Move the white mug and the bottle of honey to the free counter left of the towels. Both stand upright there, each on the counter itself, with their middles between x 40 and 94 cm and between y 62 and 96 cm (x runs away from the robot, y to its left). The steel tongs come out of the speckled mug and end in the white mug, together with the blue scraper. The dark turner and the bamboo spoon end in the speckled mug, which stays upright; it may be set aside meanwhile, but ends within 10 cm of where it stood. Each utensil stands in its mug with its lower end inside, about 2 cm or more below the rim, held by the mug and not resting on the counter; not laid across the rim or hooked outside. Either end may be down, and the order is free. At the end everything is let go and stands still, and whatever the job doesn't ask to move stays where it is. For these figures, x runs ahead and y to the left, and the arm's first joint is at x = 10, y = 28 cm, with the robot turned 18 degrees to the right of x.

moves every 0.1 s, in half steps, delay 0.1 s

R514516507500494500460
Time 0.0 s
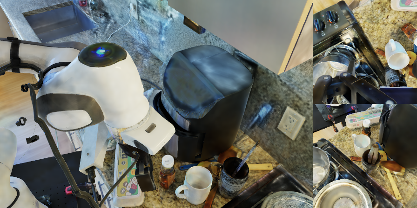C544 R500642340521598500495501600087e367570338

R529532514500490500460
R558562528502480499460
R581588542502472499465
R602610551503464498473
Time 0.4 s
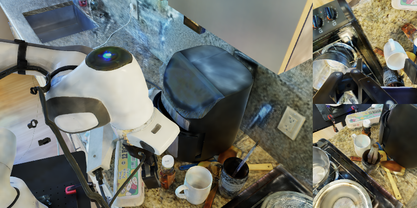C544 R503646342521598501490501599062e371569338

R615624555503460498483
R620630556503458498491
R623628554502458499500
R630624552502458499500
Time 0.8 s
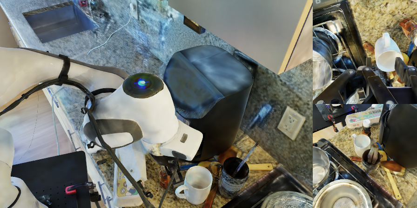C544 R517664351522597507470500596040e390565339

R634620552501460497500
R625608546501464497500
R613598539498468497500
R591572528498474497500
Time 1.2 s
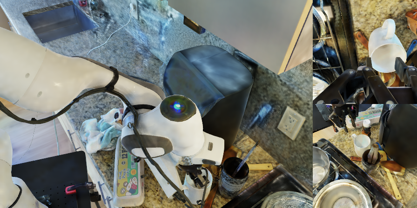C544 R532681359520597512452499588040e413566345

R573550518499482496500
R551524511501488497500
R533506506502494496500
R522496504502496496500
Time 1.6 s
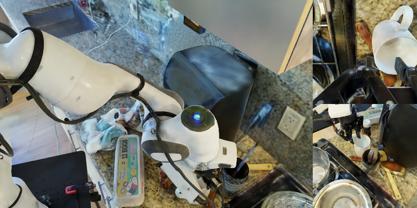C544 R540690362518597513445499584040e426570350

R515494504
R512494504
R509496503
R508498502
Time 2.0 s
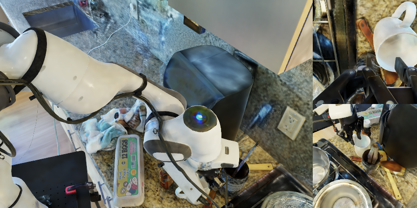C544 R542690362519597513444499583040e427570350

R506500501
R504502499
R503502501
hold
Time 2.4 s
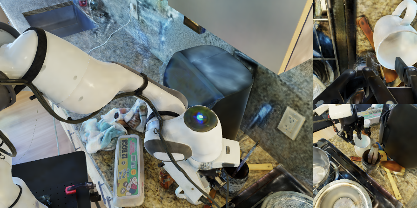C544 R542689362519597514444499583040e427570350

hold
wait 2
R504524499
R509548499
R512570499
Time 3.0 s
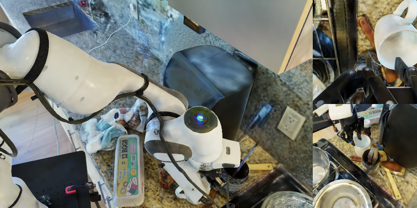C544 R543690362520597514444499583040e428571351

R512582499
R510574500
R507558500
R507534500
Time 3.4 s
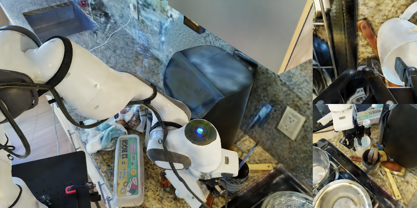C544 R544702362520597514444500583040e434574353

R504512499
R504500499502500499460
R503496501502500499460
R501496502502500499463
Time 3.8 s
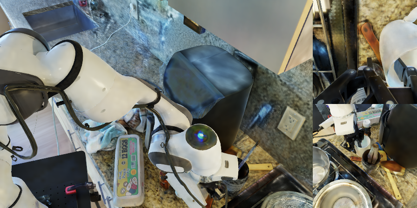C544 R545705362520597513444500583033e437575354

R499496503500500500472
R498496501500500500480
R498496501500500500490
R499496498500500500493
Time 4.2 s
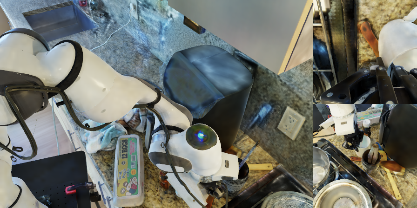C544 R545705362520597514444500583007e437575354

R499496498500500500493
R497496499500500500493
hold
hold
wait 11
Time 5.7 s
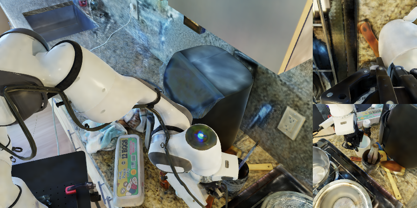C544 R545705362520597514444500583007e437575353

hold
hold
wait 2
R499476498
R497452495
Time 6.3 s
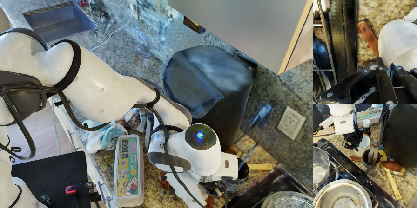C544 R544704362520597514444500583007e436575353

R493412490
R487382485
R482362481
R482352481
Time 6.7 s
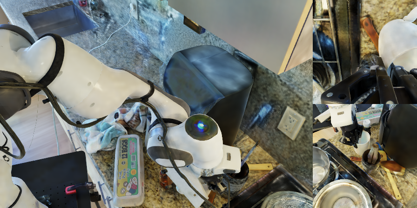C544 R545693361521597513444501583007e430572351

R479352483
R478356486
R455374504501494504493
R432388522501490504493
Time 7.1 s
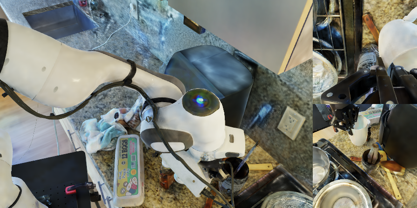C544 R541671358521597513443501582007e416567346

R402428547501484504493
R375462572501478502493
R355494589501474502493
R345510593502474503493
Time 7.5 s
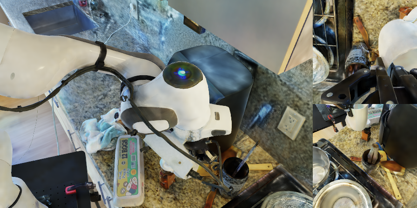C544 R529659364520597515436501577007e402565342

R345512593501474502493
R349510590503474501493
R355506596503474501493
R361504601503474501493
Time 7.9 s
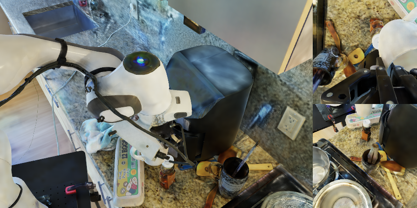C544 R507662378516597517426501567007e386565338

R370502612503474501493
R380500622503476501493
R393498635504476502493
R403498645507476503493
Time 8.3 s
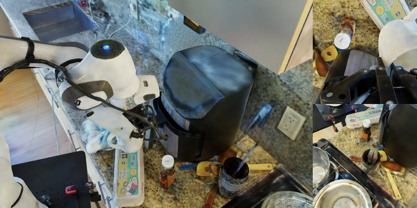C544 R488663393515597517418503557007e375568333

R418496654507478503493
R431496662506478506493
R448496670506480506493
R462496680508480504493
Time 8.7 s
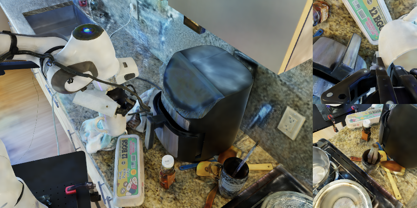C544 R473664413513597518411503546007e374569332

R477502692506480506493
R486510698507478507493
R496518701506478508493
R506526701506480508493
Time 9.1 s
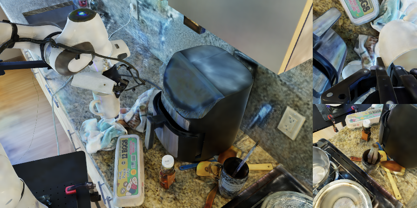C544 R467663435512597520406504535007e382566339

R519532700506480508493
R528538696504480509493
R540544691503482508493
R547550688503482508493
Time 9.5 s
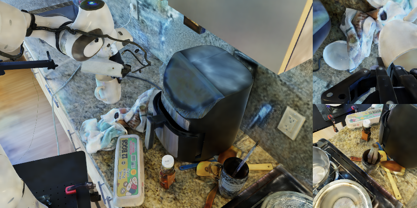C544 R467667459508597522403503525007e397565353

R555556685503482505493
R559560684503482505493
R563562682503482505493
R563564682503482505493
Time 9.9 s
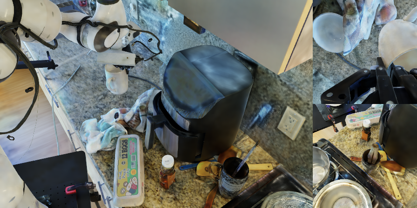C544 R473673480506597523401503515007e413570369

R562564680502482506493
R559566677500482507493
R551578651500484507493
R544590630499486506493
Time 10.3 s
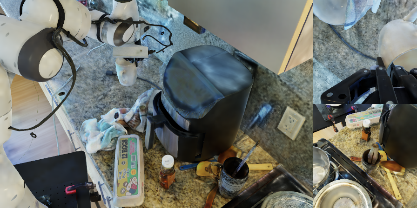C544 R480680502504597525400502507007e427581384

R533604591498488504493
R521610563498492504493
R512596540498494504493
R510578529
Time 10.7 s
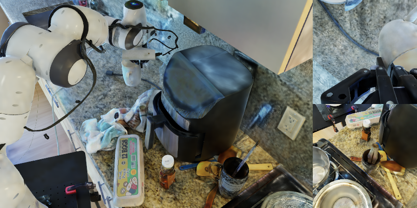C544 R484693513501597524400500503007e435593394

R511558527
R508546523
R507540522
R506538520
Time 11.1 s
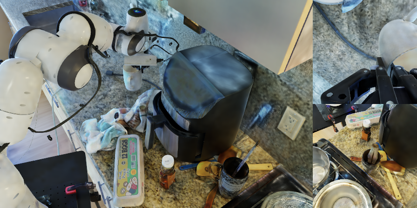C544 R485700514500597524400499503007e437597397

R506536520
R507536517
R507532517
R507528517
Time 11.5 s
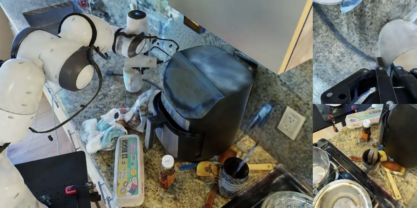C544 R485702514499597524400499503007e437598398

R507524517
R505522518
R504520517
R502514513
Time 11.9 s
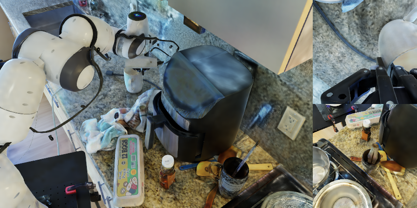C544 R485704515500597524400500502007e438600399

R500506507
R498504501
R498504497
R498504497
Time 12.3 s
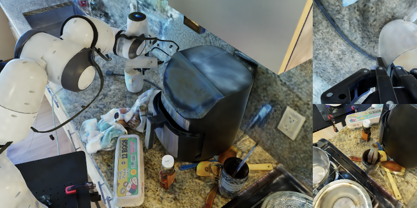C544 R486705517501597525400501501007e438601400

R498504497
R498504497
R498504497
R496504498
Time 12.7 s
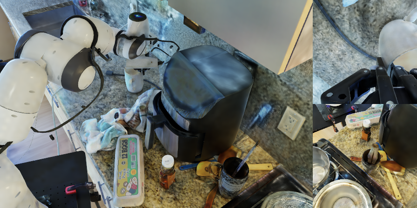C544 R486705517500597525400500501007e438601400

R496504498
R496504498
R496504498
R496504498498500501523
R496504498498500501523
R496504498498500501522
R499500496497500499514
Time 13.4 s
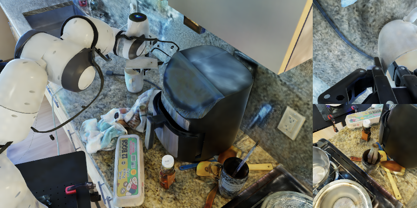C544 R485705517500597525400500501020e438601400

R501496497499500498505
R502494496
R502494496
R502494496
R502494496
R502494496
R502494496
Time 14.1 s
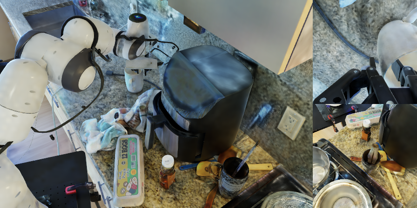C544 R485706517500597524400499501030e438602400

R502496496
R500474493
R499450491
R492420477498502501540
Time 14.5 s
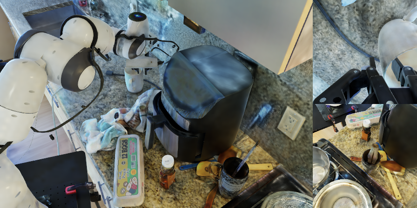C544 R486704517500597525400500501030e437600400

R485398464498506501540
R465406420498518501540
R446424377498528504534
R430448335499538506526
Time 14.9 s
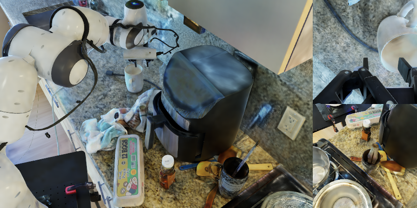C544 R485690513503597525400502505053e433592394

R422460314501544504517
R422468302501546502509
R420470296502546499500
R429470295503546498500
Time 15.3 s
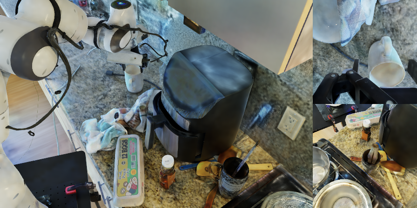C544 R476683491505598522403500524075e422576379

R439470295506546498500
R458470294506544498500
R471470297505542497500
R491470301507538496500
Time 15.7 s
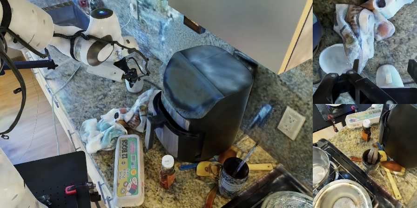C544 R469679462509598519411500545075e405566360

R503472305507536496500
R521474310507532496500
R530478313505528497500
R547484319505526497500
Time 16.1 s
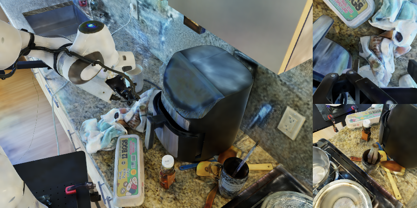C544 R472674434514597519420500560075e389565343

R558492325503524498500
R575504336501524497500
R589514346499522498500
R608528360497522499500
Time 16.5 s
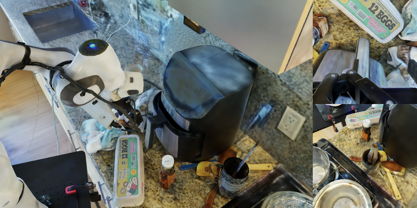C544 R482673407518597519430499572075e380567334

R624538373496522498500
R628546397496520498500
R631550419496516498500
R611544447496512498500
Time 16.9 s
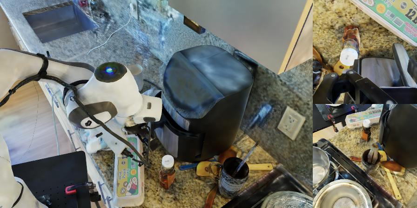C544 R496676387520596518440498580075e383566335

R593538466495508496500
R565526485495502496500
R545516496
R533508499
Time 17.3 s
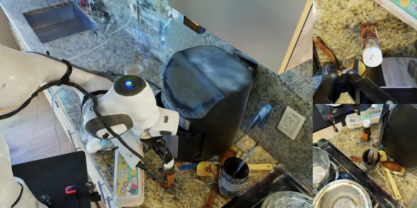C544 R505681382520597515444498583075e393564339

R528504498
R525502498
R523504499
R521504498
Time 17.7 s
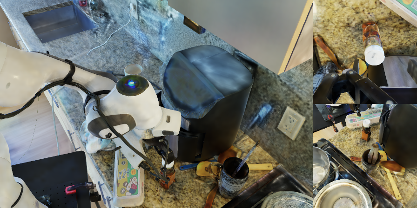C544 R507681382521597515444499583075e395564340

R514506500
R508504502
R502502503
R498498504
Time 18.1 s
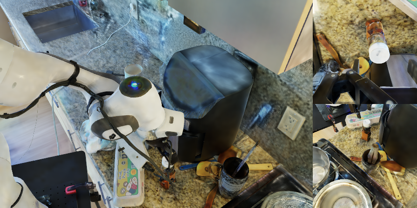C544 R509682381522597514443500582075e397564341

R497496502
R496496501
R497498499
R497498499
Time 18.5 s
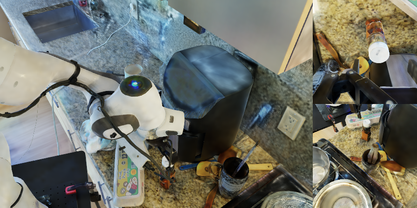C544 R510682381522597514443501582075e398564342

R496498501
R496498501
R496498501
R496498501
R501520502
R505544504
R512576507
R517600510
R519608514
R522608514
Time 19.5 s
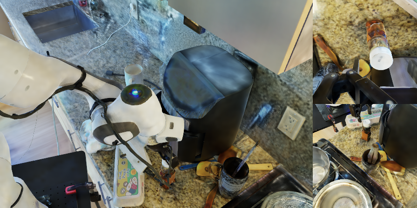C544 R511690382522596515444500583075e403565345

R518590512
R516572509
R516546506
R513526505
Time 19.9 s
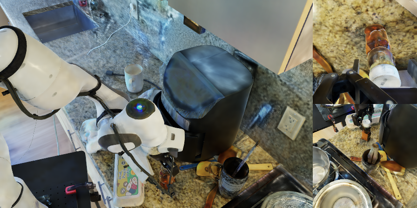C544 R511702383522597515444500583075e413566350

R513512505500498500460
R511506505500498500460
R509506506500498500460
R508506504500498500460
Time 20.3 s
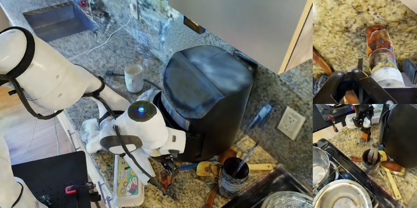C544 R512704383522597515444500583059e416567351

R507508503500500500460
R506506501500500500460
R502506499498500501460
R502506499498500501460
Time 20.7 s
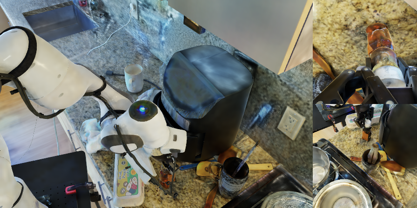C544 R513704384522596515444500583042e416567352

R499506498498500501460
R499506498
R498506497
R498506497
R498506497
R498506497
R498506497
R498506497
R498506497
R498506497
R498506497
R498506497
R498506497
R496506498
R496506498
R496506498
R496506498
R496506498
R492482498
R486456500
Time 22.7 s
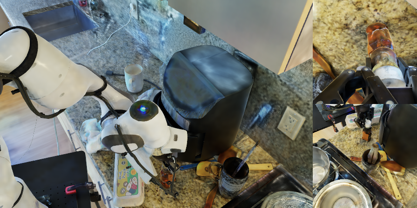C544 R513704384522596515443500582042e416567352

R474420501
R462382504
R444354514504498499490
R426338519505494497490
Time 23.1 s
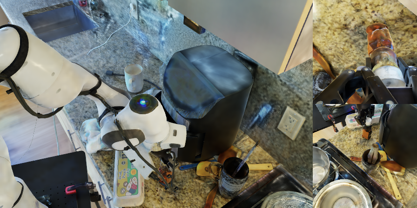C544 R511699385520597513442501582042e412566349

R390348533505486497490
R356366544503480498490
R338388561502478496490
R333402572499476496490
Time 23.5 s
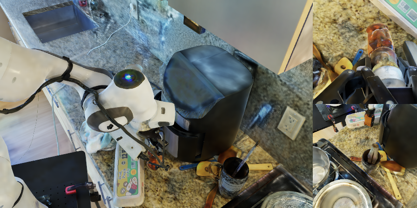C544 R500682392518597517436499577042e394565340

R349416590499478496490
R365426604501478494490
R392440622501482494490
R410452635501486497490
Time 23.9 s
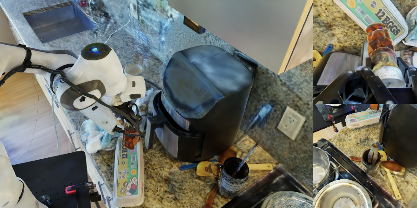C544 R479672408516597519425499567042e379567332

R424458645502488499490
R437460654500490500490
R444462661500490500490
R448464666500490500490
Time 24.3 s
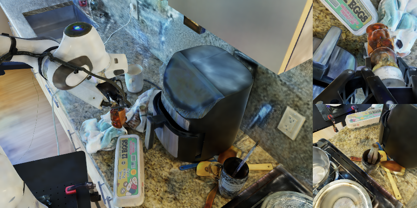C544 R466669430516596521420500559042e381567335

R448472670501490502490
R451480673501488502490
R455496673501488502490
R460510672500490500490
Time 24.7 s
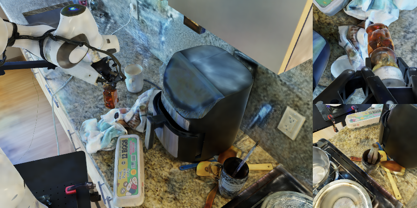C544 R457668454513597522415500553042e389565346

R464528669501490497490
R466540671501490497490
R471550657503490498490
R475554645503492498490
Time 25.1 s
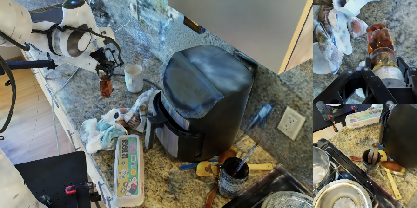C544 R449676477511597521411500546042e402566362

R486560608503496498490
R495562578
R504562548505502497490
R510560529507502496490
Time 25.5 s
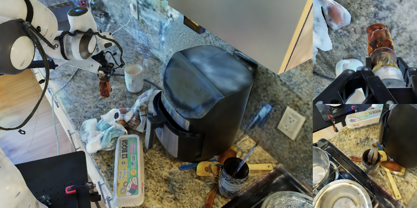C544 R444691491509597521409499542042e414573377

R514540517506502494490
R515524514506504494490
R513504513506504494490
R513490513506504494490
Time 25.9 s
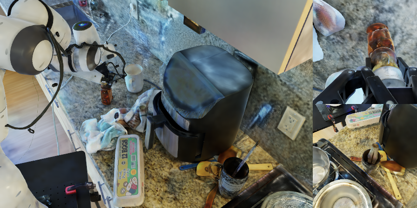C544 R444703493508597521409498542042e419577383

R511494505504504495490
R511498505504502495490
R509502503
R508506502
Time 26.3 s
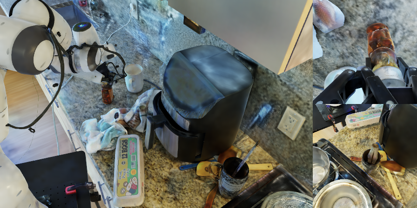C544 R445703494509597523409499542042e419578384

R508506497
R508506497
R507506496
R507506496
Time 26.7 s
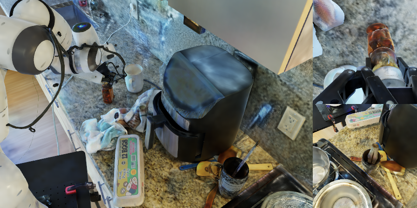C544 R445704495510597524409499542042e419578385

R507506496499504498528
R507506496499504498528
R507506496499504498528
R508500497501504497522
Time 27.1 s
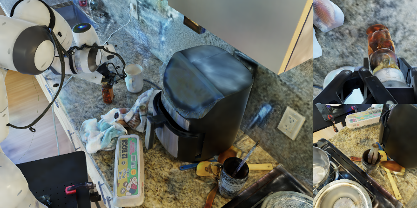C544 R445705494510597523409499542052e420578385

R510486500502502496513
R508478502502502496505
R504476502
R502480499
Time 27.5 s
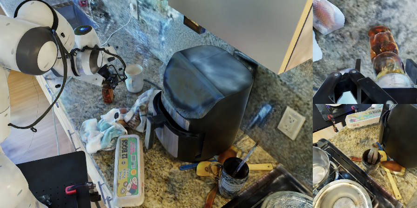C544 R446706495510597523410499543070e420579386

R499486496
R497492492
R498498489
R497502488
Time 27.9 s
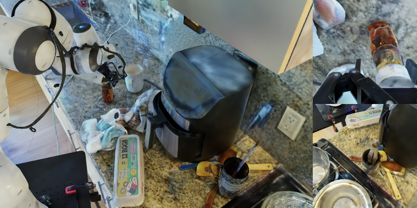C544 R446704496511596524410500543070e420578385

R498504489
R499502491
R498502494
hold
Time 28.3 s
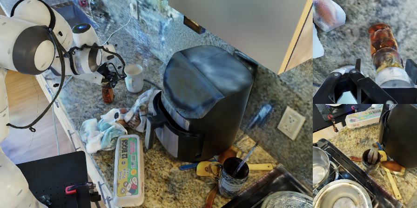C544 R446704494511596524410500543070e420578385

hold
hold
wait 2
R499474498
R497450495
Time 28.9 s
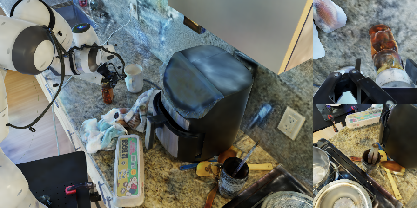C544 R446704494512597523410500543070e419578384

R495412489
R492386481
R505376453501496502475
R518380423503494501475
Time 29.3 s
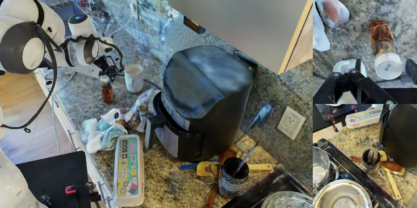C544 R446693493512597523411501545069e415574378

R539402382503494501477
R553422353504494499487
R562438335505494497500
R567444327507494496500
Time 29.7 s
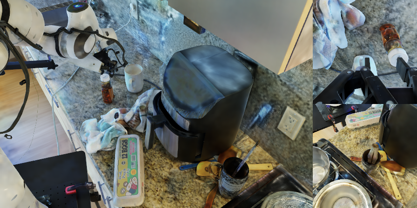C544 R452677479511596525410499544045e404567364

R569446328508494494500
R570446329510496493500
R573450333512498492500
R575454336514500493500
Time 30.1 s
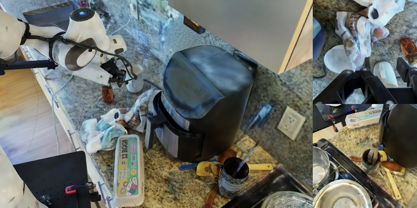C544 R464670454513595527410500544045e391565348

R579460338516504492500
R581464341516506492500
R583466345518506490500
R586466348518506490500
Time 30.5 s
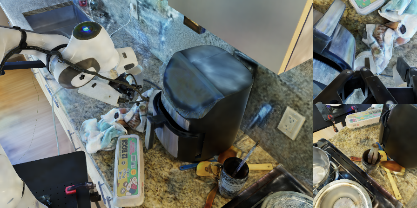C544 R477664429518593533412500548045e382566335

R592468351519506489500
R598470356519506489500
R610476363523506487500
R622482369524506486500
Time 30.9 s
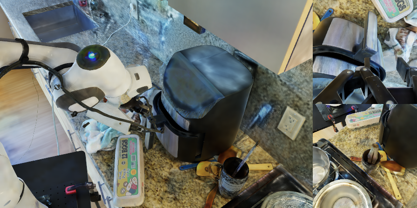C544 R491659405523589540415499552045e377569326

R638488380526506485500
R657490386527506482500
R675498398528506481500
R690508406527506482500
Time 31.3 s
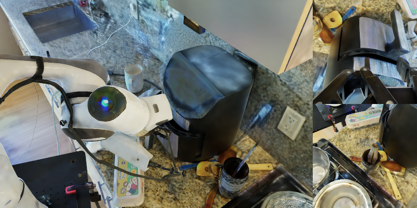C544 R506657386528580553416493555045e381570320

R702518414525506480500
R712522417523506480500
R699530423518504483500
R668512437505502482500
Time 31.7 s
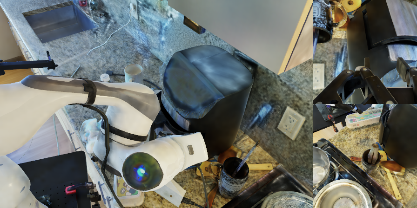C544 R528660375533564569418483555045e400569321

R654502439497502481500e647504760
R641496451491500480500
R643514447492500481500
R646540440494500485500
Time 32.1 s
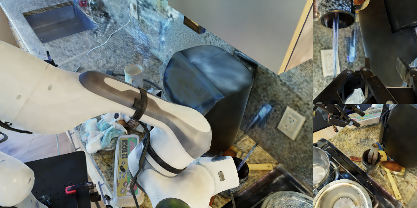C544 R545657369538551577418481554045e418568342

R627556445493500490500
R606560453493500493500
R575548468491498494500
R554530483491498494500
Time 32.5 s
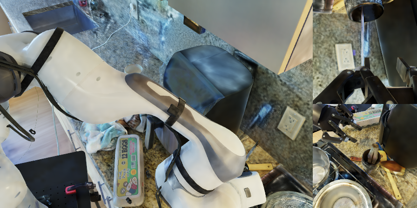C544 R559660363541548578418482554045e435575360

R538516489493498493500
R530510491494500492500
R527508489496500493500
R527510489496500493500
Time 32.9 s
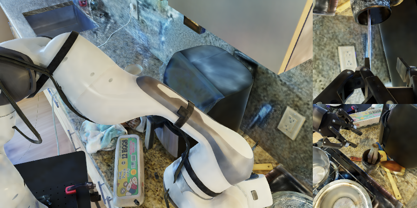C544 R561662362540549577418483554045e439578362

R522512490496500493500
R515512494
R508508497
R503502501
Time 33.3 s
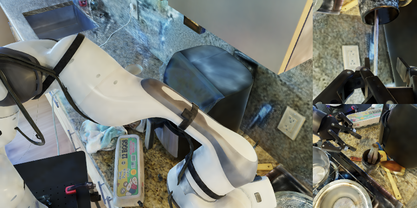C544 R564663361542549576417486555045e441580363

hold
R498494501
R497496499
R497496499
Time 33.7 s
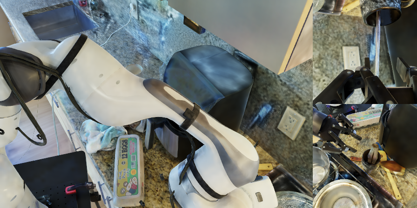C544 R565664361542550576417486554045e442580363

R497496499
R497496499
R496496501
R497496502
R497496502
R506506515
R514516532
R524528546
R531538554
R540548552
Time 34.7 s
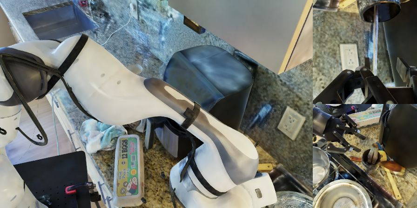C544 R566664366542547578417485553045e442581364

R546554551492502503500
R544550540491502501500
R542546530489504502500
R533534514491504501500
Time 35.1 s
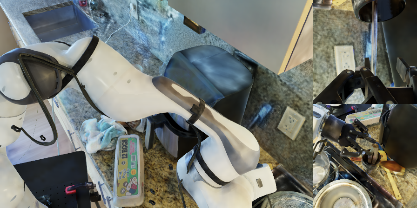C544 R569668374540546579416485552045e445584367

R526524502492506503500
R521518495494506502460
R517514493494506502460
R517514493494506502460
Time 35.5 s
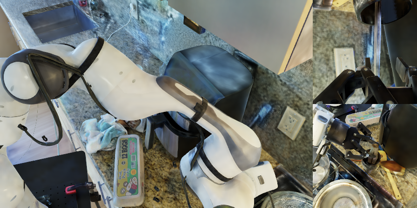C544 R571670376540547578416485552038e447586369

R515514494494506502466
R512514497495504503475
R509512499497502502484
R506508501498502501493
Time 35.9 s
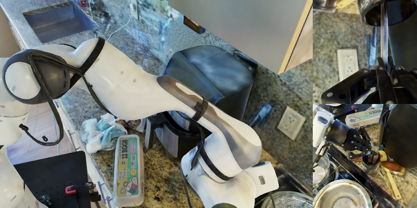C544 R573671375542549577417486554006e447586369

R502508499498500501494
R501508497498500501494
R499508498
R498506497
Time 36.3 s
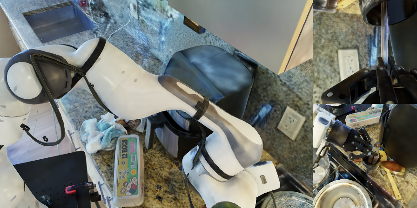C544 R573671376542549576417486554006e447587370

R498506497
R498506497
R496506498
R497506499
R497506499
R497506499
R497506499
R497506499
R497506499
R497506499
R497506499
R497506499
R497506499
R497506499
R497506499
R497480499
R498454501
R498416501496500498494
R499376503
R497340507
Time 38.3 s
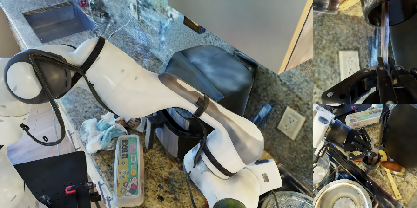C544 R574670375541552575417487554006e447586369

R497318507506502494494
R493312507507502493494e427434446
R490316507508502494494e428438440
R475324505508500494494
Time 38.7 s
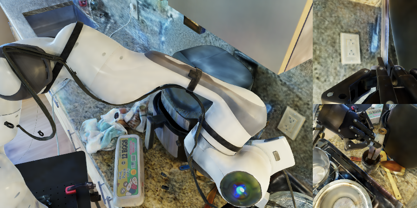C544 R575651375542554573417491555006e440580367

R459328504510500493494
R410364498511498495494
R371398491511498498494
R376432495513498498494
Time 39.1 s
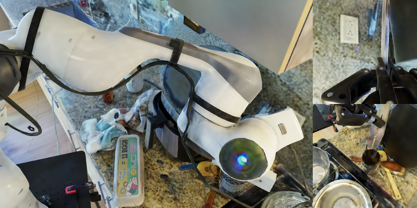C544 R572633375544556570417496555006e430573358

R349454501522494500494
R375468507524492500494
R350468510526490499494
R329466522523488499494
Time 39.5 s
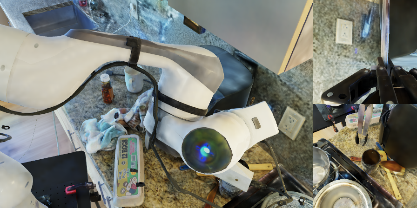C544 R557629371544557569417497555006e412567337

R306466527521488498494
R297466546519488497494
R294468560517486496494
R301476581515486497494
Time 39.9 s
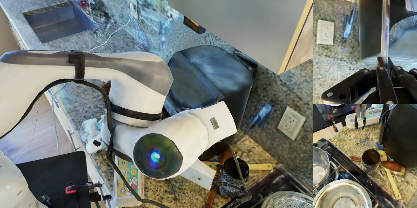C544 R535628375541555573414495551006e394569319

R309486596512486497494
R322494608509486499494
R330500613507486500494
R343500618507486500494
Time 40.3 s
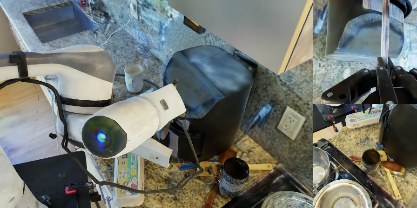C544 R511627390535553577410496544006e376575312

R354500623507488500494e438554448
R369498632510490500494e470540452
R382498643511490502494
R399496655512490504494
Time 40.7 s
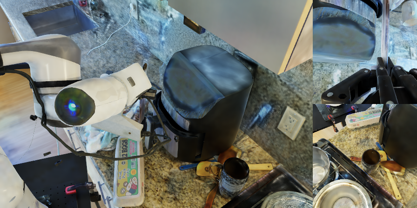C544 R492629409531553579407498538006e369579308

R413498660511490505494
R433498666509490506494
R450502672507492507494
R466502678506494508494
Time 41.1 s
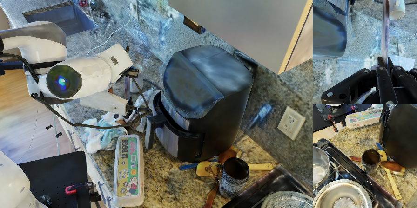C544 R479629432527551582405497532006e377576308

R476500683504494507494
R490502685503494505494
R500504686503494505494
R514504681503494505494
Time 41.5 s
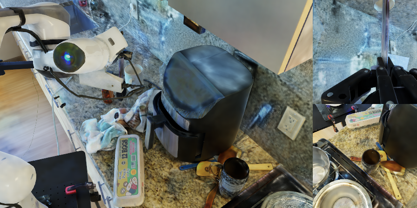C544 R473631457522551583404495528006e393569321

R525504676
R534502672
R538500670504498502494
R540498671
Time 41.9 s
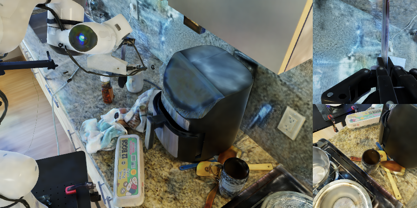C544 R473635481519552583404494526006e402565344

R542498672507496503494
R540494666508496504494
R538490660509496503494
R530484630511498505494
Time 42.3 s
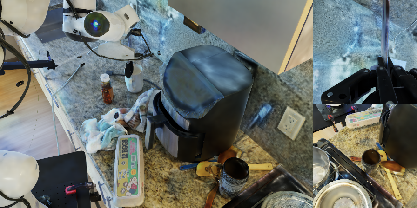C544 R478639504519553583403496525006e405568367

R522476601510498508494
R515468565510500508494
R509460538510498508494
R503456519509498506494
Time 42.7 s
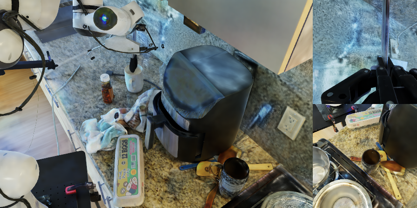C544 R481642517519553583403496525006e407573380

R501456509509498506494
R499458506509498506494
R498460504509498506494
R495466503507498507494
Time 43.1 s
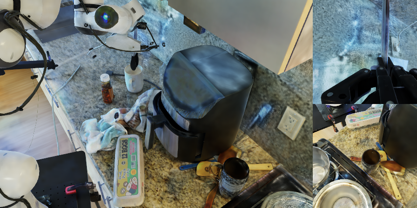C544 R482640519519552583403495525006e407573381

R493474500506498506494
R491484497
R491492497
R492500496
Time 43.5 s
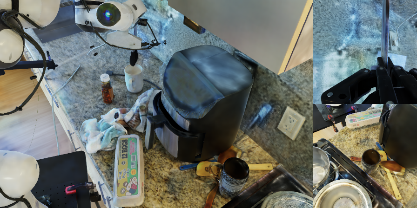C544 R482636519517550585403493524006e407573381

R494506494
R498508494
R500506493
R501502494
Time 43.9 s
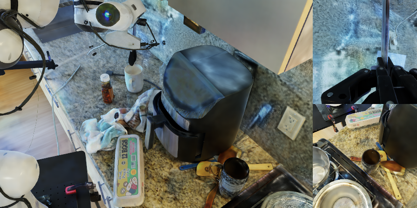C544 R481637519517550585403492524006e407573380

hold
hold
hold
hold
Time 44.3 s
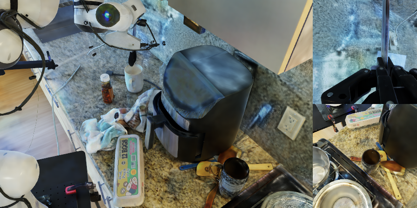C544 R481637519517550585403491524006e407573380

hold
hold
R501524502
R501548502500498500494
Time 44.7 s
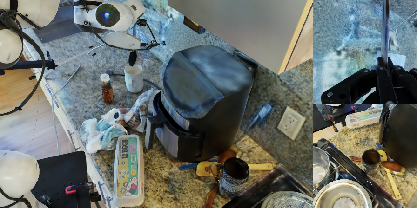C544 R481637519517550585403492524006e407573380

R504576502
R506598506498496501494
R511606509499492503494
R515608512499488506494
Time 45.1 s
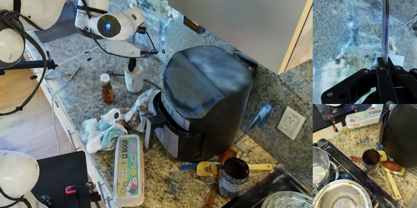C544 R480646517515549586403491522006e408574382

R521602513500484507494
R523596513500480507494
R519578514502484506494
R517562515501490504494
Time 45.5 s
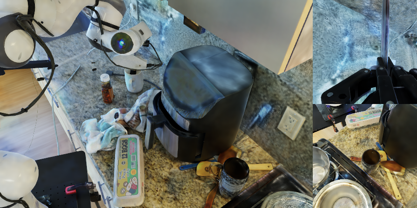C544 R482661517506550586402488513006e411577387

R512546518
R509536520
R507532522
R508530519
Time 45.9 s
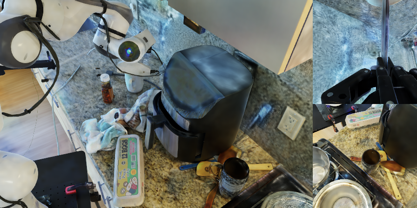C544 R482667517502550587401487510006e413579389

R510524518
R511518517
R511514517
R511510517
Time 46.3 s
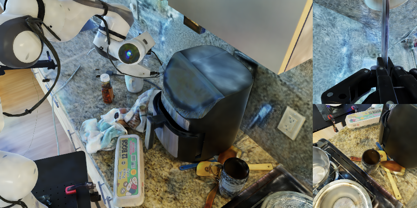C544 R482669517502550587401487510006e413580391

R511510512501500502534
R508508509501500502534
R503506505500500500533
R501504502500500500524
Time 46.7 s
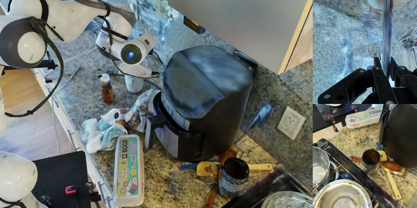C544 R484670519502549587401486510020e415581392

R497504499500500500516
R498502497500500500507
R498502497
R498502497
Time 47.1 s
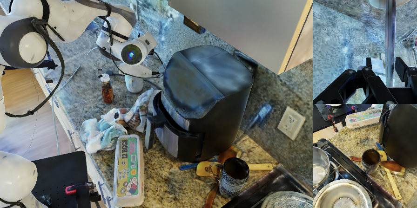C544 R484671520502549587401486510040e415582392

R498502497
R498502497
R498502497
R498502497
R498502497
R498500497
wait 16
R500490478
R500478457
R496462423497500499500
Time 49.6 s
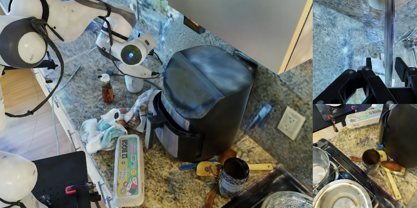C544 R483670519502549587402486510040e415581391

R494452395494502499500
R486452365489504498492
R474458344484508498492
R459474325477514498494
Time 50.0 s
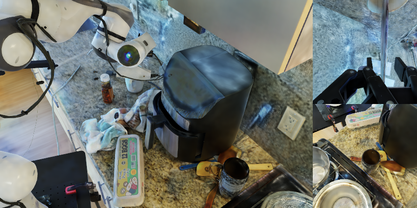C544 R483665506503551586401488511035e412574380

R447484314471516500500
R438492308468518500500
R433492309467518498500
R442490307470520499500
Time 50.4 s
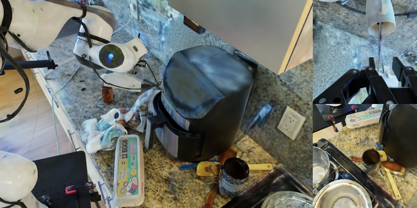C544 R477664480510564576402492519032e406566359

R452490308473520499500
R478490303478520500500
R499490298483520500500
R524492303487518502500
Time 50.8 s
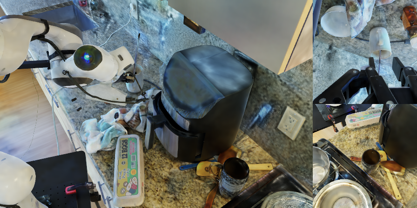C544 R471664452515575565404496527032e396565336

R538496310489516505500
R560496322496514508500
R578498334498512508500
R594500342501510509500
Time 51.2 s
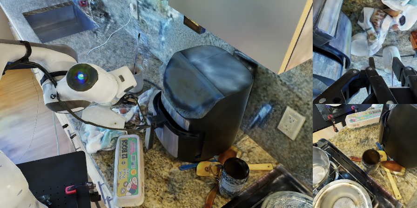C544 R477665424518579559406496534032e382569322

R604502347502508511500
R611504350502506511500
R620502349500506510500
R619502362498506508500
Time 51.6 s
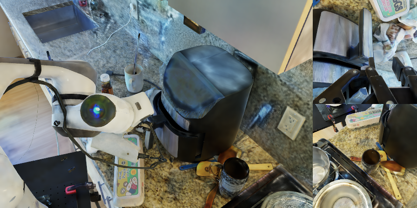C544 R489666401517578561408490537032e379571319

R614506372497504509500
R595508402494504509500
R578510423493502507500
R558508451492502506500
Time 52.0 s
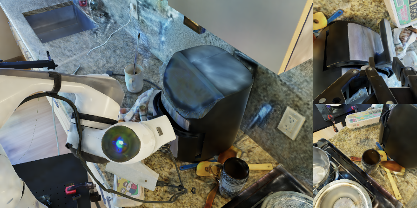C544 R500666384515576563409486539032e384569320

R542506466492502503500
R533502478492502503500
R528500481494502502500
R527498482
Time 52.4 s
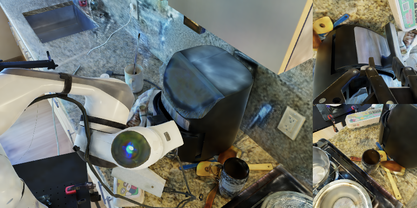C544 R503667381514578562409486539032e388568322

R527498482
R525500483
R517502486
R509502492
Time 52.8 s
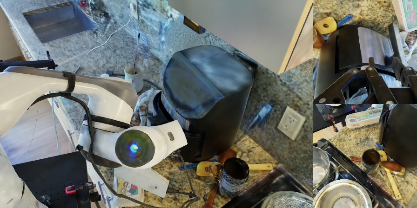C544 R506667380515578560409487540032e389568323

R502502496
hold
R497498502
R497496502
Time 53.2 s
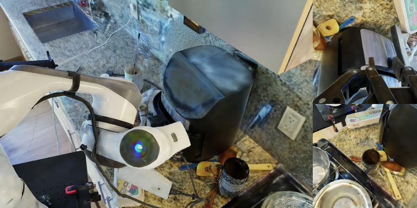C544 R507668379514579559409486540032e391567325

R497496502
R497496502
R497496502
R497496502
R497496502
R497498502
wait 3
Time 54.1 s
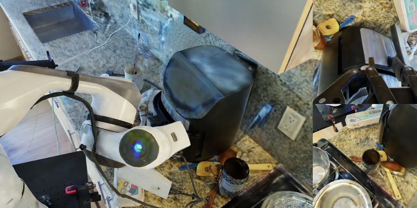C544 R507667379514579560409486540032e391567324

R496502501
R500498500e501500497
R512486497499500498500e502502489
R528470495498500494500e506506477
R549450491499502491500e513510462
R571432491498504487500e522516447
R589422486497506485500e534522436
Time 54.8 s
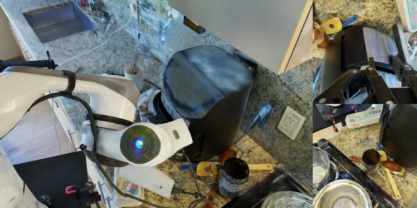C544 R509663377516580558409489540032e391568321

R606420482499510484500e547526427
R620424477499514484500e562532424
R629436473500516486500e578538423
R638454472501518487500e592544426
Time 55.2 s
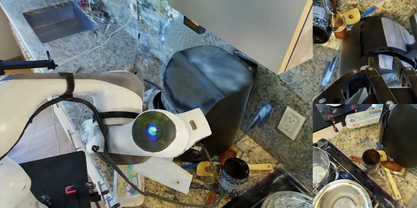C544 R523653373523580555410496544032e396572310

R645476472499520488500e607550433
R649502474499522491500e621556443
R649528481497522495500e630558456
R645552489495520496500e635562471
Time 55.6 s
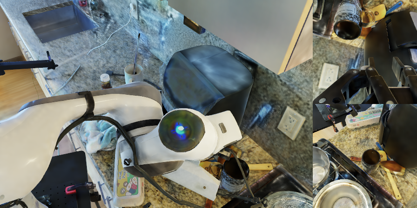C544 R541652366531581550415500553032e409580300

R639572498493520497500e635562486
R630584504491518497500e628560500
R618588510489516498500e620556513
R604584512488514496500e607550522
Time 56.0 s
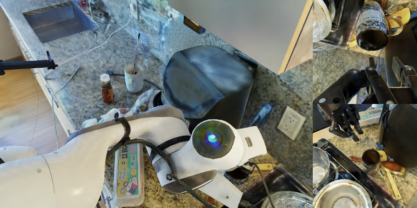C544 R558666364534584542421502561032e427589296

R590570512488510493500e588542527
R577550511490508492500e570530528
R561524507492506491500e547518526
R547500505494504492500e526504521
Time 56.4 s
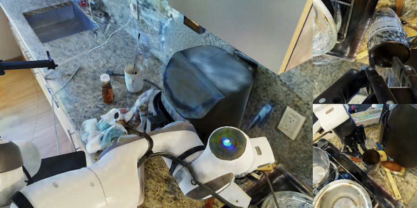C544 R567681365534587536423504564032e440596298

R537482501496504491500
R531476499498504489500
R528474498499502491500
R524476500499502491500
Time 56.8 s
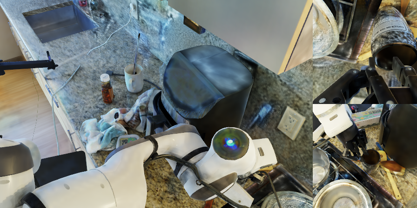C544 R569683365534587534424504565032e443598298

R524476500499502491500
R520480501497502492500
R513488501497500495500
R506494498
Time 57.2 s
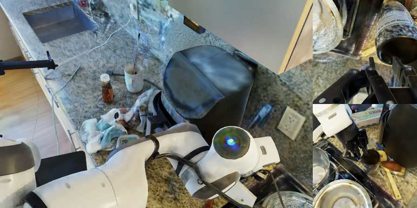C544 R572680366537586535424506565032e443597299

R501496497
R498498494
R497500495
R496502498
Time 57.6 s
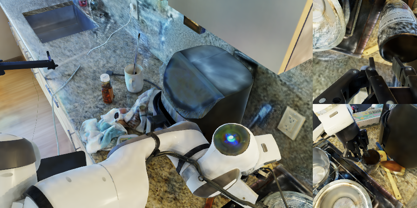C544 R572679366538586533425508565032e443597300

R496502501
R495502503
R495502503
R495502503
R495502503
R497502502
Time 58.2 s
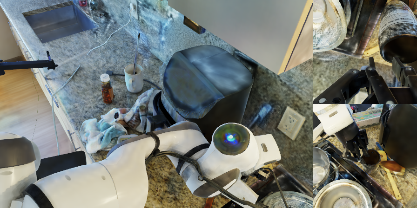C544 R572680365538586533425508565032e443596300

hold
hold
hold
hold
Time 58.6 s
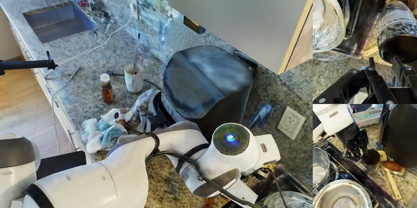C544 R572680365538586533425508565032e443596300

R507514507
R516528516
R523550523
R532564529
R531562525
R531558520
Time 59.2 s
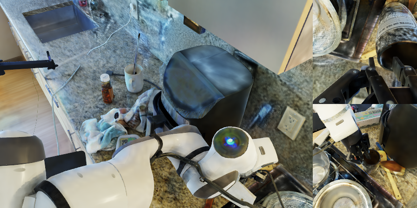C544 R573687368537587533424508565032e446598302

R525548512
R522540507
R519526507
R516516506
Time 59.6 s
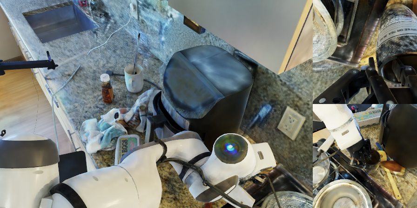C544 R574693369537587533424507565032e450601303

R517508508501502497468
R516506506501502497468
R514506507501502497470
R514508507500502500479
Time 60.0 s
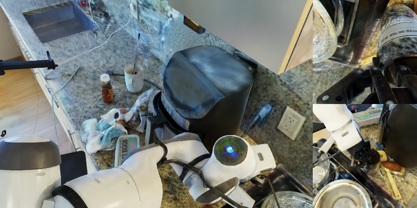C544 R575694369537587533424508565016e450601303

R510508508500500500488
R507510507501500502492
R503510505501500502492
R499510503501500502492
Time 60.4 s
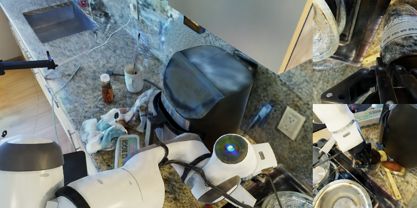C544 R576694369539586533425509565008e451602303

R497508502
R494508502
R494508502
R494508502
R494508502
R494508502
R494508502
R494508502
R494508502
R494508502
R494508502
R494508502
R494508502
R494508502
R494508502
R494508502
R494508502
R491486497
R488462493
R471442486
R457420479499502503492
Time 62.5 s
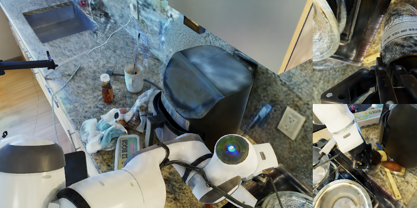C544 R577694369538586533425508565008e451603302

R420416467500504500492
R386424456500508500492
R354442452496510501492
R339456452496512501492
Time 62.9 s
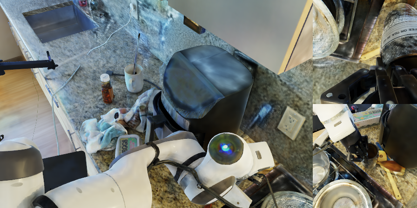C544 R569686366538586535426506566008e443599298

R333470471494512499492
R332480488494512499492
R340492514494510499492
R351502533493510500492
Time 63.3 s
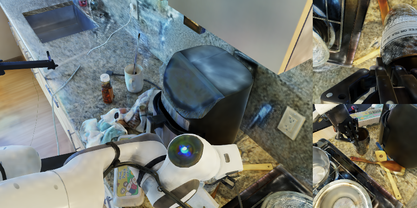C544 R548682362539585534428506569009e425589295

R365508550493508500492
R377514561493506500492
R393520560493506497492
R406528554493504497492
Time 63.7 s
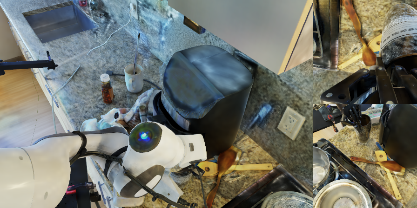C544 R529683371539586533429505570009e414580300

R436536531493504497492
R466542511493504497492
R488538496495504496492
R499532491497504495492
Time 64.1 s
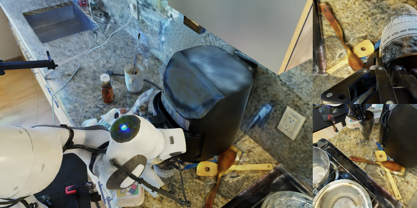C544 R519688377538587532429506570008e412575307

R503526493497504495492
R505522497
R504518499
R504516499
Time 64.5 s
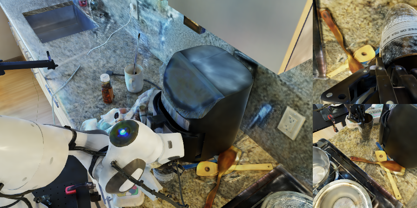C544 R518692377539587530430507571008e414573312

R503508498
R503504498
R502500496
R502500496
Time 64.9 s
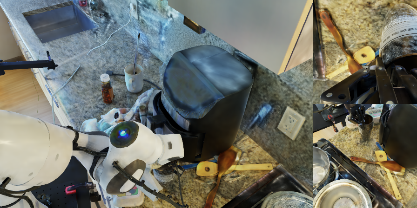C544 R519694377539587530429507570008e416573314

R502500496
R502500496
R502500496
hold
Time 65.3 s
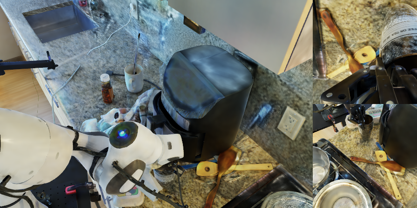C544 R519694377540587530430508571008e416573315

hold
hold
hold
R496502501
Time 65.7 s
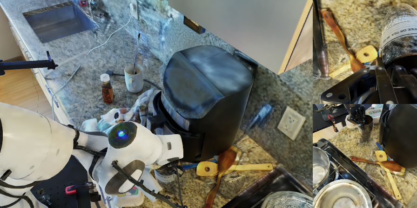C544 R519694376541586529431509572008e416572317

R496502501
R496502501501498502522
R496502501501498502522
R496502501501498502521
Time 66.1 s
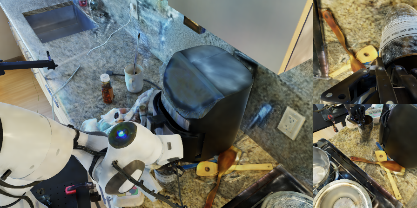C544 R519694376541586529431509572013e416572317

R496502501501498502513
R496502501
R496502501
R497502499
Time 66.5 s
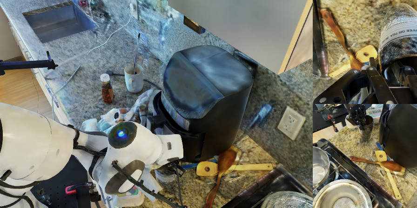C544 R519693377541586530431508572030e416572317

R496502498
R498504497
R499504496
R499504496
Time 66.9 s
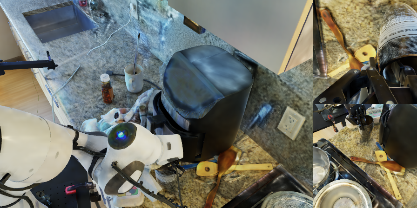C544 R519693377541586531430508571030e416572316

R501502497
R501480497
R499456496
R504424495
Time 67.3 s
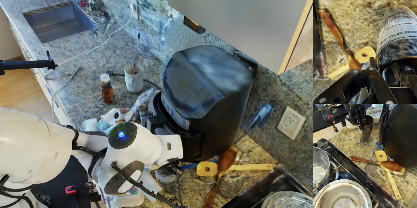C544 R518693377540587530430508571030e415573314

R510400493
R547416480503502498495
R582440468503502498495
R616490468498496504495
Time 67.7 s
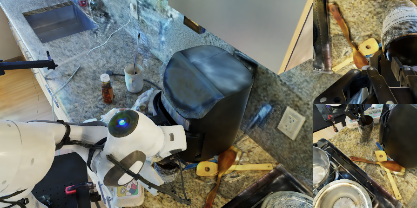C544 R521682374540587529431508572027e409575307

R639530476491488508500
R637568506481478518500
R629588531474470525500
R618596546469466528500
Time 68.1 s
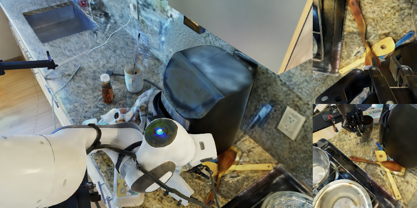C544 R537688370533590528426506567024e423581305

R613598549470464530500
R603588541474468525500
R593582531477472523500
R579562517483480514500
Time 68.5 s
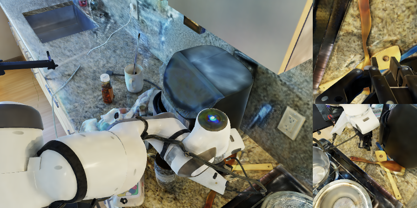C544 R549702378513597519414501551024e446591311

R568544507487486509500
R552520499489492502500
R542504491491496497500
R534494489491500494500
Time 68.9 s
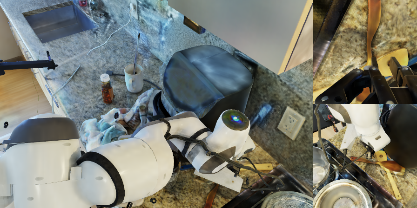C544 R555710381503599516410496544024e457601314

R528490488491500494500
R525490490491500494500
R523490492491500494500
R518492495491502494500
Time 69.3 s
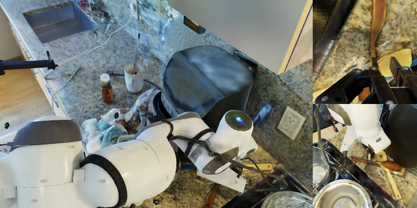C544 R557710380504599516410497543024e458602314

R511494495495502496500
R504496495
R500496493
R498496494
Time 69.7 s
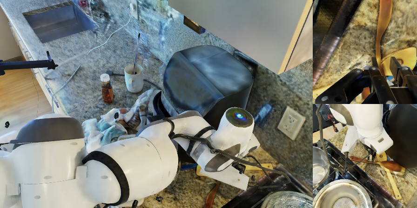C544 R559710380505599514410499543024e459602316

R497496495
R496496498
R494498499
R494500499
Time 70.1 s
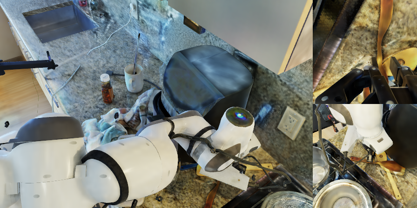C544 R559709379506599513410500544024e459602316

R493502500
R494502502
R496502501
hold
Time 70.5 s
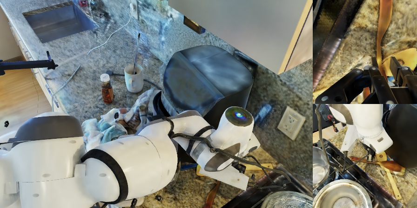C544 R559709379506599513410500544024e459602316

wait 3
R500520500
R500540500
R501562502
R508576509
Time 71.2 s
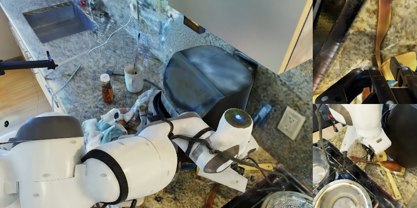C544 R558712378505599511410499544024e459602316

R512578518
R513574523505500497500
R516556523505500497500
R518542524507500496500
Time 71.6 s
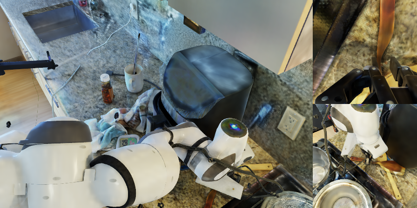C544 R556721377504599510410499544024e461605316

R522530521507500496500
R523526520507500496500
R522520519505500497500
R521518520505500497500
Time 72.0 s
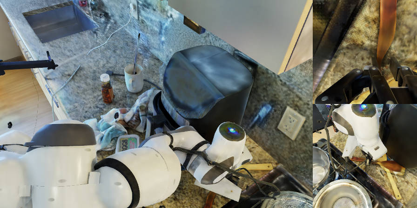C544 R556725377504599510410499544024e462607316

R521514520505500497500
R521514520505500497500
R521514520505500497500
R520514518505500497500
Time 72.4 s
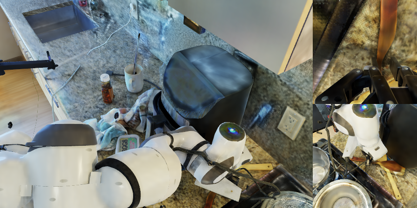C544 R557725378504599510410500544024e463608317

R517514518505500497500
R512510511
R508506504
R503500501
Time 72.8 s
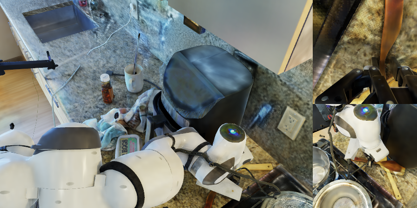C544 R559727380506599512410500544024e464610317

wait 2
R497496499
R497496499
R497496499
R497496499
R497496499
R497496499
R497498499
R497498499500498500476
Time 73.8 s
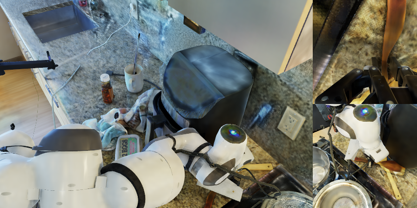C544 R559727380506599512410500544024e464611317

R497498499500498500476
R497498499500498500478
R496498498500498500487
R496498498500500500490
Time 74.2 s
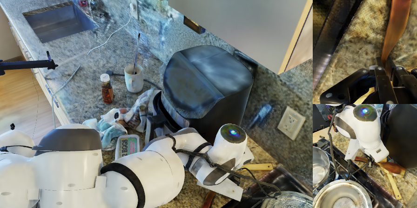C544 R559727380506599512410500544010e464611317

R496498498500500500490
R496498498500500500490
hold
hold
hold
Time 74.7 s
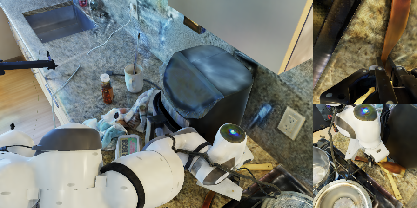C544 R559727380506599512410500544010e464610317

hold
hold
hold
hold
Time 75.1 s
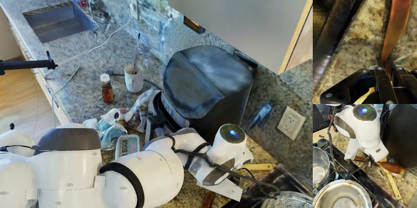C544 R559727379506599512410500544010e464610316

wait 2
R503484491501504502490
R507470478501510502490
R504444471504512499490
R496424466507514500490
R479394466514510495490
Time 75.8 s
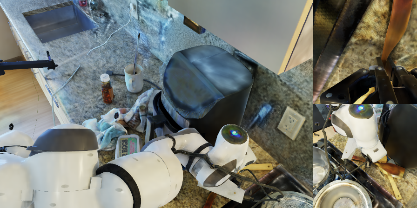C544 R561722377508599513411501546010e462608315

R466374465517506493490
R455362465522504490490
R448360465525502488490
R438358469535502481490
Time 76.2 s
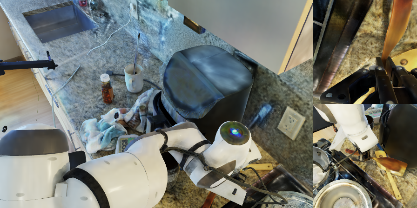C544 R558704372514596523413500550010e451599307

R433356473542502476490
R428360476548504470490
R428364479552506467490
R428368490557504466490
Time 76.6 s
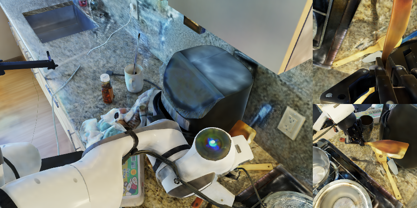C544 R549682367525588540415501552010e431593295

R431364501562502463490
R434364523566498458490
R434366538568494454490
R431380561567490452490
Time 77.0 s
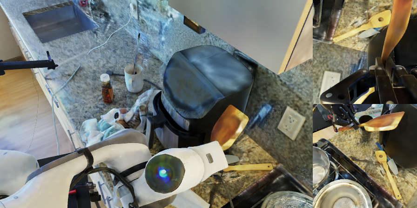C544 R538668366539572557416503554010e411597282

R429392577563486450490
R428410590557482449490
R431424595551482451490
R440440589546482454490
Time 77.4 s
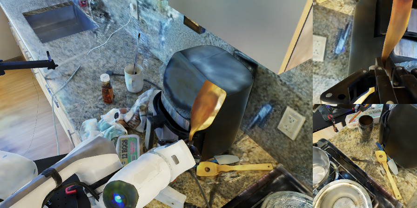C544 R525658378547546575414508550010e401613271

R450448582543484456490
R468456563534488465490
R484462544527492472490
R502468521518496480490
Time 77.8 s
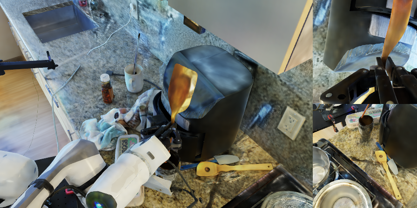C544 R515654391547525585412515544010e402627266

R515474504513500487490
R521480495509502492490
R522484493507502493490
R522486493507502493490
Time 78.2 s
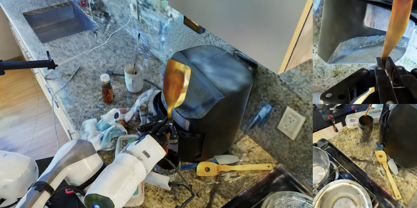C544 R513652394546519587412517543010e403633265

R522486493506502494490
R520488494506500494490
R517492496
R512494499
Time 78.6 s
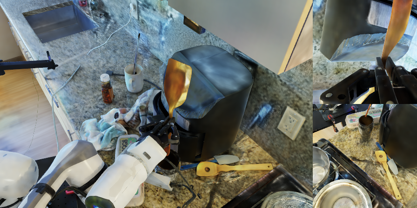C544 R515651393547516587412518544010e404635265

R506498501
hold
R497504499
R496506498
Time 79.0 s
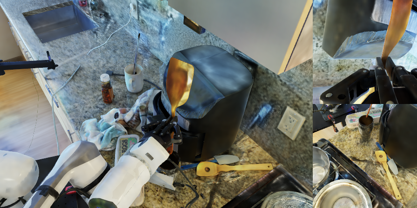C544 R516650393547514587413519545010e405637265

R496506498
R496506498
R496504498
R498504497
R498502497
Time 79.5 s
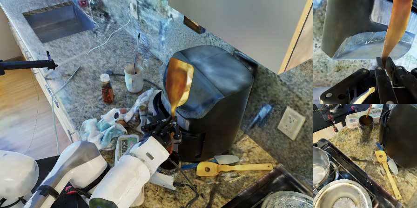C544 R516650393547514587412519544010e405637265

R499502496
hold
hold
hold
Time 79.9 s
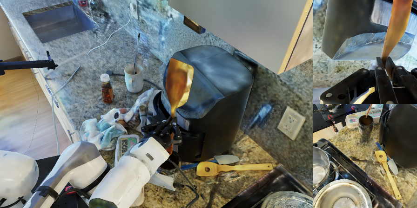C544 R516651393547515587412519544010e405637265

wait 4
R493516500498500501490
R488532496497500502490
R487558492495500503490
R488578489493502504490
R488592489493502504490
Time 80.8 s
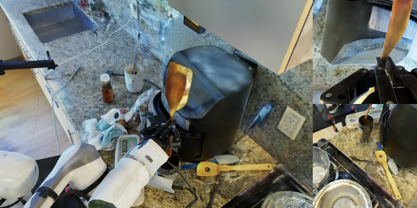C544 R515655392547517587412519544010e404637265

R489596491495502503490
R491598490495502503490
R492596491
R496586493498502501490
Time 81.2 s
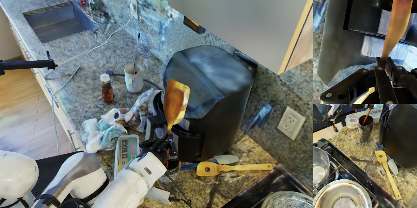C544 R513670390546523586411518542010e403639264

R500574493
R504554495
R504542499
R504532502
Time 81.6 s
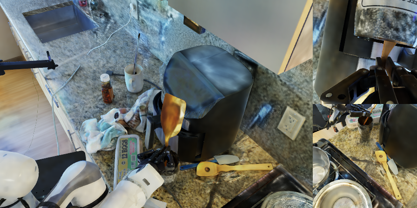C544 R512681388545526585411518542010e402641264

R504526502506502498490
R505516504506502498490
R504508507506502498490
R506504508506502498490
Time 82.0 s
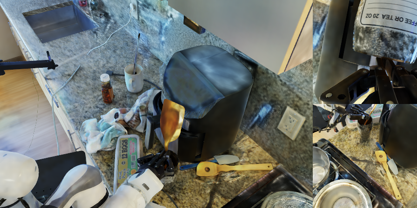C544 R511685387546526585411518542010e402643264

R506502508
R506502508505502497514
R506502508505502497514
R506500508506502498514
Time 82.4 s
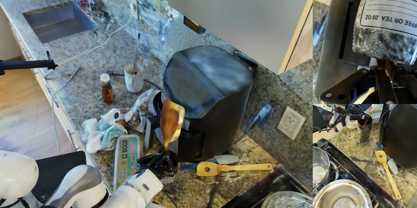C544 R511686387546526585411518542013e402644264

R506498508504502499507
R506498506
R504500502e503508501
Re500506500
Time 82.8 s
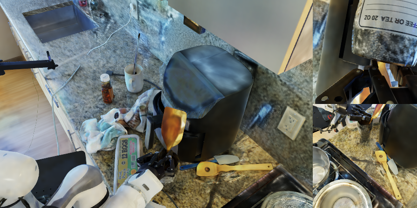C544 R512685388546524585412518543024e403646264

hold
hold
hold
hold
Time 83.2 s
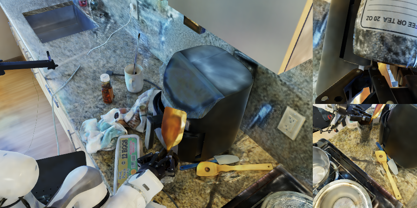C544 R512686388547523585412518544024e403647264

hold
hold
hold
hold
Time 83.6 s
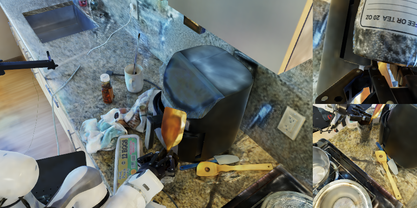C544 R512685388547523585412518544024e403647264

hold
hold
hold
hold
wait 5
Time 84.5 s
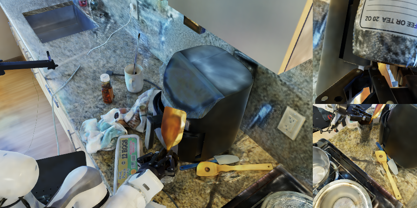C544 R512686388547524585412517543024e403647264

hold
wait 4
R490486482
R481476465
R479460437498504504528
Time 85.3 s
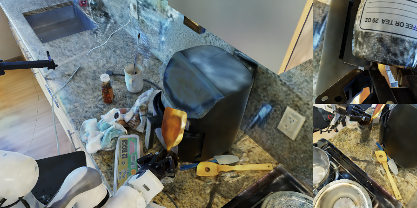C544 R512686387546525585411518543024e401647264

R481446419497508509528
R509448421492514520526
R537460434485520532517
R562478449476522540509
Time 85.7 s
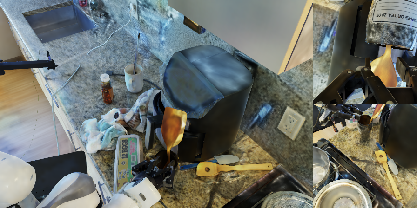C544 R511680375549531582413514547047e388642265

R579492459469522547500
R590500458463524549500
R596500457463526549500
R591500456466524542500
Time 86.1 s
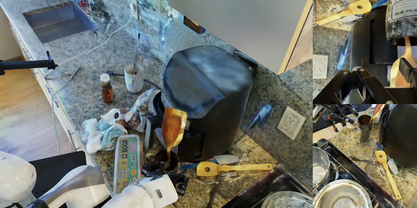C544 R520678367548550572417500556052e394621268

R583498458470524537500
R566496465477518527500
R553494474485514520500
R538492484491510511500
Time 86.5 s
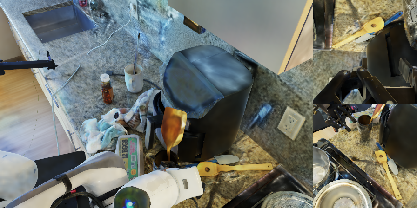C544 R530678362543569558423494564052e403602277

R526492492496506505500
R519490499
R517488503
R515486504
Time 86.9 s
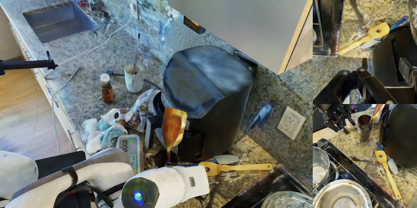C544 R532679360542573554425494566052e405597280

R516486506
R515488504
R511492505
R507496503
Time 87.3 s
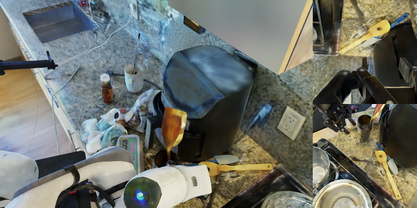C544 R533678360542572555426493567052e406597280

hold
hold
hold
hold
hold
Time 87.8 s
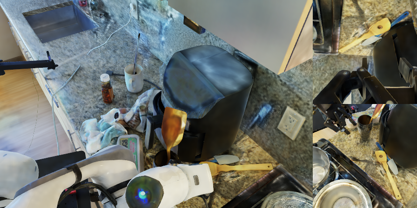C544 R534677361542572555426493567052e407597281

hold
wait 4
R504498499e502506496
R522494504502500499500e519516492
R552486513e543528488
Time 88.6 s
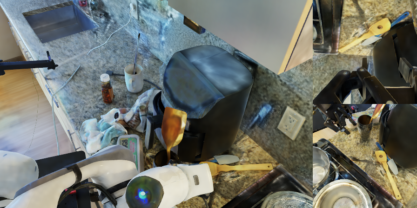C544 R534677361543572555426493567052e408597281

R584482525e578546486
R615488541504502499500e611566485
R639502556507504503500e641586491
R653526566504506507500e661604502
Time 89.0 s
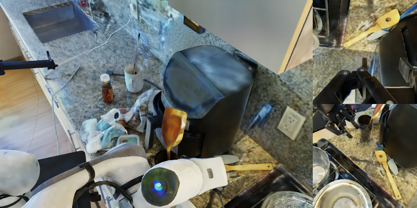C544 R545674363544572553426496567052e416600281

R661554574503508512500e676618521
R661586584500512514500e682626541
R656616592497516517500e681632564
R641642598492518517500e670632583
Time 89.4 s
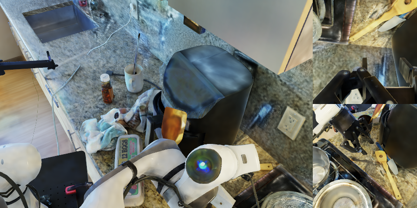C544 R566678373543575551428495569052e439611285

R624658597488518518500e653626597
R604662589485518517500e630618603
R583654577486518515500e604602601
R562634557486518512500e578584587
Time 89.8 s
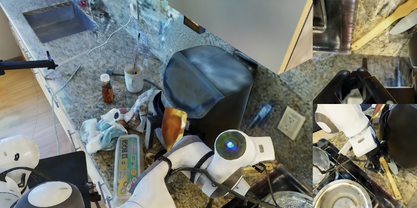C544 R582697388541581543432495573052e459625298

R542602537488514508500e553564563
R525570515492512506500e530542538
R513546501496508505500
R506536494496508505500
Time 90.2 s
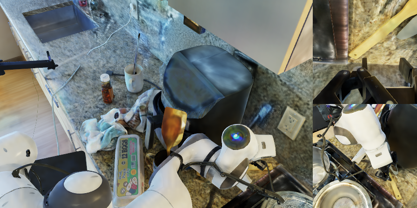C544 R589708395540584538436496577052e467633307

R499534496496506505500
R496534501496504505500
R492534506498504504500
R494530506
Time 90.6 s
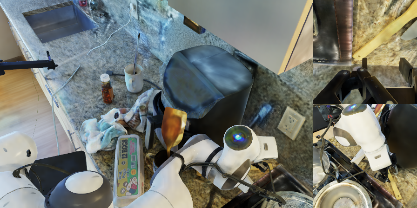C544 R589709394540584536437496578052e468634308

R496524505
R498514501
hold
R503496498
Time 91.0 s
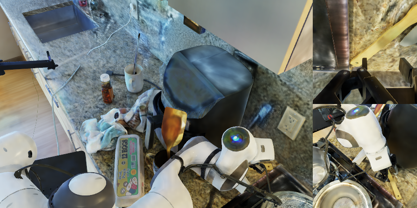C544 R588713394539585536438496578052e468636308

R502494499
R500496500
R498496501
R498496501
R500496500
R500496500
R499496498
R499496498
R505514504
R509532510
R517552518
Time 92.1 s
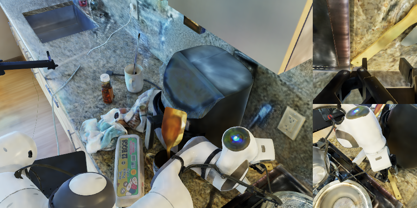C544 R589713394539585535438496578052e469636309

R523568523
R526566524
R526560524
R522548519
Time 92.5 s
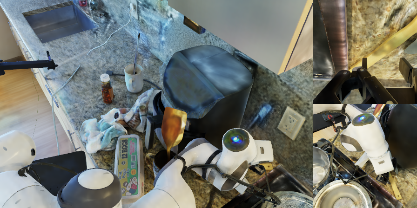C544 R590720396539586533438497578052e471639312

R520536515
R518530512e510518522
R516526509e510514522
R510522508
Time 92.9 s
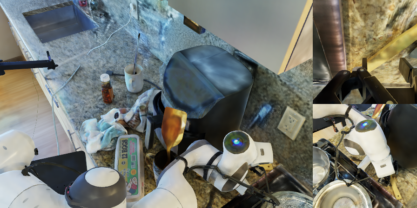C544 R593724398540585534439497579052e472642315

R506516506
R503512505
R502510503
R501510504
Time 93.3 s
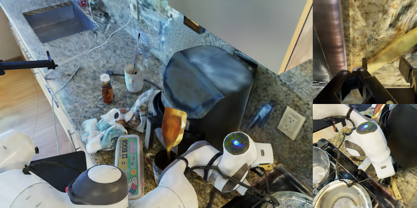C544 R594725398540585534439498579052e473642317

R499510506
R499510506
R501508504
R499504503
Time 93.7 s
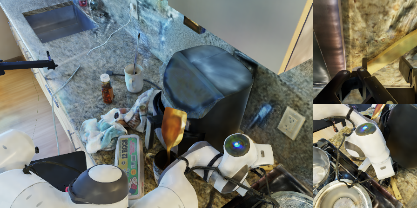C544 R594726399540585535438497579052e473643317

hold
hold
R501502502500500500460
R501502502500500500460
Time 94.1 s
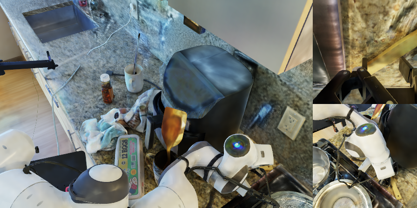C544 R594727399540585535438497578051e473643317

R501502502500500500460
R498502501500500500460
R498502501500500500468
R499502498498500501476
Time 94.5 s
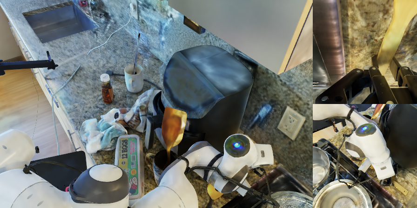C544 R594726399540585535438496578023e473643317

R499502498498500501477
R499502498498500501477
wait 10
R496502498
R496502498
R496502498
R496502498
hold
hold
hold
R486496490498500504490
R474490484496498505490
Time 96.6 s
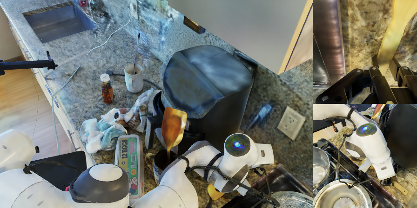C544 R594726399540585535438497578023e473643317

R455488470492498513490
R438484458487496516490
R423482451483496521490
R415482449482496524490
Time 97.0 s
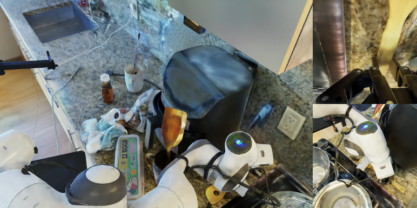C544 R590726395535589531438497578023e472640315

R413482450482496524490
R413482453482494524490
R413482453482494524490
R414482455481494525490
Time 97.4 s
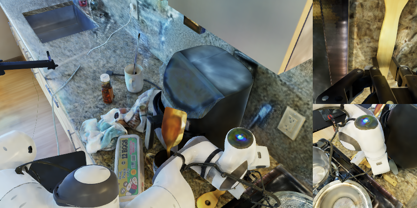C544 R579726388523595522437497577022e469634311

R417484455482496524490
R419484458482496524490
R423486461484496523490
R425488461485496520490
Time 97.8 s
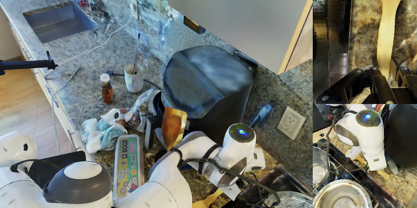C544 R569726381510599512436497576022e467628309

R439492471488496515490
R451496478493496512490
R462500487496498508490
R469506490499498506490
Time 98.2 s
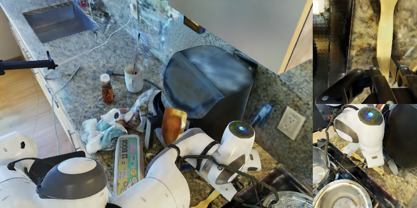C544 R562726376503600505434498575022e466624309

R475506495
R479506497
R482506498
R482506498
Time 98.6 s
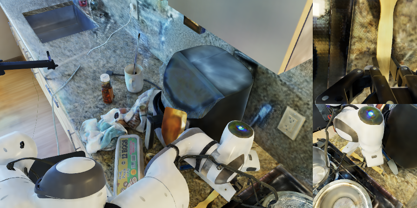C544 R561726375502600504434498575022e466624308

R482506498
R482504498
R484506498
R486506500
R491506501
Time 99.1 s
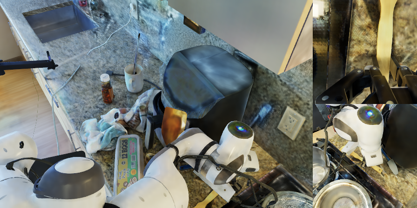C544 R559726375501600505434497575022e465623308

R494506502
R499506503
R501506504
R502506503
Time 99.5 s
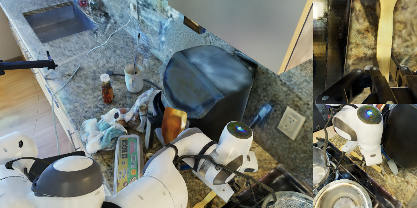C544 R558726375500600504434497575022e465622307

R502506503
R502506503
R502504503
R503506505
R503506505
R503506505
R501480502505500497490
R497454499507498493490
R493422497513496487490
R495388496518494480490
R490348492526492470490
R481324486530490463490
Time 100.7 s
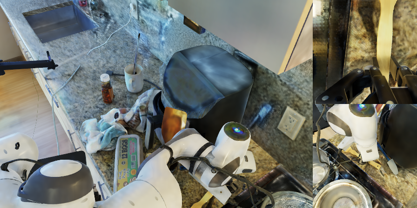C544 R555720373502600509432494574022e459618302

R469308480537490455490
R459300475541488450490
R452296475545488448490
R451292478547488444490
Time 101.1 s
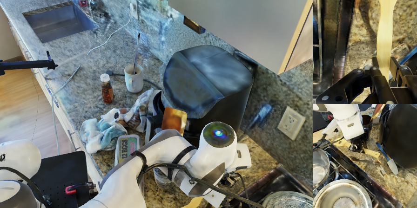C544 R549696369518595527428494569022e441611287

R450292490551488444490
R450288505556488443490
R449290520560488442490
R448288530563488443490
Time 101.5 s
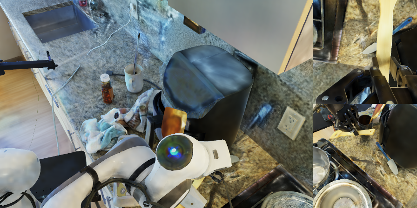C544 R539674366535582546423497564022e417612274

R442290539566488444490
R438290544568490444490
R435298546567490445490
R430306547565492446490e435616476
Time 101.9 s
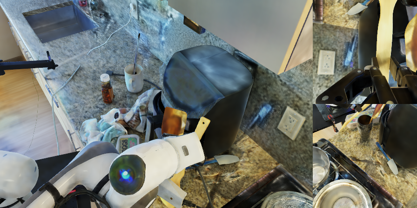C544 R528653374546558568419496558022e403626267

R433336548558494451490e452586486
R435368546552496455490
R451406535540498463490
R467428522530500470490
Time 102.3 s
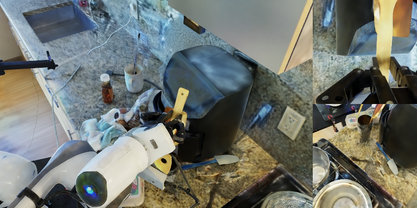C544 R515637386549529582415496552022e397636264

R491440501520504477490e496514498
R508444483514506478490e494508499
R518446473509508482490
R523450470508508483490
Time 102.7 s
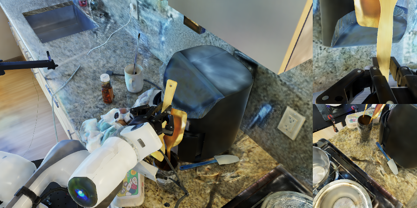C544 R510635391548520586413495550022e396638264

R523452470506508484490
R523452470504508485490
R521460474504508488490
R515468480502506492490
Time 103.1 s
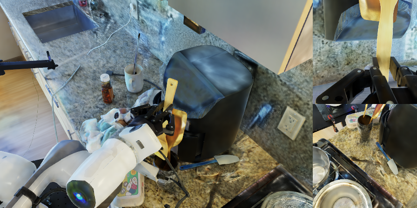C544 R511632389550516585414497551022e396638264

R509478489
R503488498
R501496502
Re504508499
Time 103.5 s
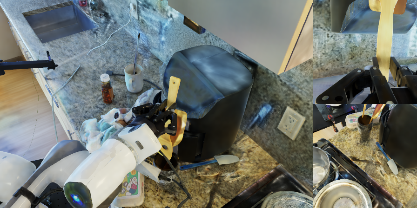C544 R513629387553514584415500553022e395638264

Re504508499
hold
hold
hold
hold
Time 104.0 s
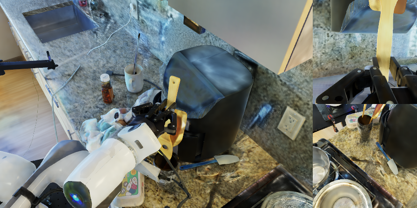C544 R513628387553514584415500553022e395638264

R501502502
R501504502
R501504502
R501504502
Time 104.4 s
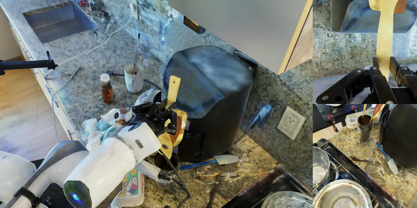C544 R513628388553514584415500553022e396638264

hold
hold
hold
hold
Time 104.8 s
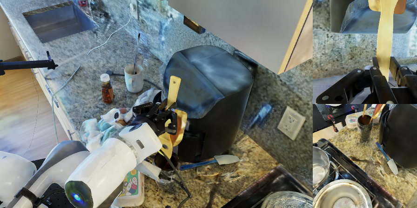C544 R513629388552514584415500553022e396639264

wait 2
R502516499
R503532498
R503550498
R503560498
R500564500
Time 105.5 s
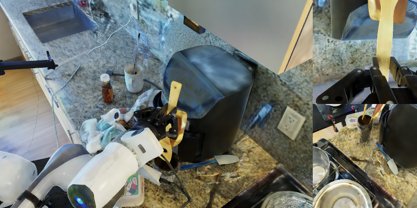C544 R513635387552516584415498553022e396640264

R498562501503500493490
R497562502503500493490
R494564502504500495490
R494566502504500495490
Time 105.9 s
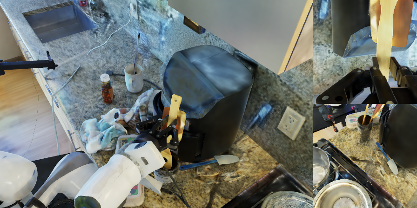C544 R514646387552517584415499553022e397643264

R496566501506500494490e507512500
R496554501504502492490e507510500
R497546499504502492490
R497534499504502495490
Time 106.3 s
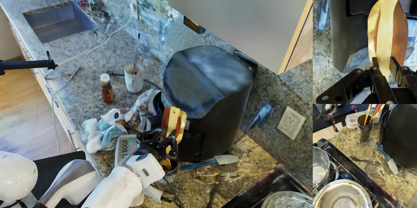C544 R514658388551516584415499552022e398647264

R499530496504502495490e504506499
R501524497504502495490e504504499
R501524497504502495490
R500514500
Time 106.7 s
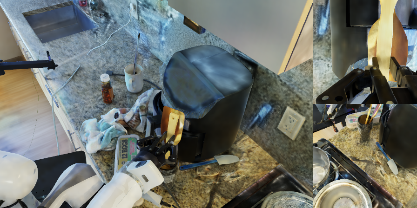C544 R513664388551516585414500552022e399649264

hold
R502496499
R501492497
R501492497503504498514
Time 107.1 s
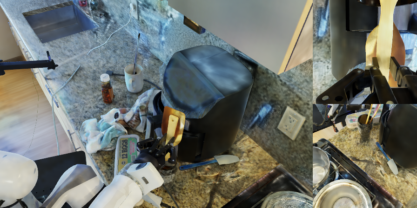C544 R513666388551516585414500552022e399650264

R501492497503502498514
R497496499502502499514e502488499
R496500498500500500508
R496502498
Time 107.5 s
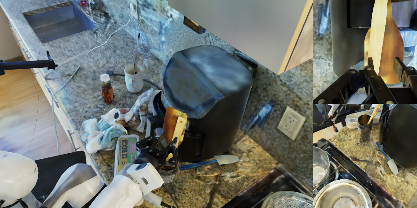C544 R514665388552513584415500552036e400650264

R496502498e497488499
R498502497e497488499
R498502497
R498500497
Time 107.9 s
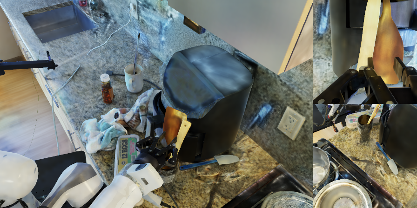C544 R514665388552513585415499552036e400650264

R499500496
R499498496
R499498496
R501496497
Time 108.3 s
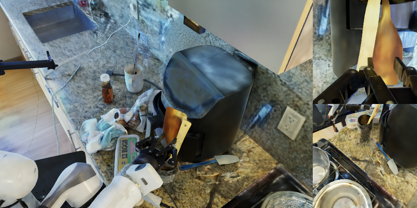C544 R513666388552514584415499552036e399649264

R500496500
hold
hold
hold
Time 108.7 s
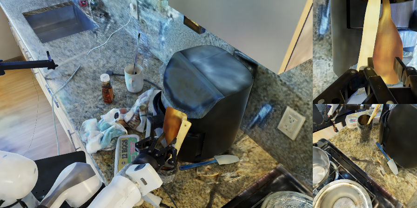C544 R513665387552514584415500553036e398648264

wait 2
R489498481497500502490
R479496461495502503490
R479506451482504512492
R484514451472506519500
R493526457461506529500
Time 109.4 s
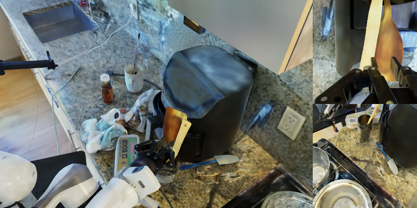C544 R512665382553517583416500554026e393646264

R498540465450506536500
R505550468443508541500
R509556463440510543500
R515560458439514541500
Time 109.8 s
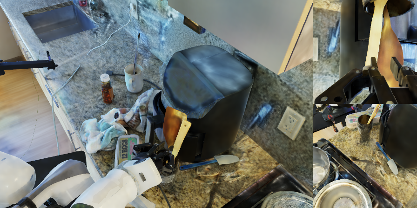C544 R511666379551540576417499556026e389627267

R521558452439516541500
R527562462440520536500e551342586
R535562474439522531500e569344603
R540558488446522524500
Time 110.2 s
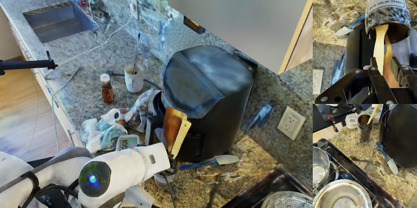C544 R511675376543568559420499560026e393603276

R544550494450520519500
R546536493460518512500
R544522487467516508500
R538508481478512503500
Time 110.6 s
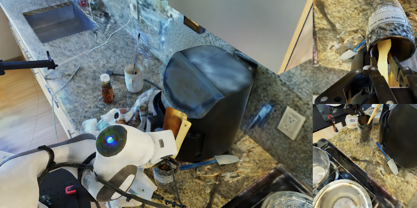C544 R513683378538583540424503565026e403587289

R534498479487510499500
R528492481493508497500
R526486485496506498500
R525484488498506497500
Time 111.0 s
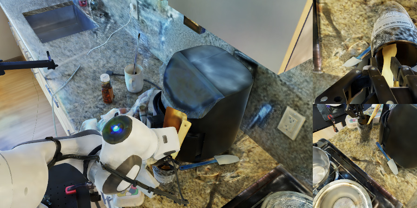C544 R514685377537587533425507566026e406582296

R525482488499506498500
R520486491
R512490497
R506494501
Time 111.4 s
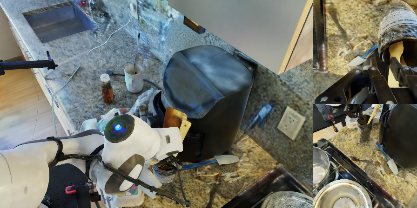C544 R517684375539587532427508568026e406582296

R499496503
R497498502
hold
hold
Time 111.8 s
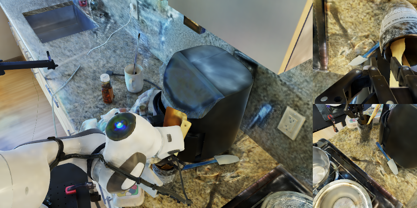C544 R518683375539587531427508568026e407582295

hold
hold
R497504499
R497504499
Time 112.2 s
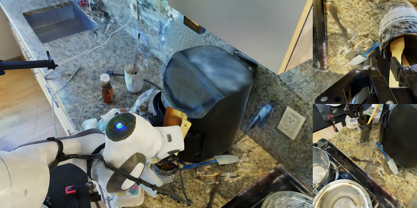C544 R518683375539586532427508568026e407583294

R497504499
R497504499
R504524502
R512542507
R514556510
R519558511
R521546505
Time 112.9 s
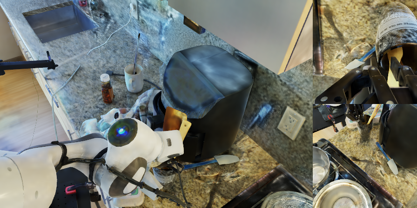C544 R517689376537587533426506567026e411583296

R523536499498502494500
R522520497497504492500
R521508495498504494500
R518498495498504494474e511482531
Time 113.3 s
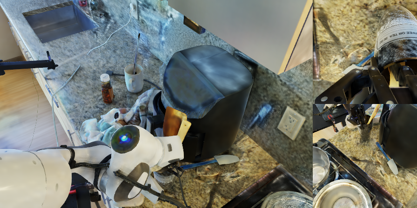C544 R517695377536587533426506567026e417581300

R518494495498504494474
R517494496499502496476
R512496497499502496485
R509496499501502497490
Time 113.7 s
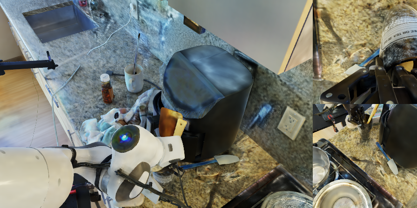C544 R518695377538587532426507567010e417580302

R509498499501502497490
R507498500501502497490
R507498500
R504498499
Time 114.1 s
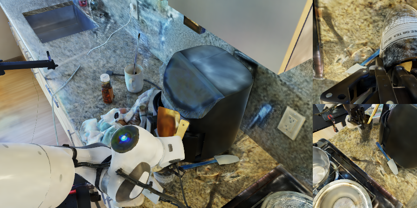C544 R519695377539586532427508568010e418579304

hold
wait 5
R503478491
R507460481
R521444467
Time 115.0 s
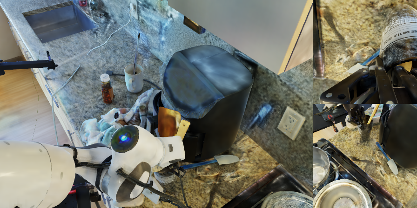C544 R520695376540586531427509568010e417579304

R531430460
R555434449506502501490
R572442439508504502490
R591452441508506502490
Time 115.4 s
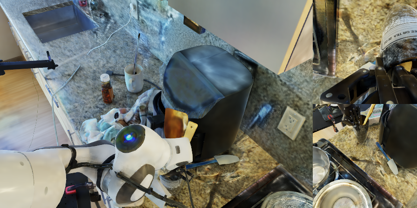C544 R526689368541587528429511570010e414581298

R601462446507506503490
R613474474507504503490
R620482503505504504490e588546487
R624488537505504504490
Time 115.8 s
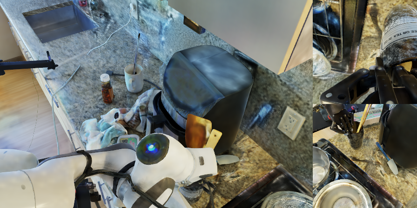C544 R541684357544586526433511574010e418586294

R622492560506506506490
R621496572506508506490
R620498574506508506490
R619500572504510507490
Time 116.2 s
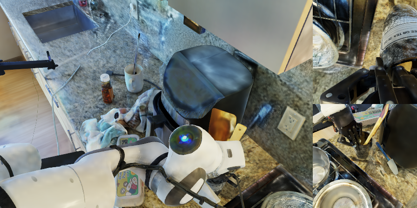C544 R558684364545586526435511575010e433591298

R619502569504510507490
R608514560504510507490
R596526553504508507490
R564540534504506507490
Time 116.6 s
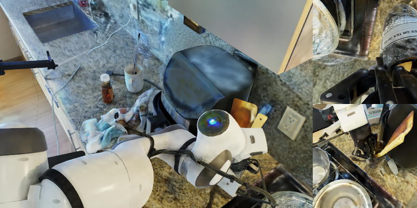C544 R575685374546586524438511578010e448597305

R537548519504504507490
R515546504503504505490
R506538498
R503526501
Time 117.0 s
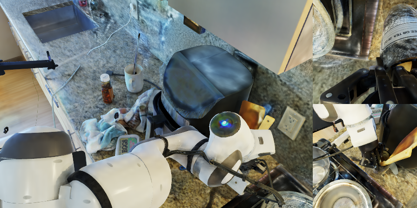C544 R581692377545586524439509579010e455603308

R503518505
R502512511
R502510511
R501506512
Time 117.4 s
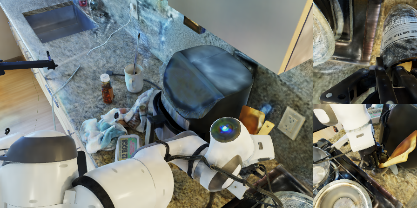C544 R581695376544587524440509579010e456604308

R500506510
R498506508
R498506508
R498506508
R498506508
R497506509
R496506508
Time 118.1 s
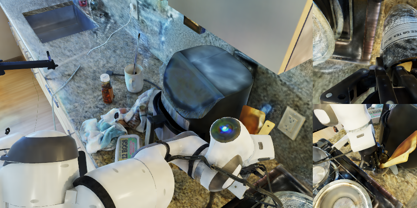C544 R582695376545586524440509579010e456605308

R497506507
R496506505
R495506503
R497506502
R496506501
R496506501
R496506501
R496506501
R496506501
R496506501
R496506501
R496506501499500503516
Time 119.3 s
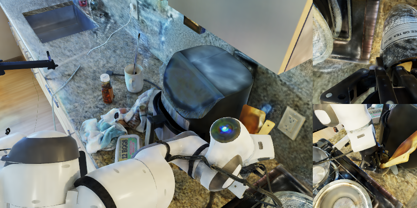C544 R582695377545586524440508580010e457605308

R496506501499500503516
R496504501499498503516
R498500497498498501509
R502492492
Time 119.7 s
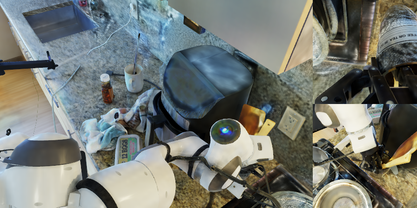C544 R581697378543586526440506580025e457606308

R503488491
R503488491
R502488492
R500490493
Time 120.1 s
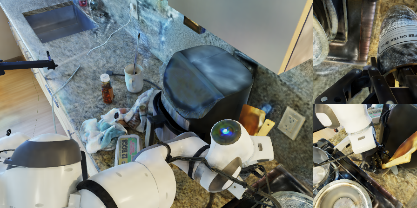C544 R581697378544586526440507579026e457606308

R497492495
R497496495
R491476494
R488456493
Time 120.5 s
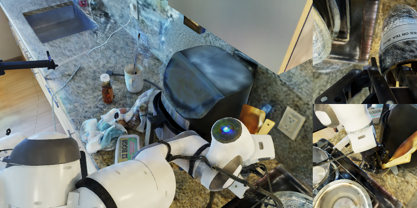C544 R582695377544586525439508579026e457605308

R478432488500500500515
R467416484500498500515
R429434463501490502513
R397454444503482505500
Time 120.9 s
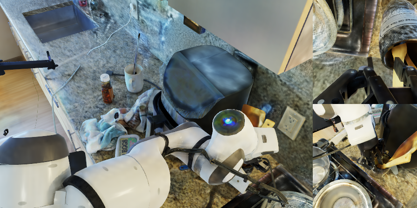C544 R580685376544586526439507579039e452602305

R363484429504474507500
R345504424507468507500
R336530457512466504500
R336546493517464500500
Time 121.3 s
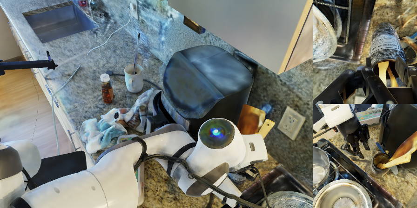C544 R562682365536588531429504571041e438597295

R353564551521466495500
R376572591525468490500
R397574615526472485500e499560455
R410580621527474482500e521558471
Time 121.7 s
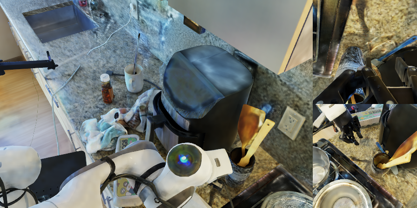C544 R539693368528587540418499558041e427600285

R431580609525480483500
R449578600523486487500
R472574587519494489500
R489570577515498490500
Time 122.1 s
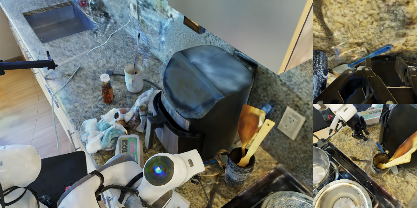C544 R526708381526583550412499547041e432605284

R501556562512500492500
R511540545507502493500e563516537
R519516528507502493500
R520500518507504493500
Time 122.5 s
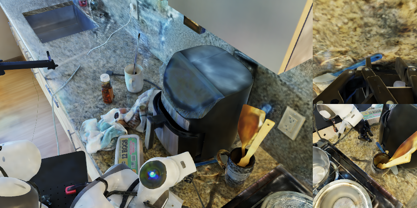C544 R523718389525581552411498545041e441608288

R517492515507504493500e514502510
R513490515508502494500
R510492518508502494500
R510490518508502494500e513502508
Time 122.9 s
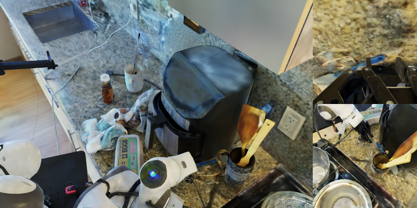C544 R524719389527581552411500546041e442608289

R508494516507502496500
R505496511
R503498505
hold
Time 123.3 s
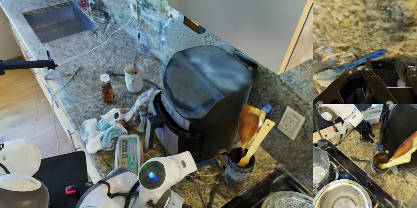C544 R525718391529579554412500547041e443608290

hold
hold
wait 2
R504514509
R509530520
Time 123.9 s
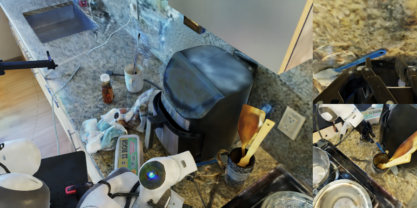C544 R525718391529579555412500547041e444609291

R515542529
R518546534
R517536529
R516526523
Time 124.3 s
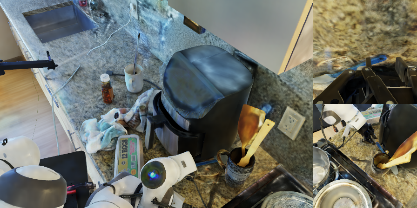C544 R526724394529579554412500547041e449610295

R513518515
R511518512
R507518510
R505518511
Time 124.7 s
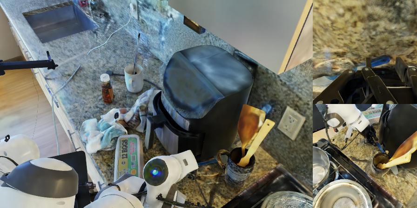C544 R528726396529579553412501547041e453610298

R503514512
R503512512
R502512511
R501512509
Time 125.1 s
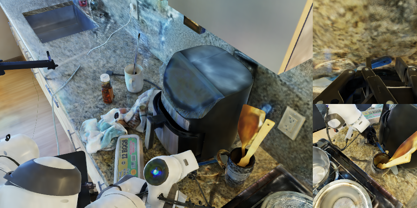C544 R528726397530579553412501547041e454611299

R498512508
R498512508
R498512508
R497512507
R498512504
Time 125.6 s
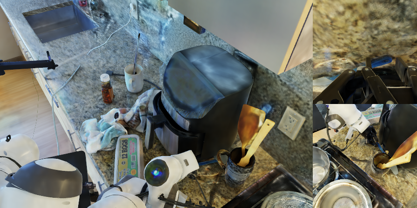C544 R529726397530579554412501547041e454612299

R497512502
R496512501
R494512499
R494512499
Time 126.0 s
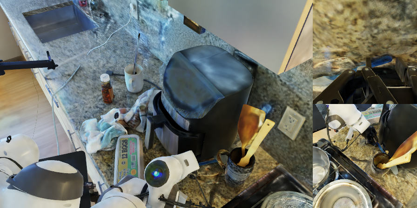C544 R529726398530578555412500547041e454613298

R494512499
R494512499
R494512499
R503508493497502502500
R508506487495506503500
R517506482495510503500
R522504475493512504500
R528504469492516503500
R529504464491518504500
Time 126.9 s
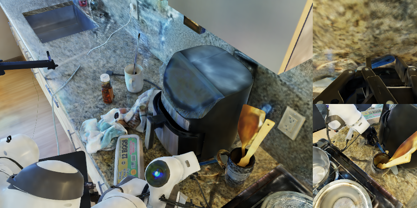C544 R530726397531578554414499551041e455613299

R526502460488520503500
R525502454488520503500
R524502450485522503500
R525502447483522504500
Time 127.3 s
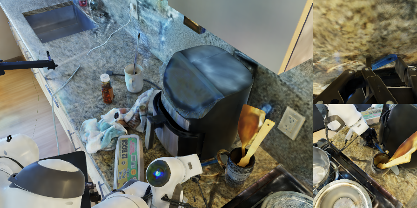C544 R533726395533579552418497557041e455612299

R521502449483522504500
R520502451483520504500
R512502458485516503500
R510502464487510502500
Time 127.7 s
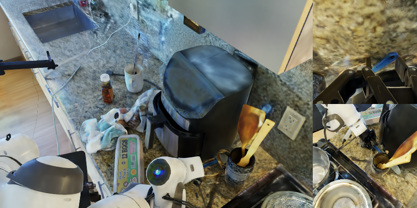C544 R536727392536580548423497564041e455611300

R506502469487508502460
R504502471488506501460
R504502473488506501461
R500504476488504501470
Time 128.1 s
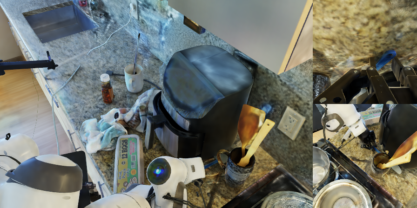C544 R537726391537581546425497566025e454610300

R500506476489504502479
R499506477489502502480
R498506479491502501481
R496506483492502503481
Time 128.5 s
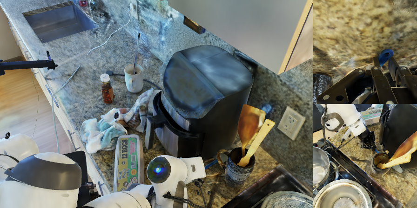C544 R537726389538581544425499566019e454609300

R494506487495502503490
R492506491
R493506493
R492506496
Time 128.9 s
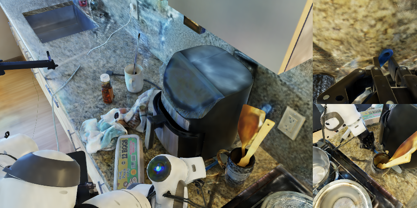C544 R538726388538582542426500567019e454608301

R492506496
R491506497
R492506498
R492506498
R492506498
R492506498
R492506498
R492506498
R492506498
R492506498
R492506498
R492506498
R492506498
R488494493
R484482487497498502490
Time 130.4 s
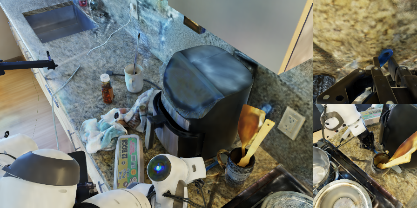C544 R537726388538583542426500568019e453607301

R473474475493496504490
R464466464492496506490
R454462454491494508490
R446458449491494508490
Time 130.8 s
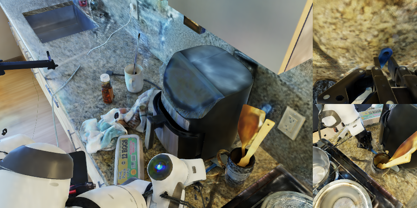C544 R535726383534586537427500568018e450604301

R441460445491492508490
R440462444490492507490
R443464444490492507490
R446466445492492506490
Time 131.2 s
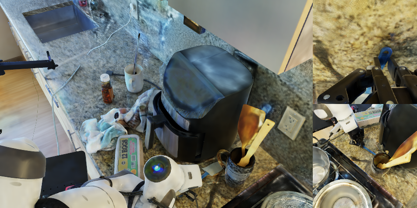C544 R526725371527591530426499567017e441597298

R452468450495492503490
R456470453497492499490
R461470454501492497490
R465470456502492496490
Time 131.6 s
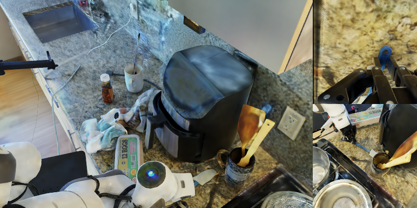C544 R517725360520595525424499565017e432593294

R478472467503494493490
R488476479504494492490
R500478493506494491490e472498487
R508480502505494489490
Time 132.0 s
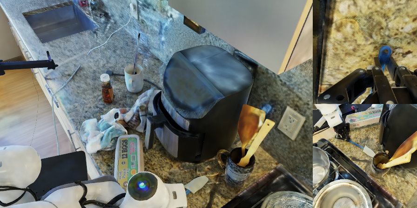C544 R509726352518595524423498564017e425591292

R518476509505496489490
R522474512507496488490
R525474512507496488516
R525474512507496488516
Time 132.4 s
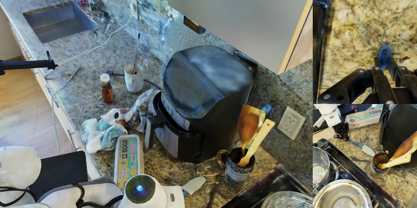C544 R508726351517596524423498564017e424591291

R526474514507496488516
R526474514507496488509
R527472515507498488500
R525476512505500489500
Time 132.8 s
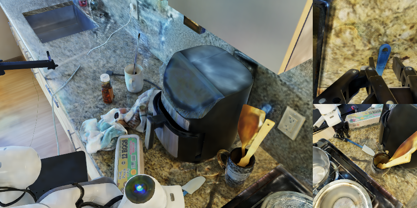C544 R508725352518595525422498563033e423591291

R517484508504500492500
R509492503e497504495
R506496501
hold
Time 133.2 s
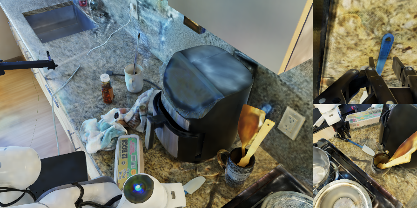C544 R511723353521594527422500563033e423591291

hold
hold
hold
hold
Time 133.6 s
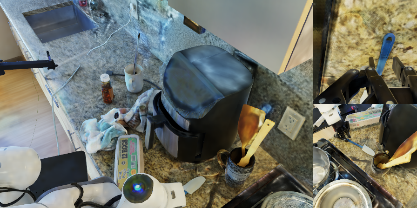C544 R511723353522594526422501562033e423591291

hold
R511488512498502504500
R520476523494502506500
R529478536482506517500
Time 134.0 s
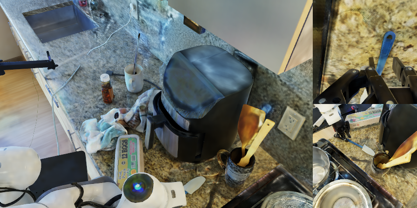C544 R512722354522594526422501562033e423591291

R536488543473508528500
R544496555460510537500
R553498563453510541500
R553496561452510540500
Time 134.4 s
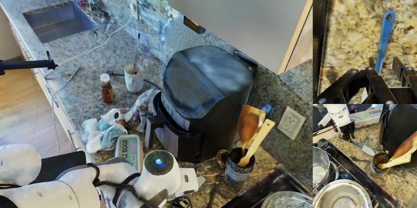C544 R517720360511598515424499565033e431590297

R549496551457510536500
R536500529467510530500
R525506515477508523500
R510510500487506516500
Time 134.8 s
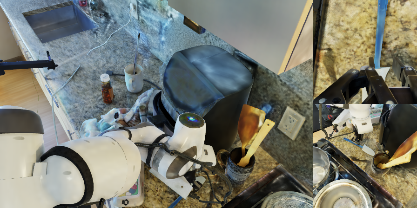C544 R524718369497600494427502568033e446591310

R499514496493504514500
R491512494496504512500
R489510498498504511500
R488508501497502509500
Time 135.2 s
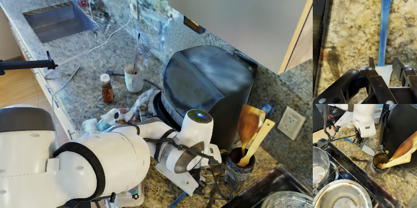C544 R526718369494599491428502569033e449593312

R487506502497502509500
R489504502497500507500
R494502502
hold
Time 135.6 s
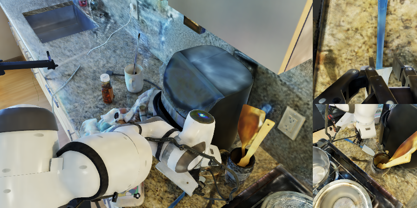C544 R525719369491599490429500570033e450594313

R499500496
R499498496
R501498497
hold
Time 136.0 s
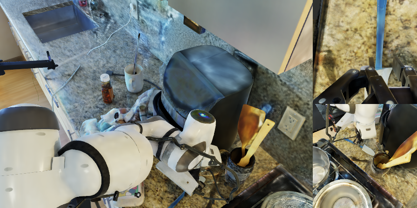C544 R525720369490599490429500570033e450594313

hold
hold
R501514497
R501530497
R501534497
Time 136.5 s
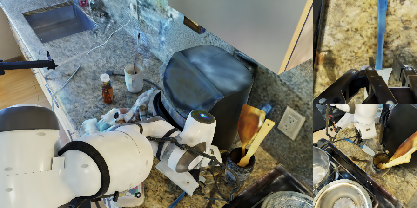C544 R525720369490599490428500570033e451594313

R502536503
R507530507
R511528509
R513524508504500495500
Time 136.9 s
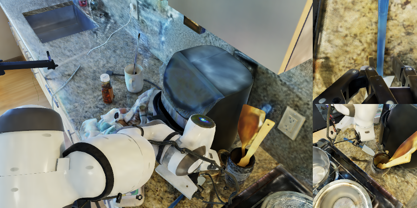C544 R523724367488599488428499570033e452595314

R513524508503500493500
R512520511503500493500
R512518511504500492500
R513514513504500492500
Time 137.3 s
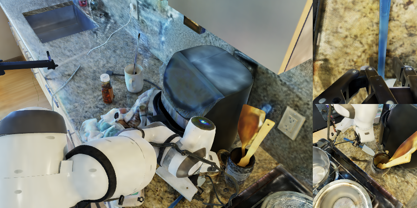C544 R523725367487598488428499569033e453596313

R513512513504500492500
R512512511503500493500
R512512511503502493500
R508510509504502495500
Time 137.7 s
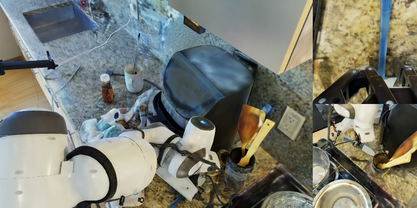C544 R524726368488599489428499569033e453596313

R506508508
R502504503
hold
hold
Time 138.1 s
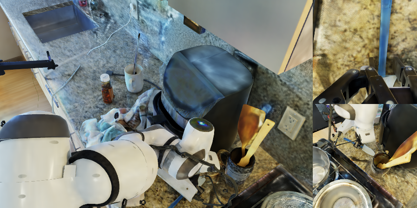C544 R525727369490599490428500569033e453597313

hold
R499498498500500500467
R499498498500500500467
R499498498500500500470
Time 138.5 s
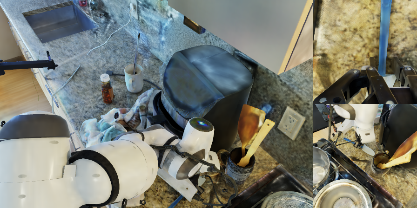C544 R525727369490599490428500570026e453597313

R498500497498500501479
R498500497498500501487
R498500497498500501487
R498500497498500501487
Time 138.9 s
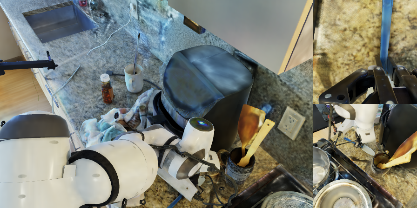C544 R525727369490599490428500570013e453597313

hold
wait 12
R490478492
R483456485
R471430479502500499490
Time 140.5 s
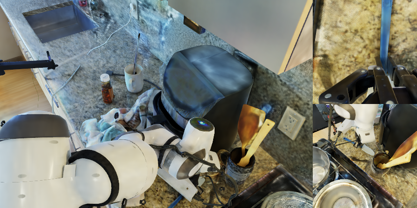C544 R525727368490599489428500570013e452597312

R461406478503498498490
R437382482504494492490
R416370487505490487490
R398368492506488484490
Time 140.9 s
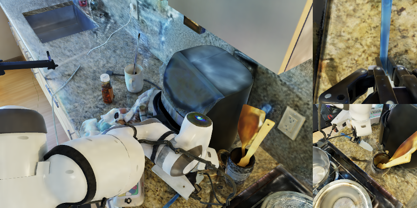C544 R521715366491599492429499570013e444590310

R412406492503488486490
R412420494503488483490
R435448500503490486490
R426426519509488484490
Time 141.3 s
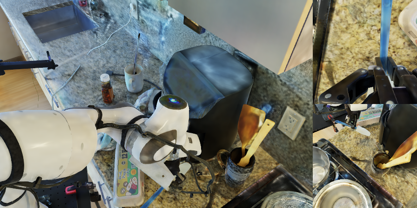C544 R508698364497600492426503567013e423578309

R415406531514486481490e369518420
R399388558514486481490
R390380577515486480490
R390388606512486482490
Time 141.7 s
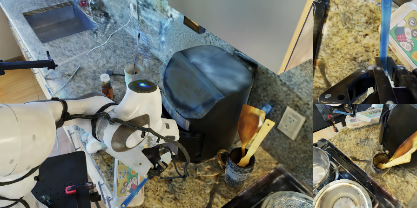C544 R495688368503600492422508562013e408577304

R391400624512488485490
R394418644506488491490e506516477
R401434654503490493490e537494516
R410442667501488497490
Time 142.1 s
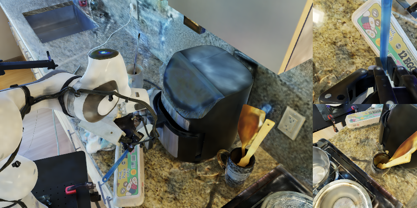C544 R479675386510599495418511557013e402580298

R419446673499488498490
R438444677499486498490
R452446679499484496490
R466448689501482494490e540442649
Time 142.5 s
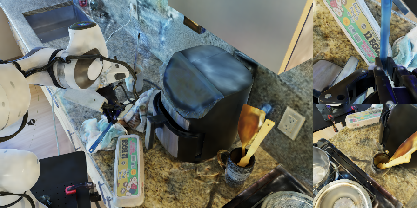C544 R465669410511599496414511550013e411576306

R476450697504480495490e528448660
R489454708509476496490
R499456713512474497490
R510458715517470496490
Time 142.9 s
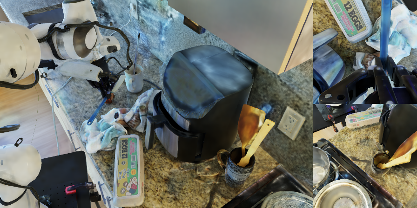C544 R458664436512599498409512541013e416569326

R517458715521468495490
R522460707527468494490
R523462699532470490490
R525466683539472490490
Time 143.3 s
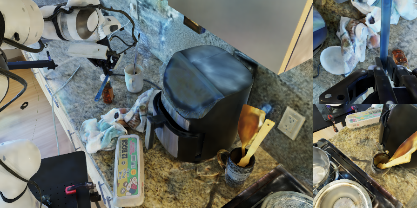C544 R457660464511599509404508528013e413566348

R525468669542474491490
R525470647547478490490
R526470632549480491490
R525472619552482491490
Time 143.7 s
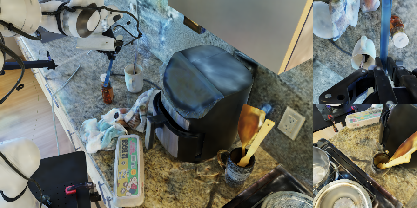C544 R458659486511595529402506519013e406566362

R523472610552484491490
R526476603554486490490
R526478599553486489490
R526480596552488487490
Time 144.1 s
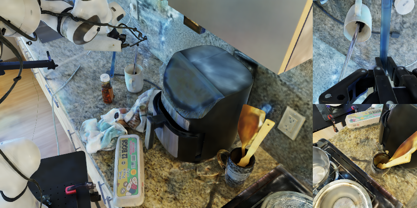C544 R459657501508585552401502512013e402568370

R529480596552488487490
R533476599552490487490
R536474599552490487490
R547488594549492486490
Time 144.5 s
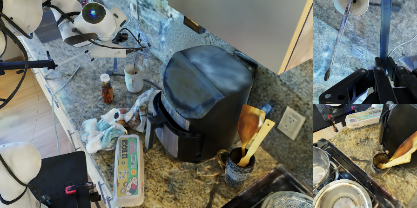C544 R459657513504569572400500505013e399572379

R558504589544496487490
R557516573534496489490
R555520560525498490490
R541506542516500492490e506530544
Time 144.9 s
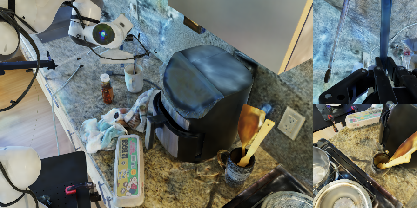C544 R464661523504554584400502503013e401577389

R527492530510500493490e502518525
R516480520508500494490
R512472514507500496490
R509472510507500496490
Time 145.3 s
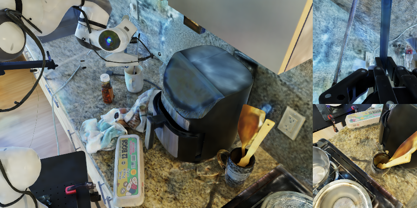C544 R467664526504552586400503503013e402580394

R510474508507502496490
R508480504505502497490
R506488501
R502494499
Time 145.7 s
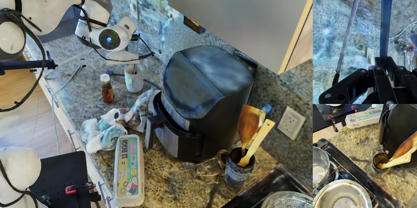C544 R468661528505549587400505503013e402580394

hold
hold
hold
hold
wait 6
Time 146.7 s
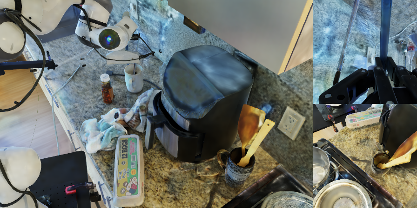C544 R469661528505549587400505503013e402580394

hold
hold
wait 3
R501522497
R505540497
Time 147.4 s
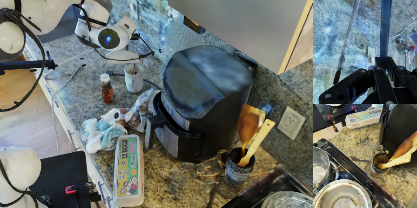C544 R469661528506549587400505504013e402580394

R504562495
R505580497
R504586499
R505584504
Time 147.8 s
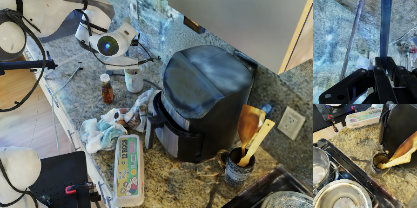C544 R469668525507550587400505506013e401581395

R506572506502494499490
R507562507503494501490
R508554509503494501490
R507550510503494501490
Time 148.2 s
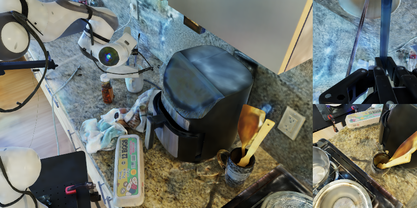C544 R469678524507551586400506505013e401584399

R506550508503494501490
R506552508504494499490
R506552508504496499490
R507550507504496502490
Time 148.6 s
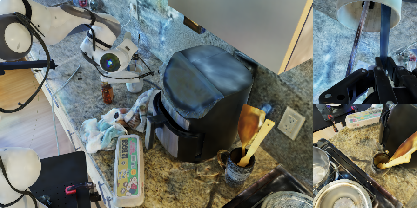C544 R469684524507551586400506505013e401587401

R507536510504496502490
R507522510504494502490
R506512513504494499490
R506506513504496499490e503512512
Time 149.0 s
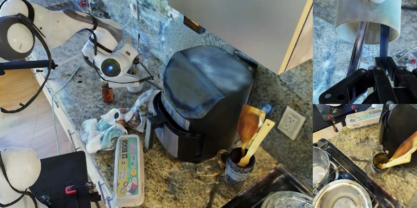C544 R469689523507551586400506505013e402588403

R506506513504496499514
R506506513504496502510
R507506510503496501510
R510506508
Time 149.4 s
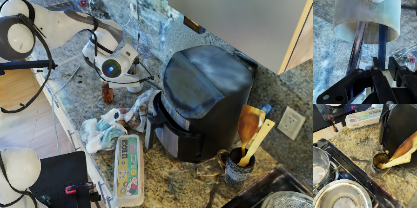C544 R468689524506550587400505504022e402589403

R507504507
R503502505
hold
hold
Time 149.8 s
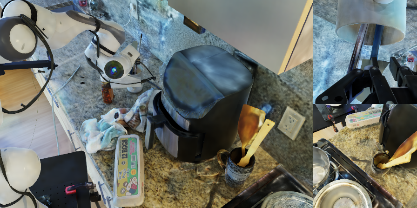C544 R470690525505549587400505503023e402590404

hold
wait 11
R496490476
R493478457
R488464436498502501537
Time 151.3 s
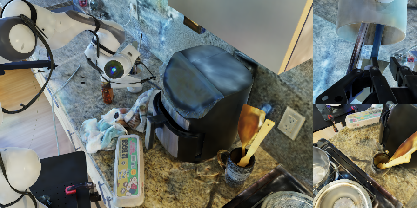C544 R470690524505549587400506503023e402589404

R484448419498500501537
R483432396494504502535
R485422375488506503526
R485410353483510507518
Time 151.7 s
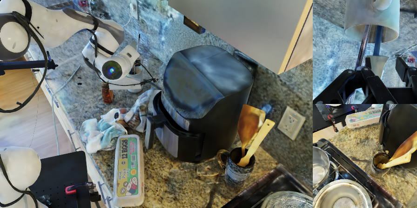C544 R470685515507552585400505505046e402583396

R484400337480512509509
R483396328478514510500
R480396328478514510500
R476420371488510508500
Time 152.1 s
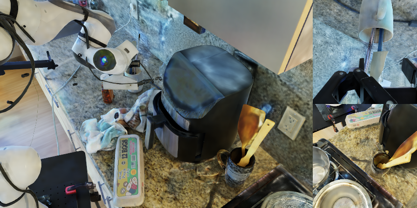C544 R472674493511563577401503512060e404571377

R476428386491508508500
R480442400492508506500
R486452418491506504500
R488454433496506501500
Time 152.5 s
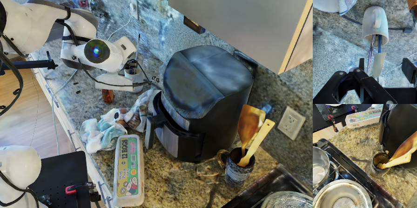C544 R471665477511569571401500516060e407566356

R492456445497506499500
R496464462
R499472477502504496500
R499478488504502495500
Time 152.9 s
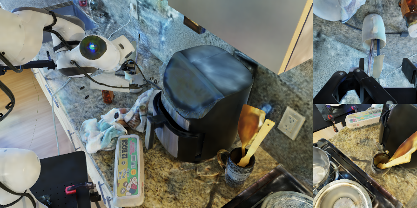C544 R469662470511572569402498518060e407565345

R504482495503502493500
R505482497503502493500
R506482498503502493500
R505484497501502494500
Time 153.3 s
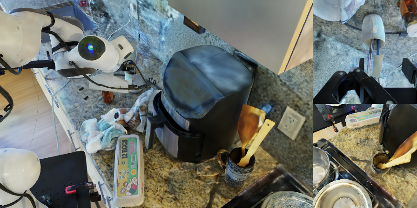C544 R469661470511571569402498518060e407565343

R505488497
R502494496
hold
hold
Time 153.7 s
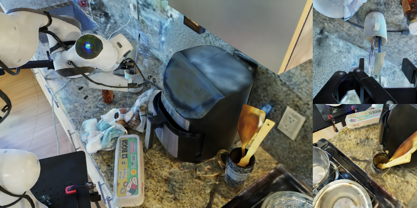C544 R470659469513571569402500519060e406565342

hold
hold
hold
hold
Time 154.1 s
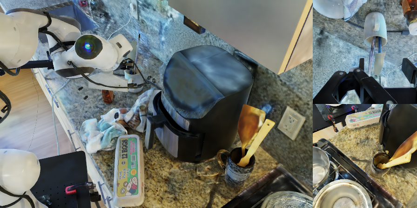C544 R469659469513571569402500519060e406565342

hold
hold
hold
hold
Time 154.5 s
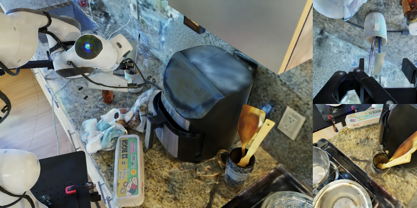C544 R469659469513571569402500519060e406565342

hold
hold
hold
hold
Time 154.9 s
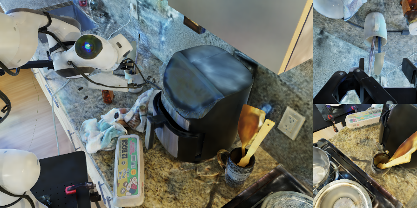C544 R469659469513571569402500519060e406565342

hold
hold
hold
hold
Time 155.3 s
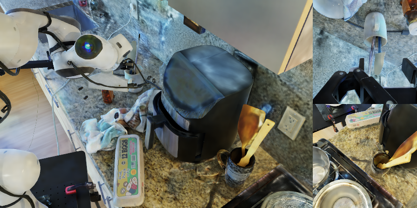C544 R469659469513571569402500519060e406565342

done
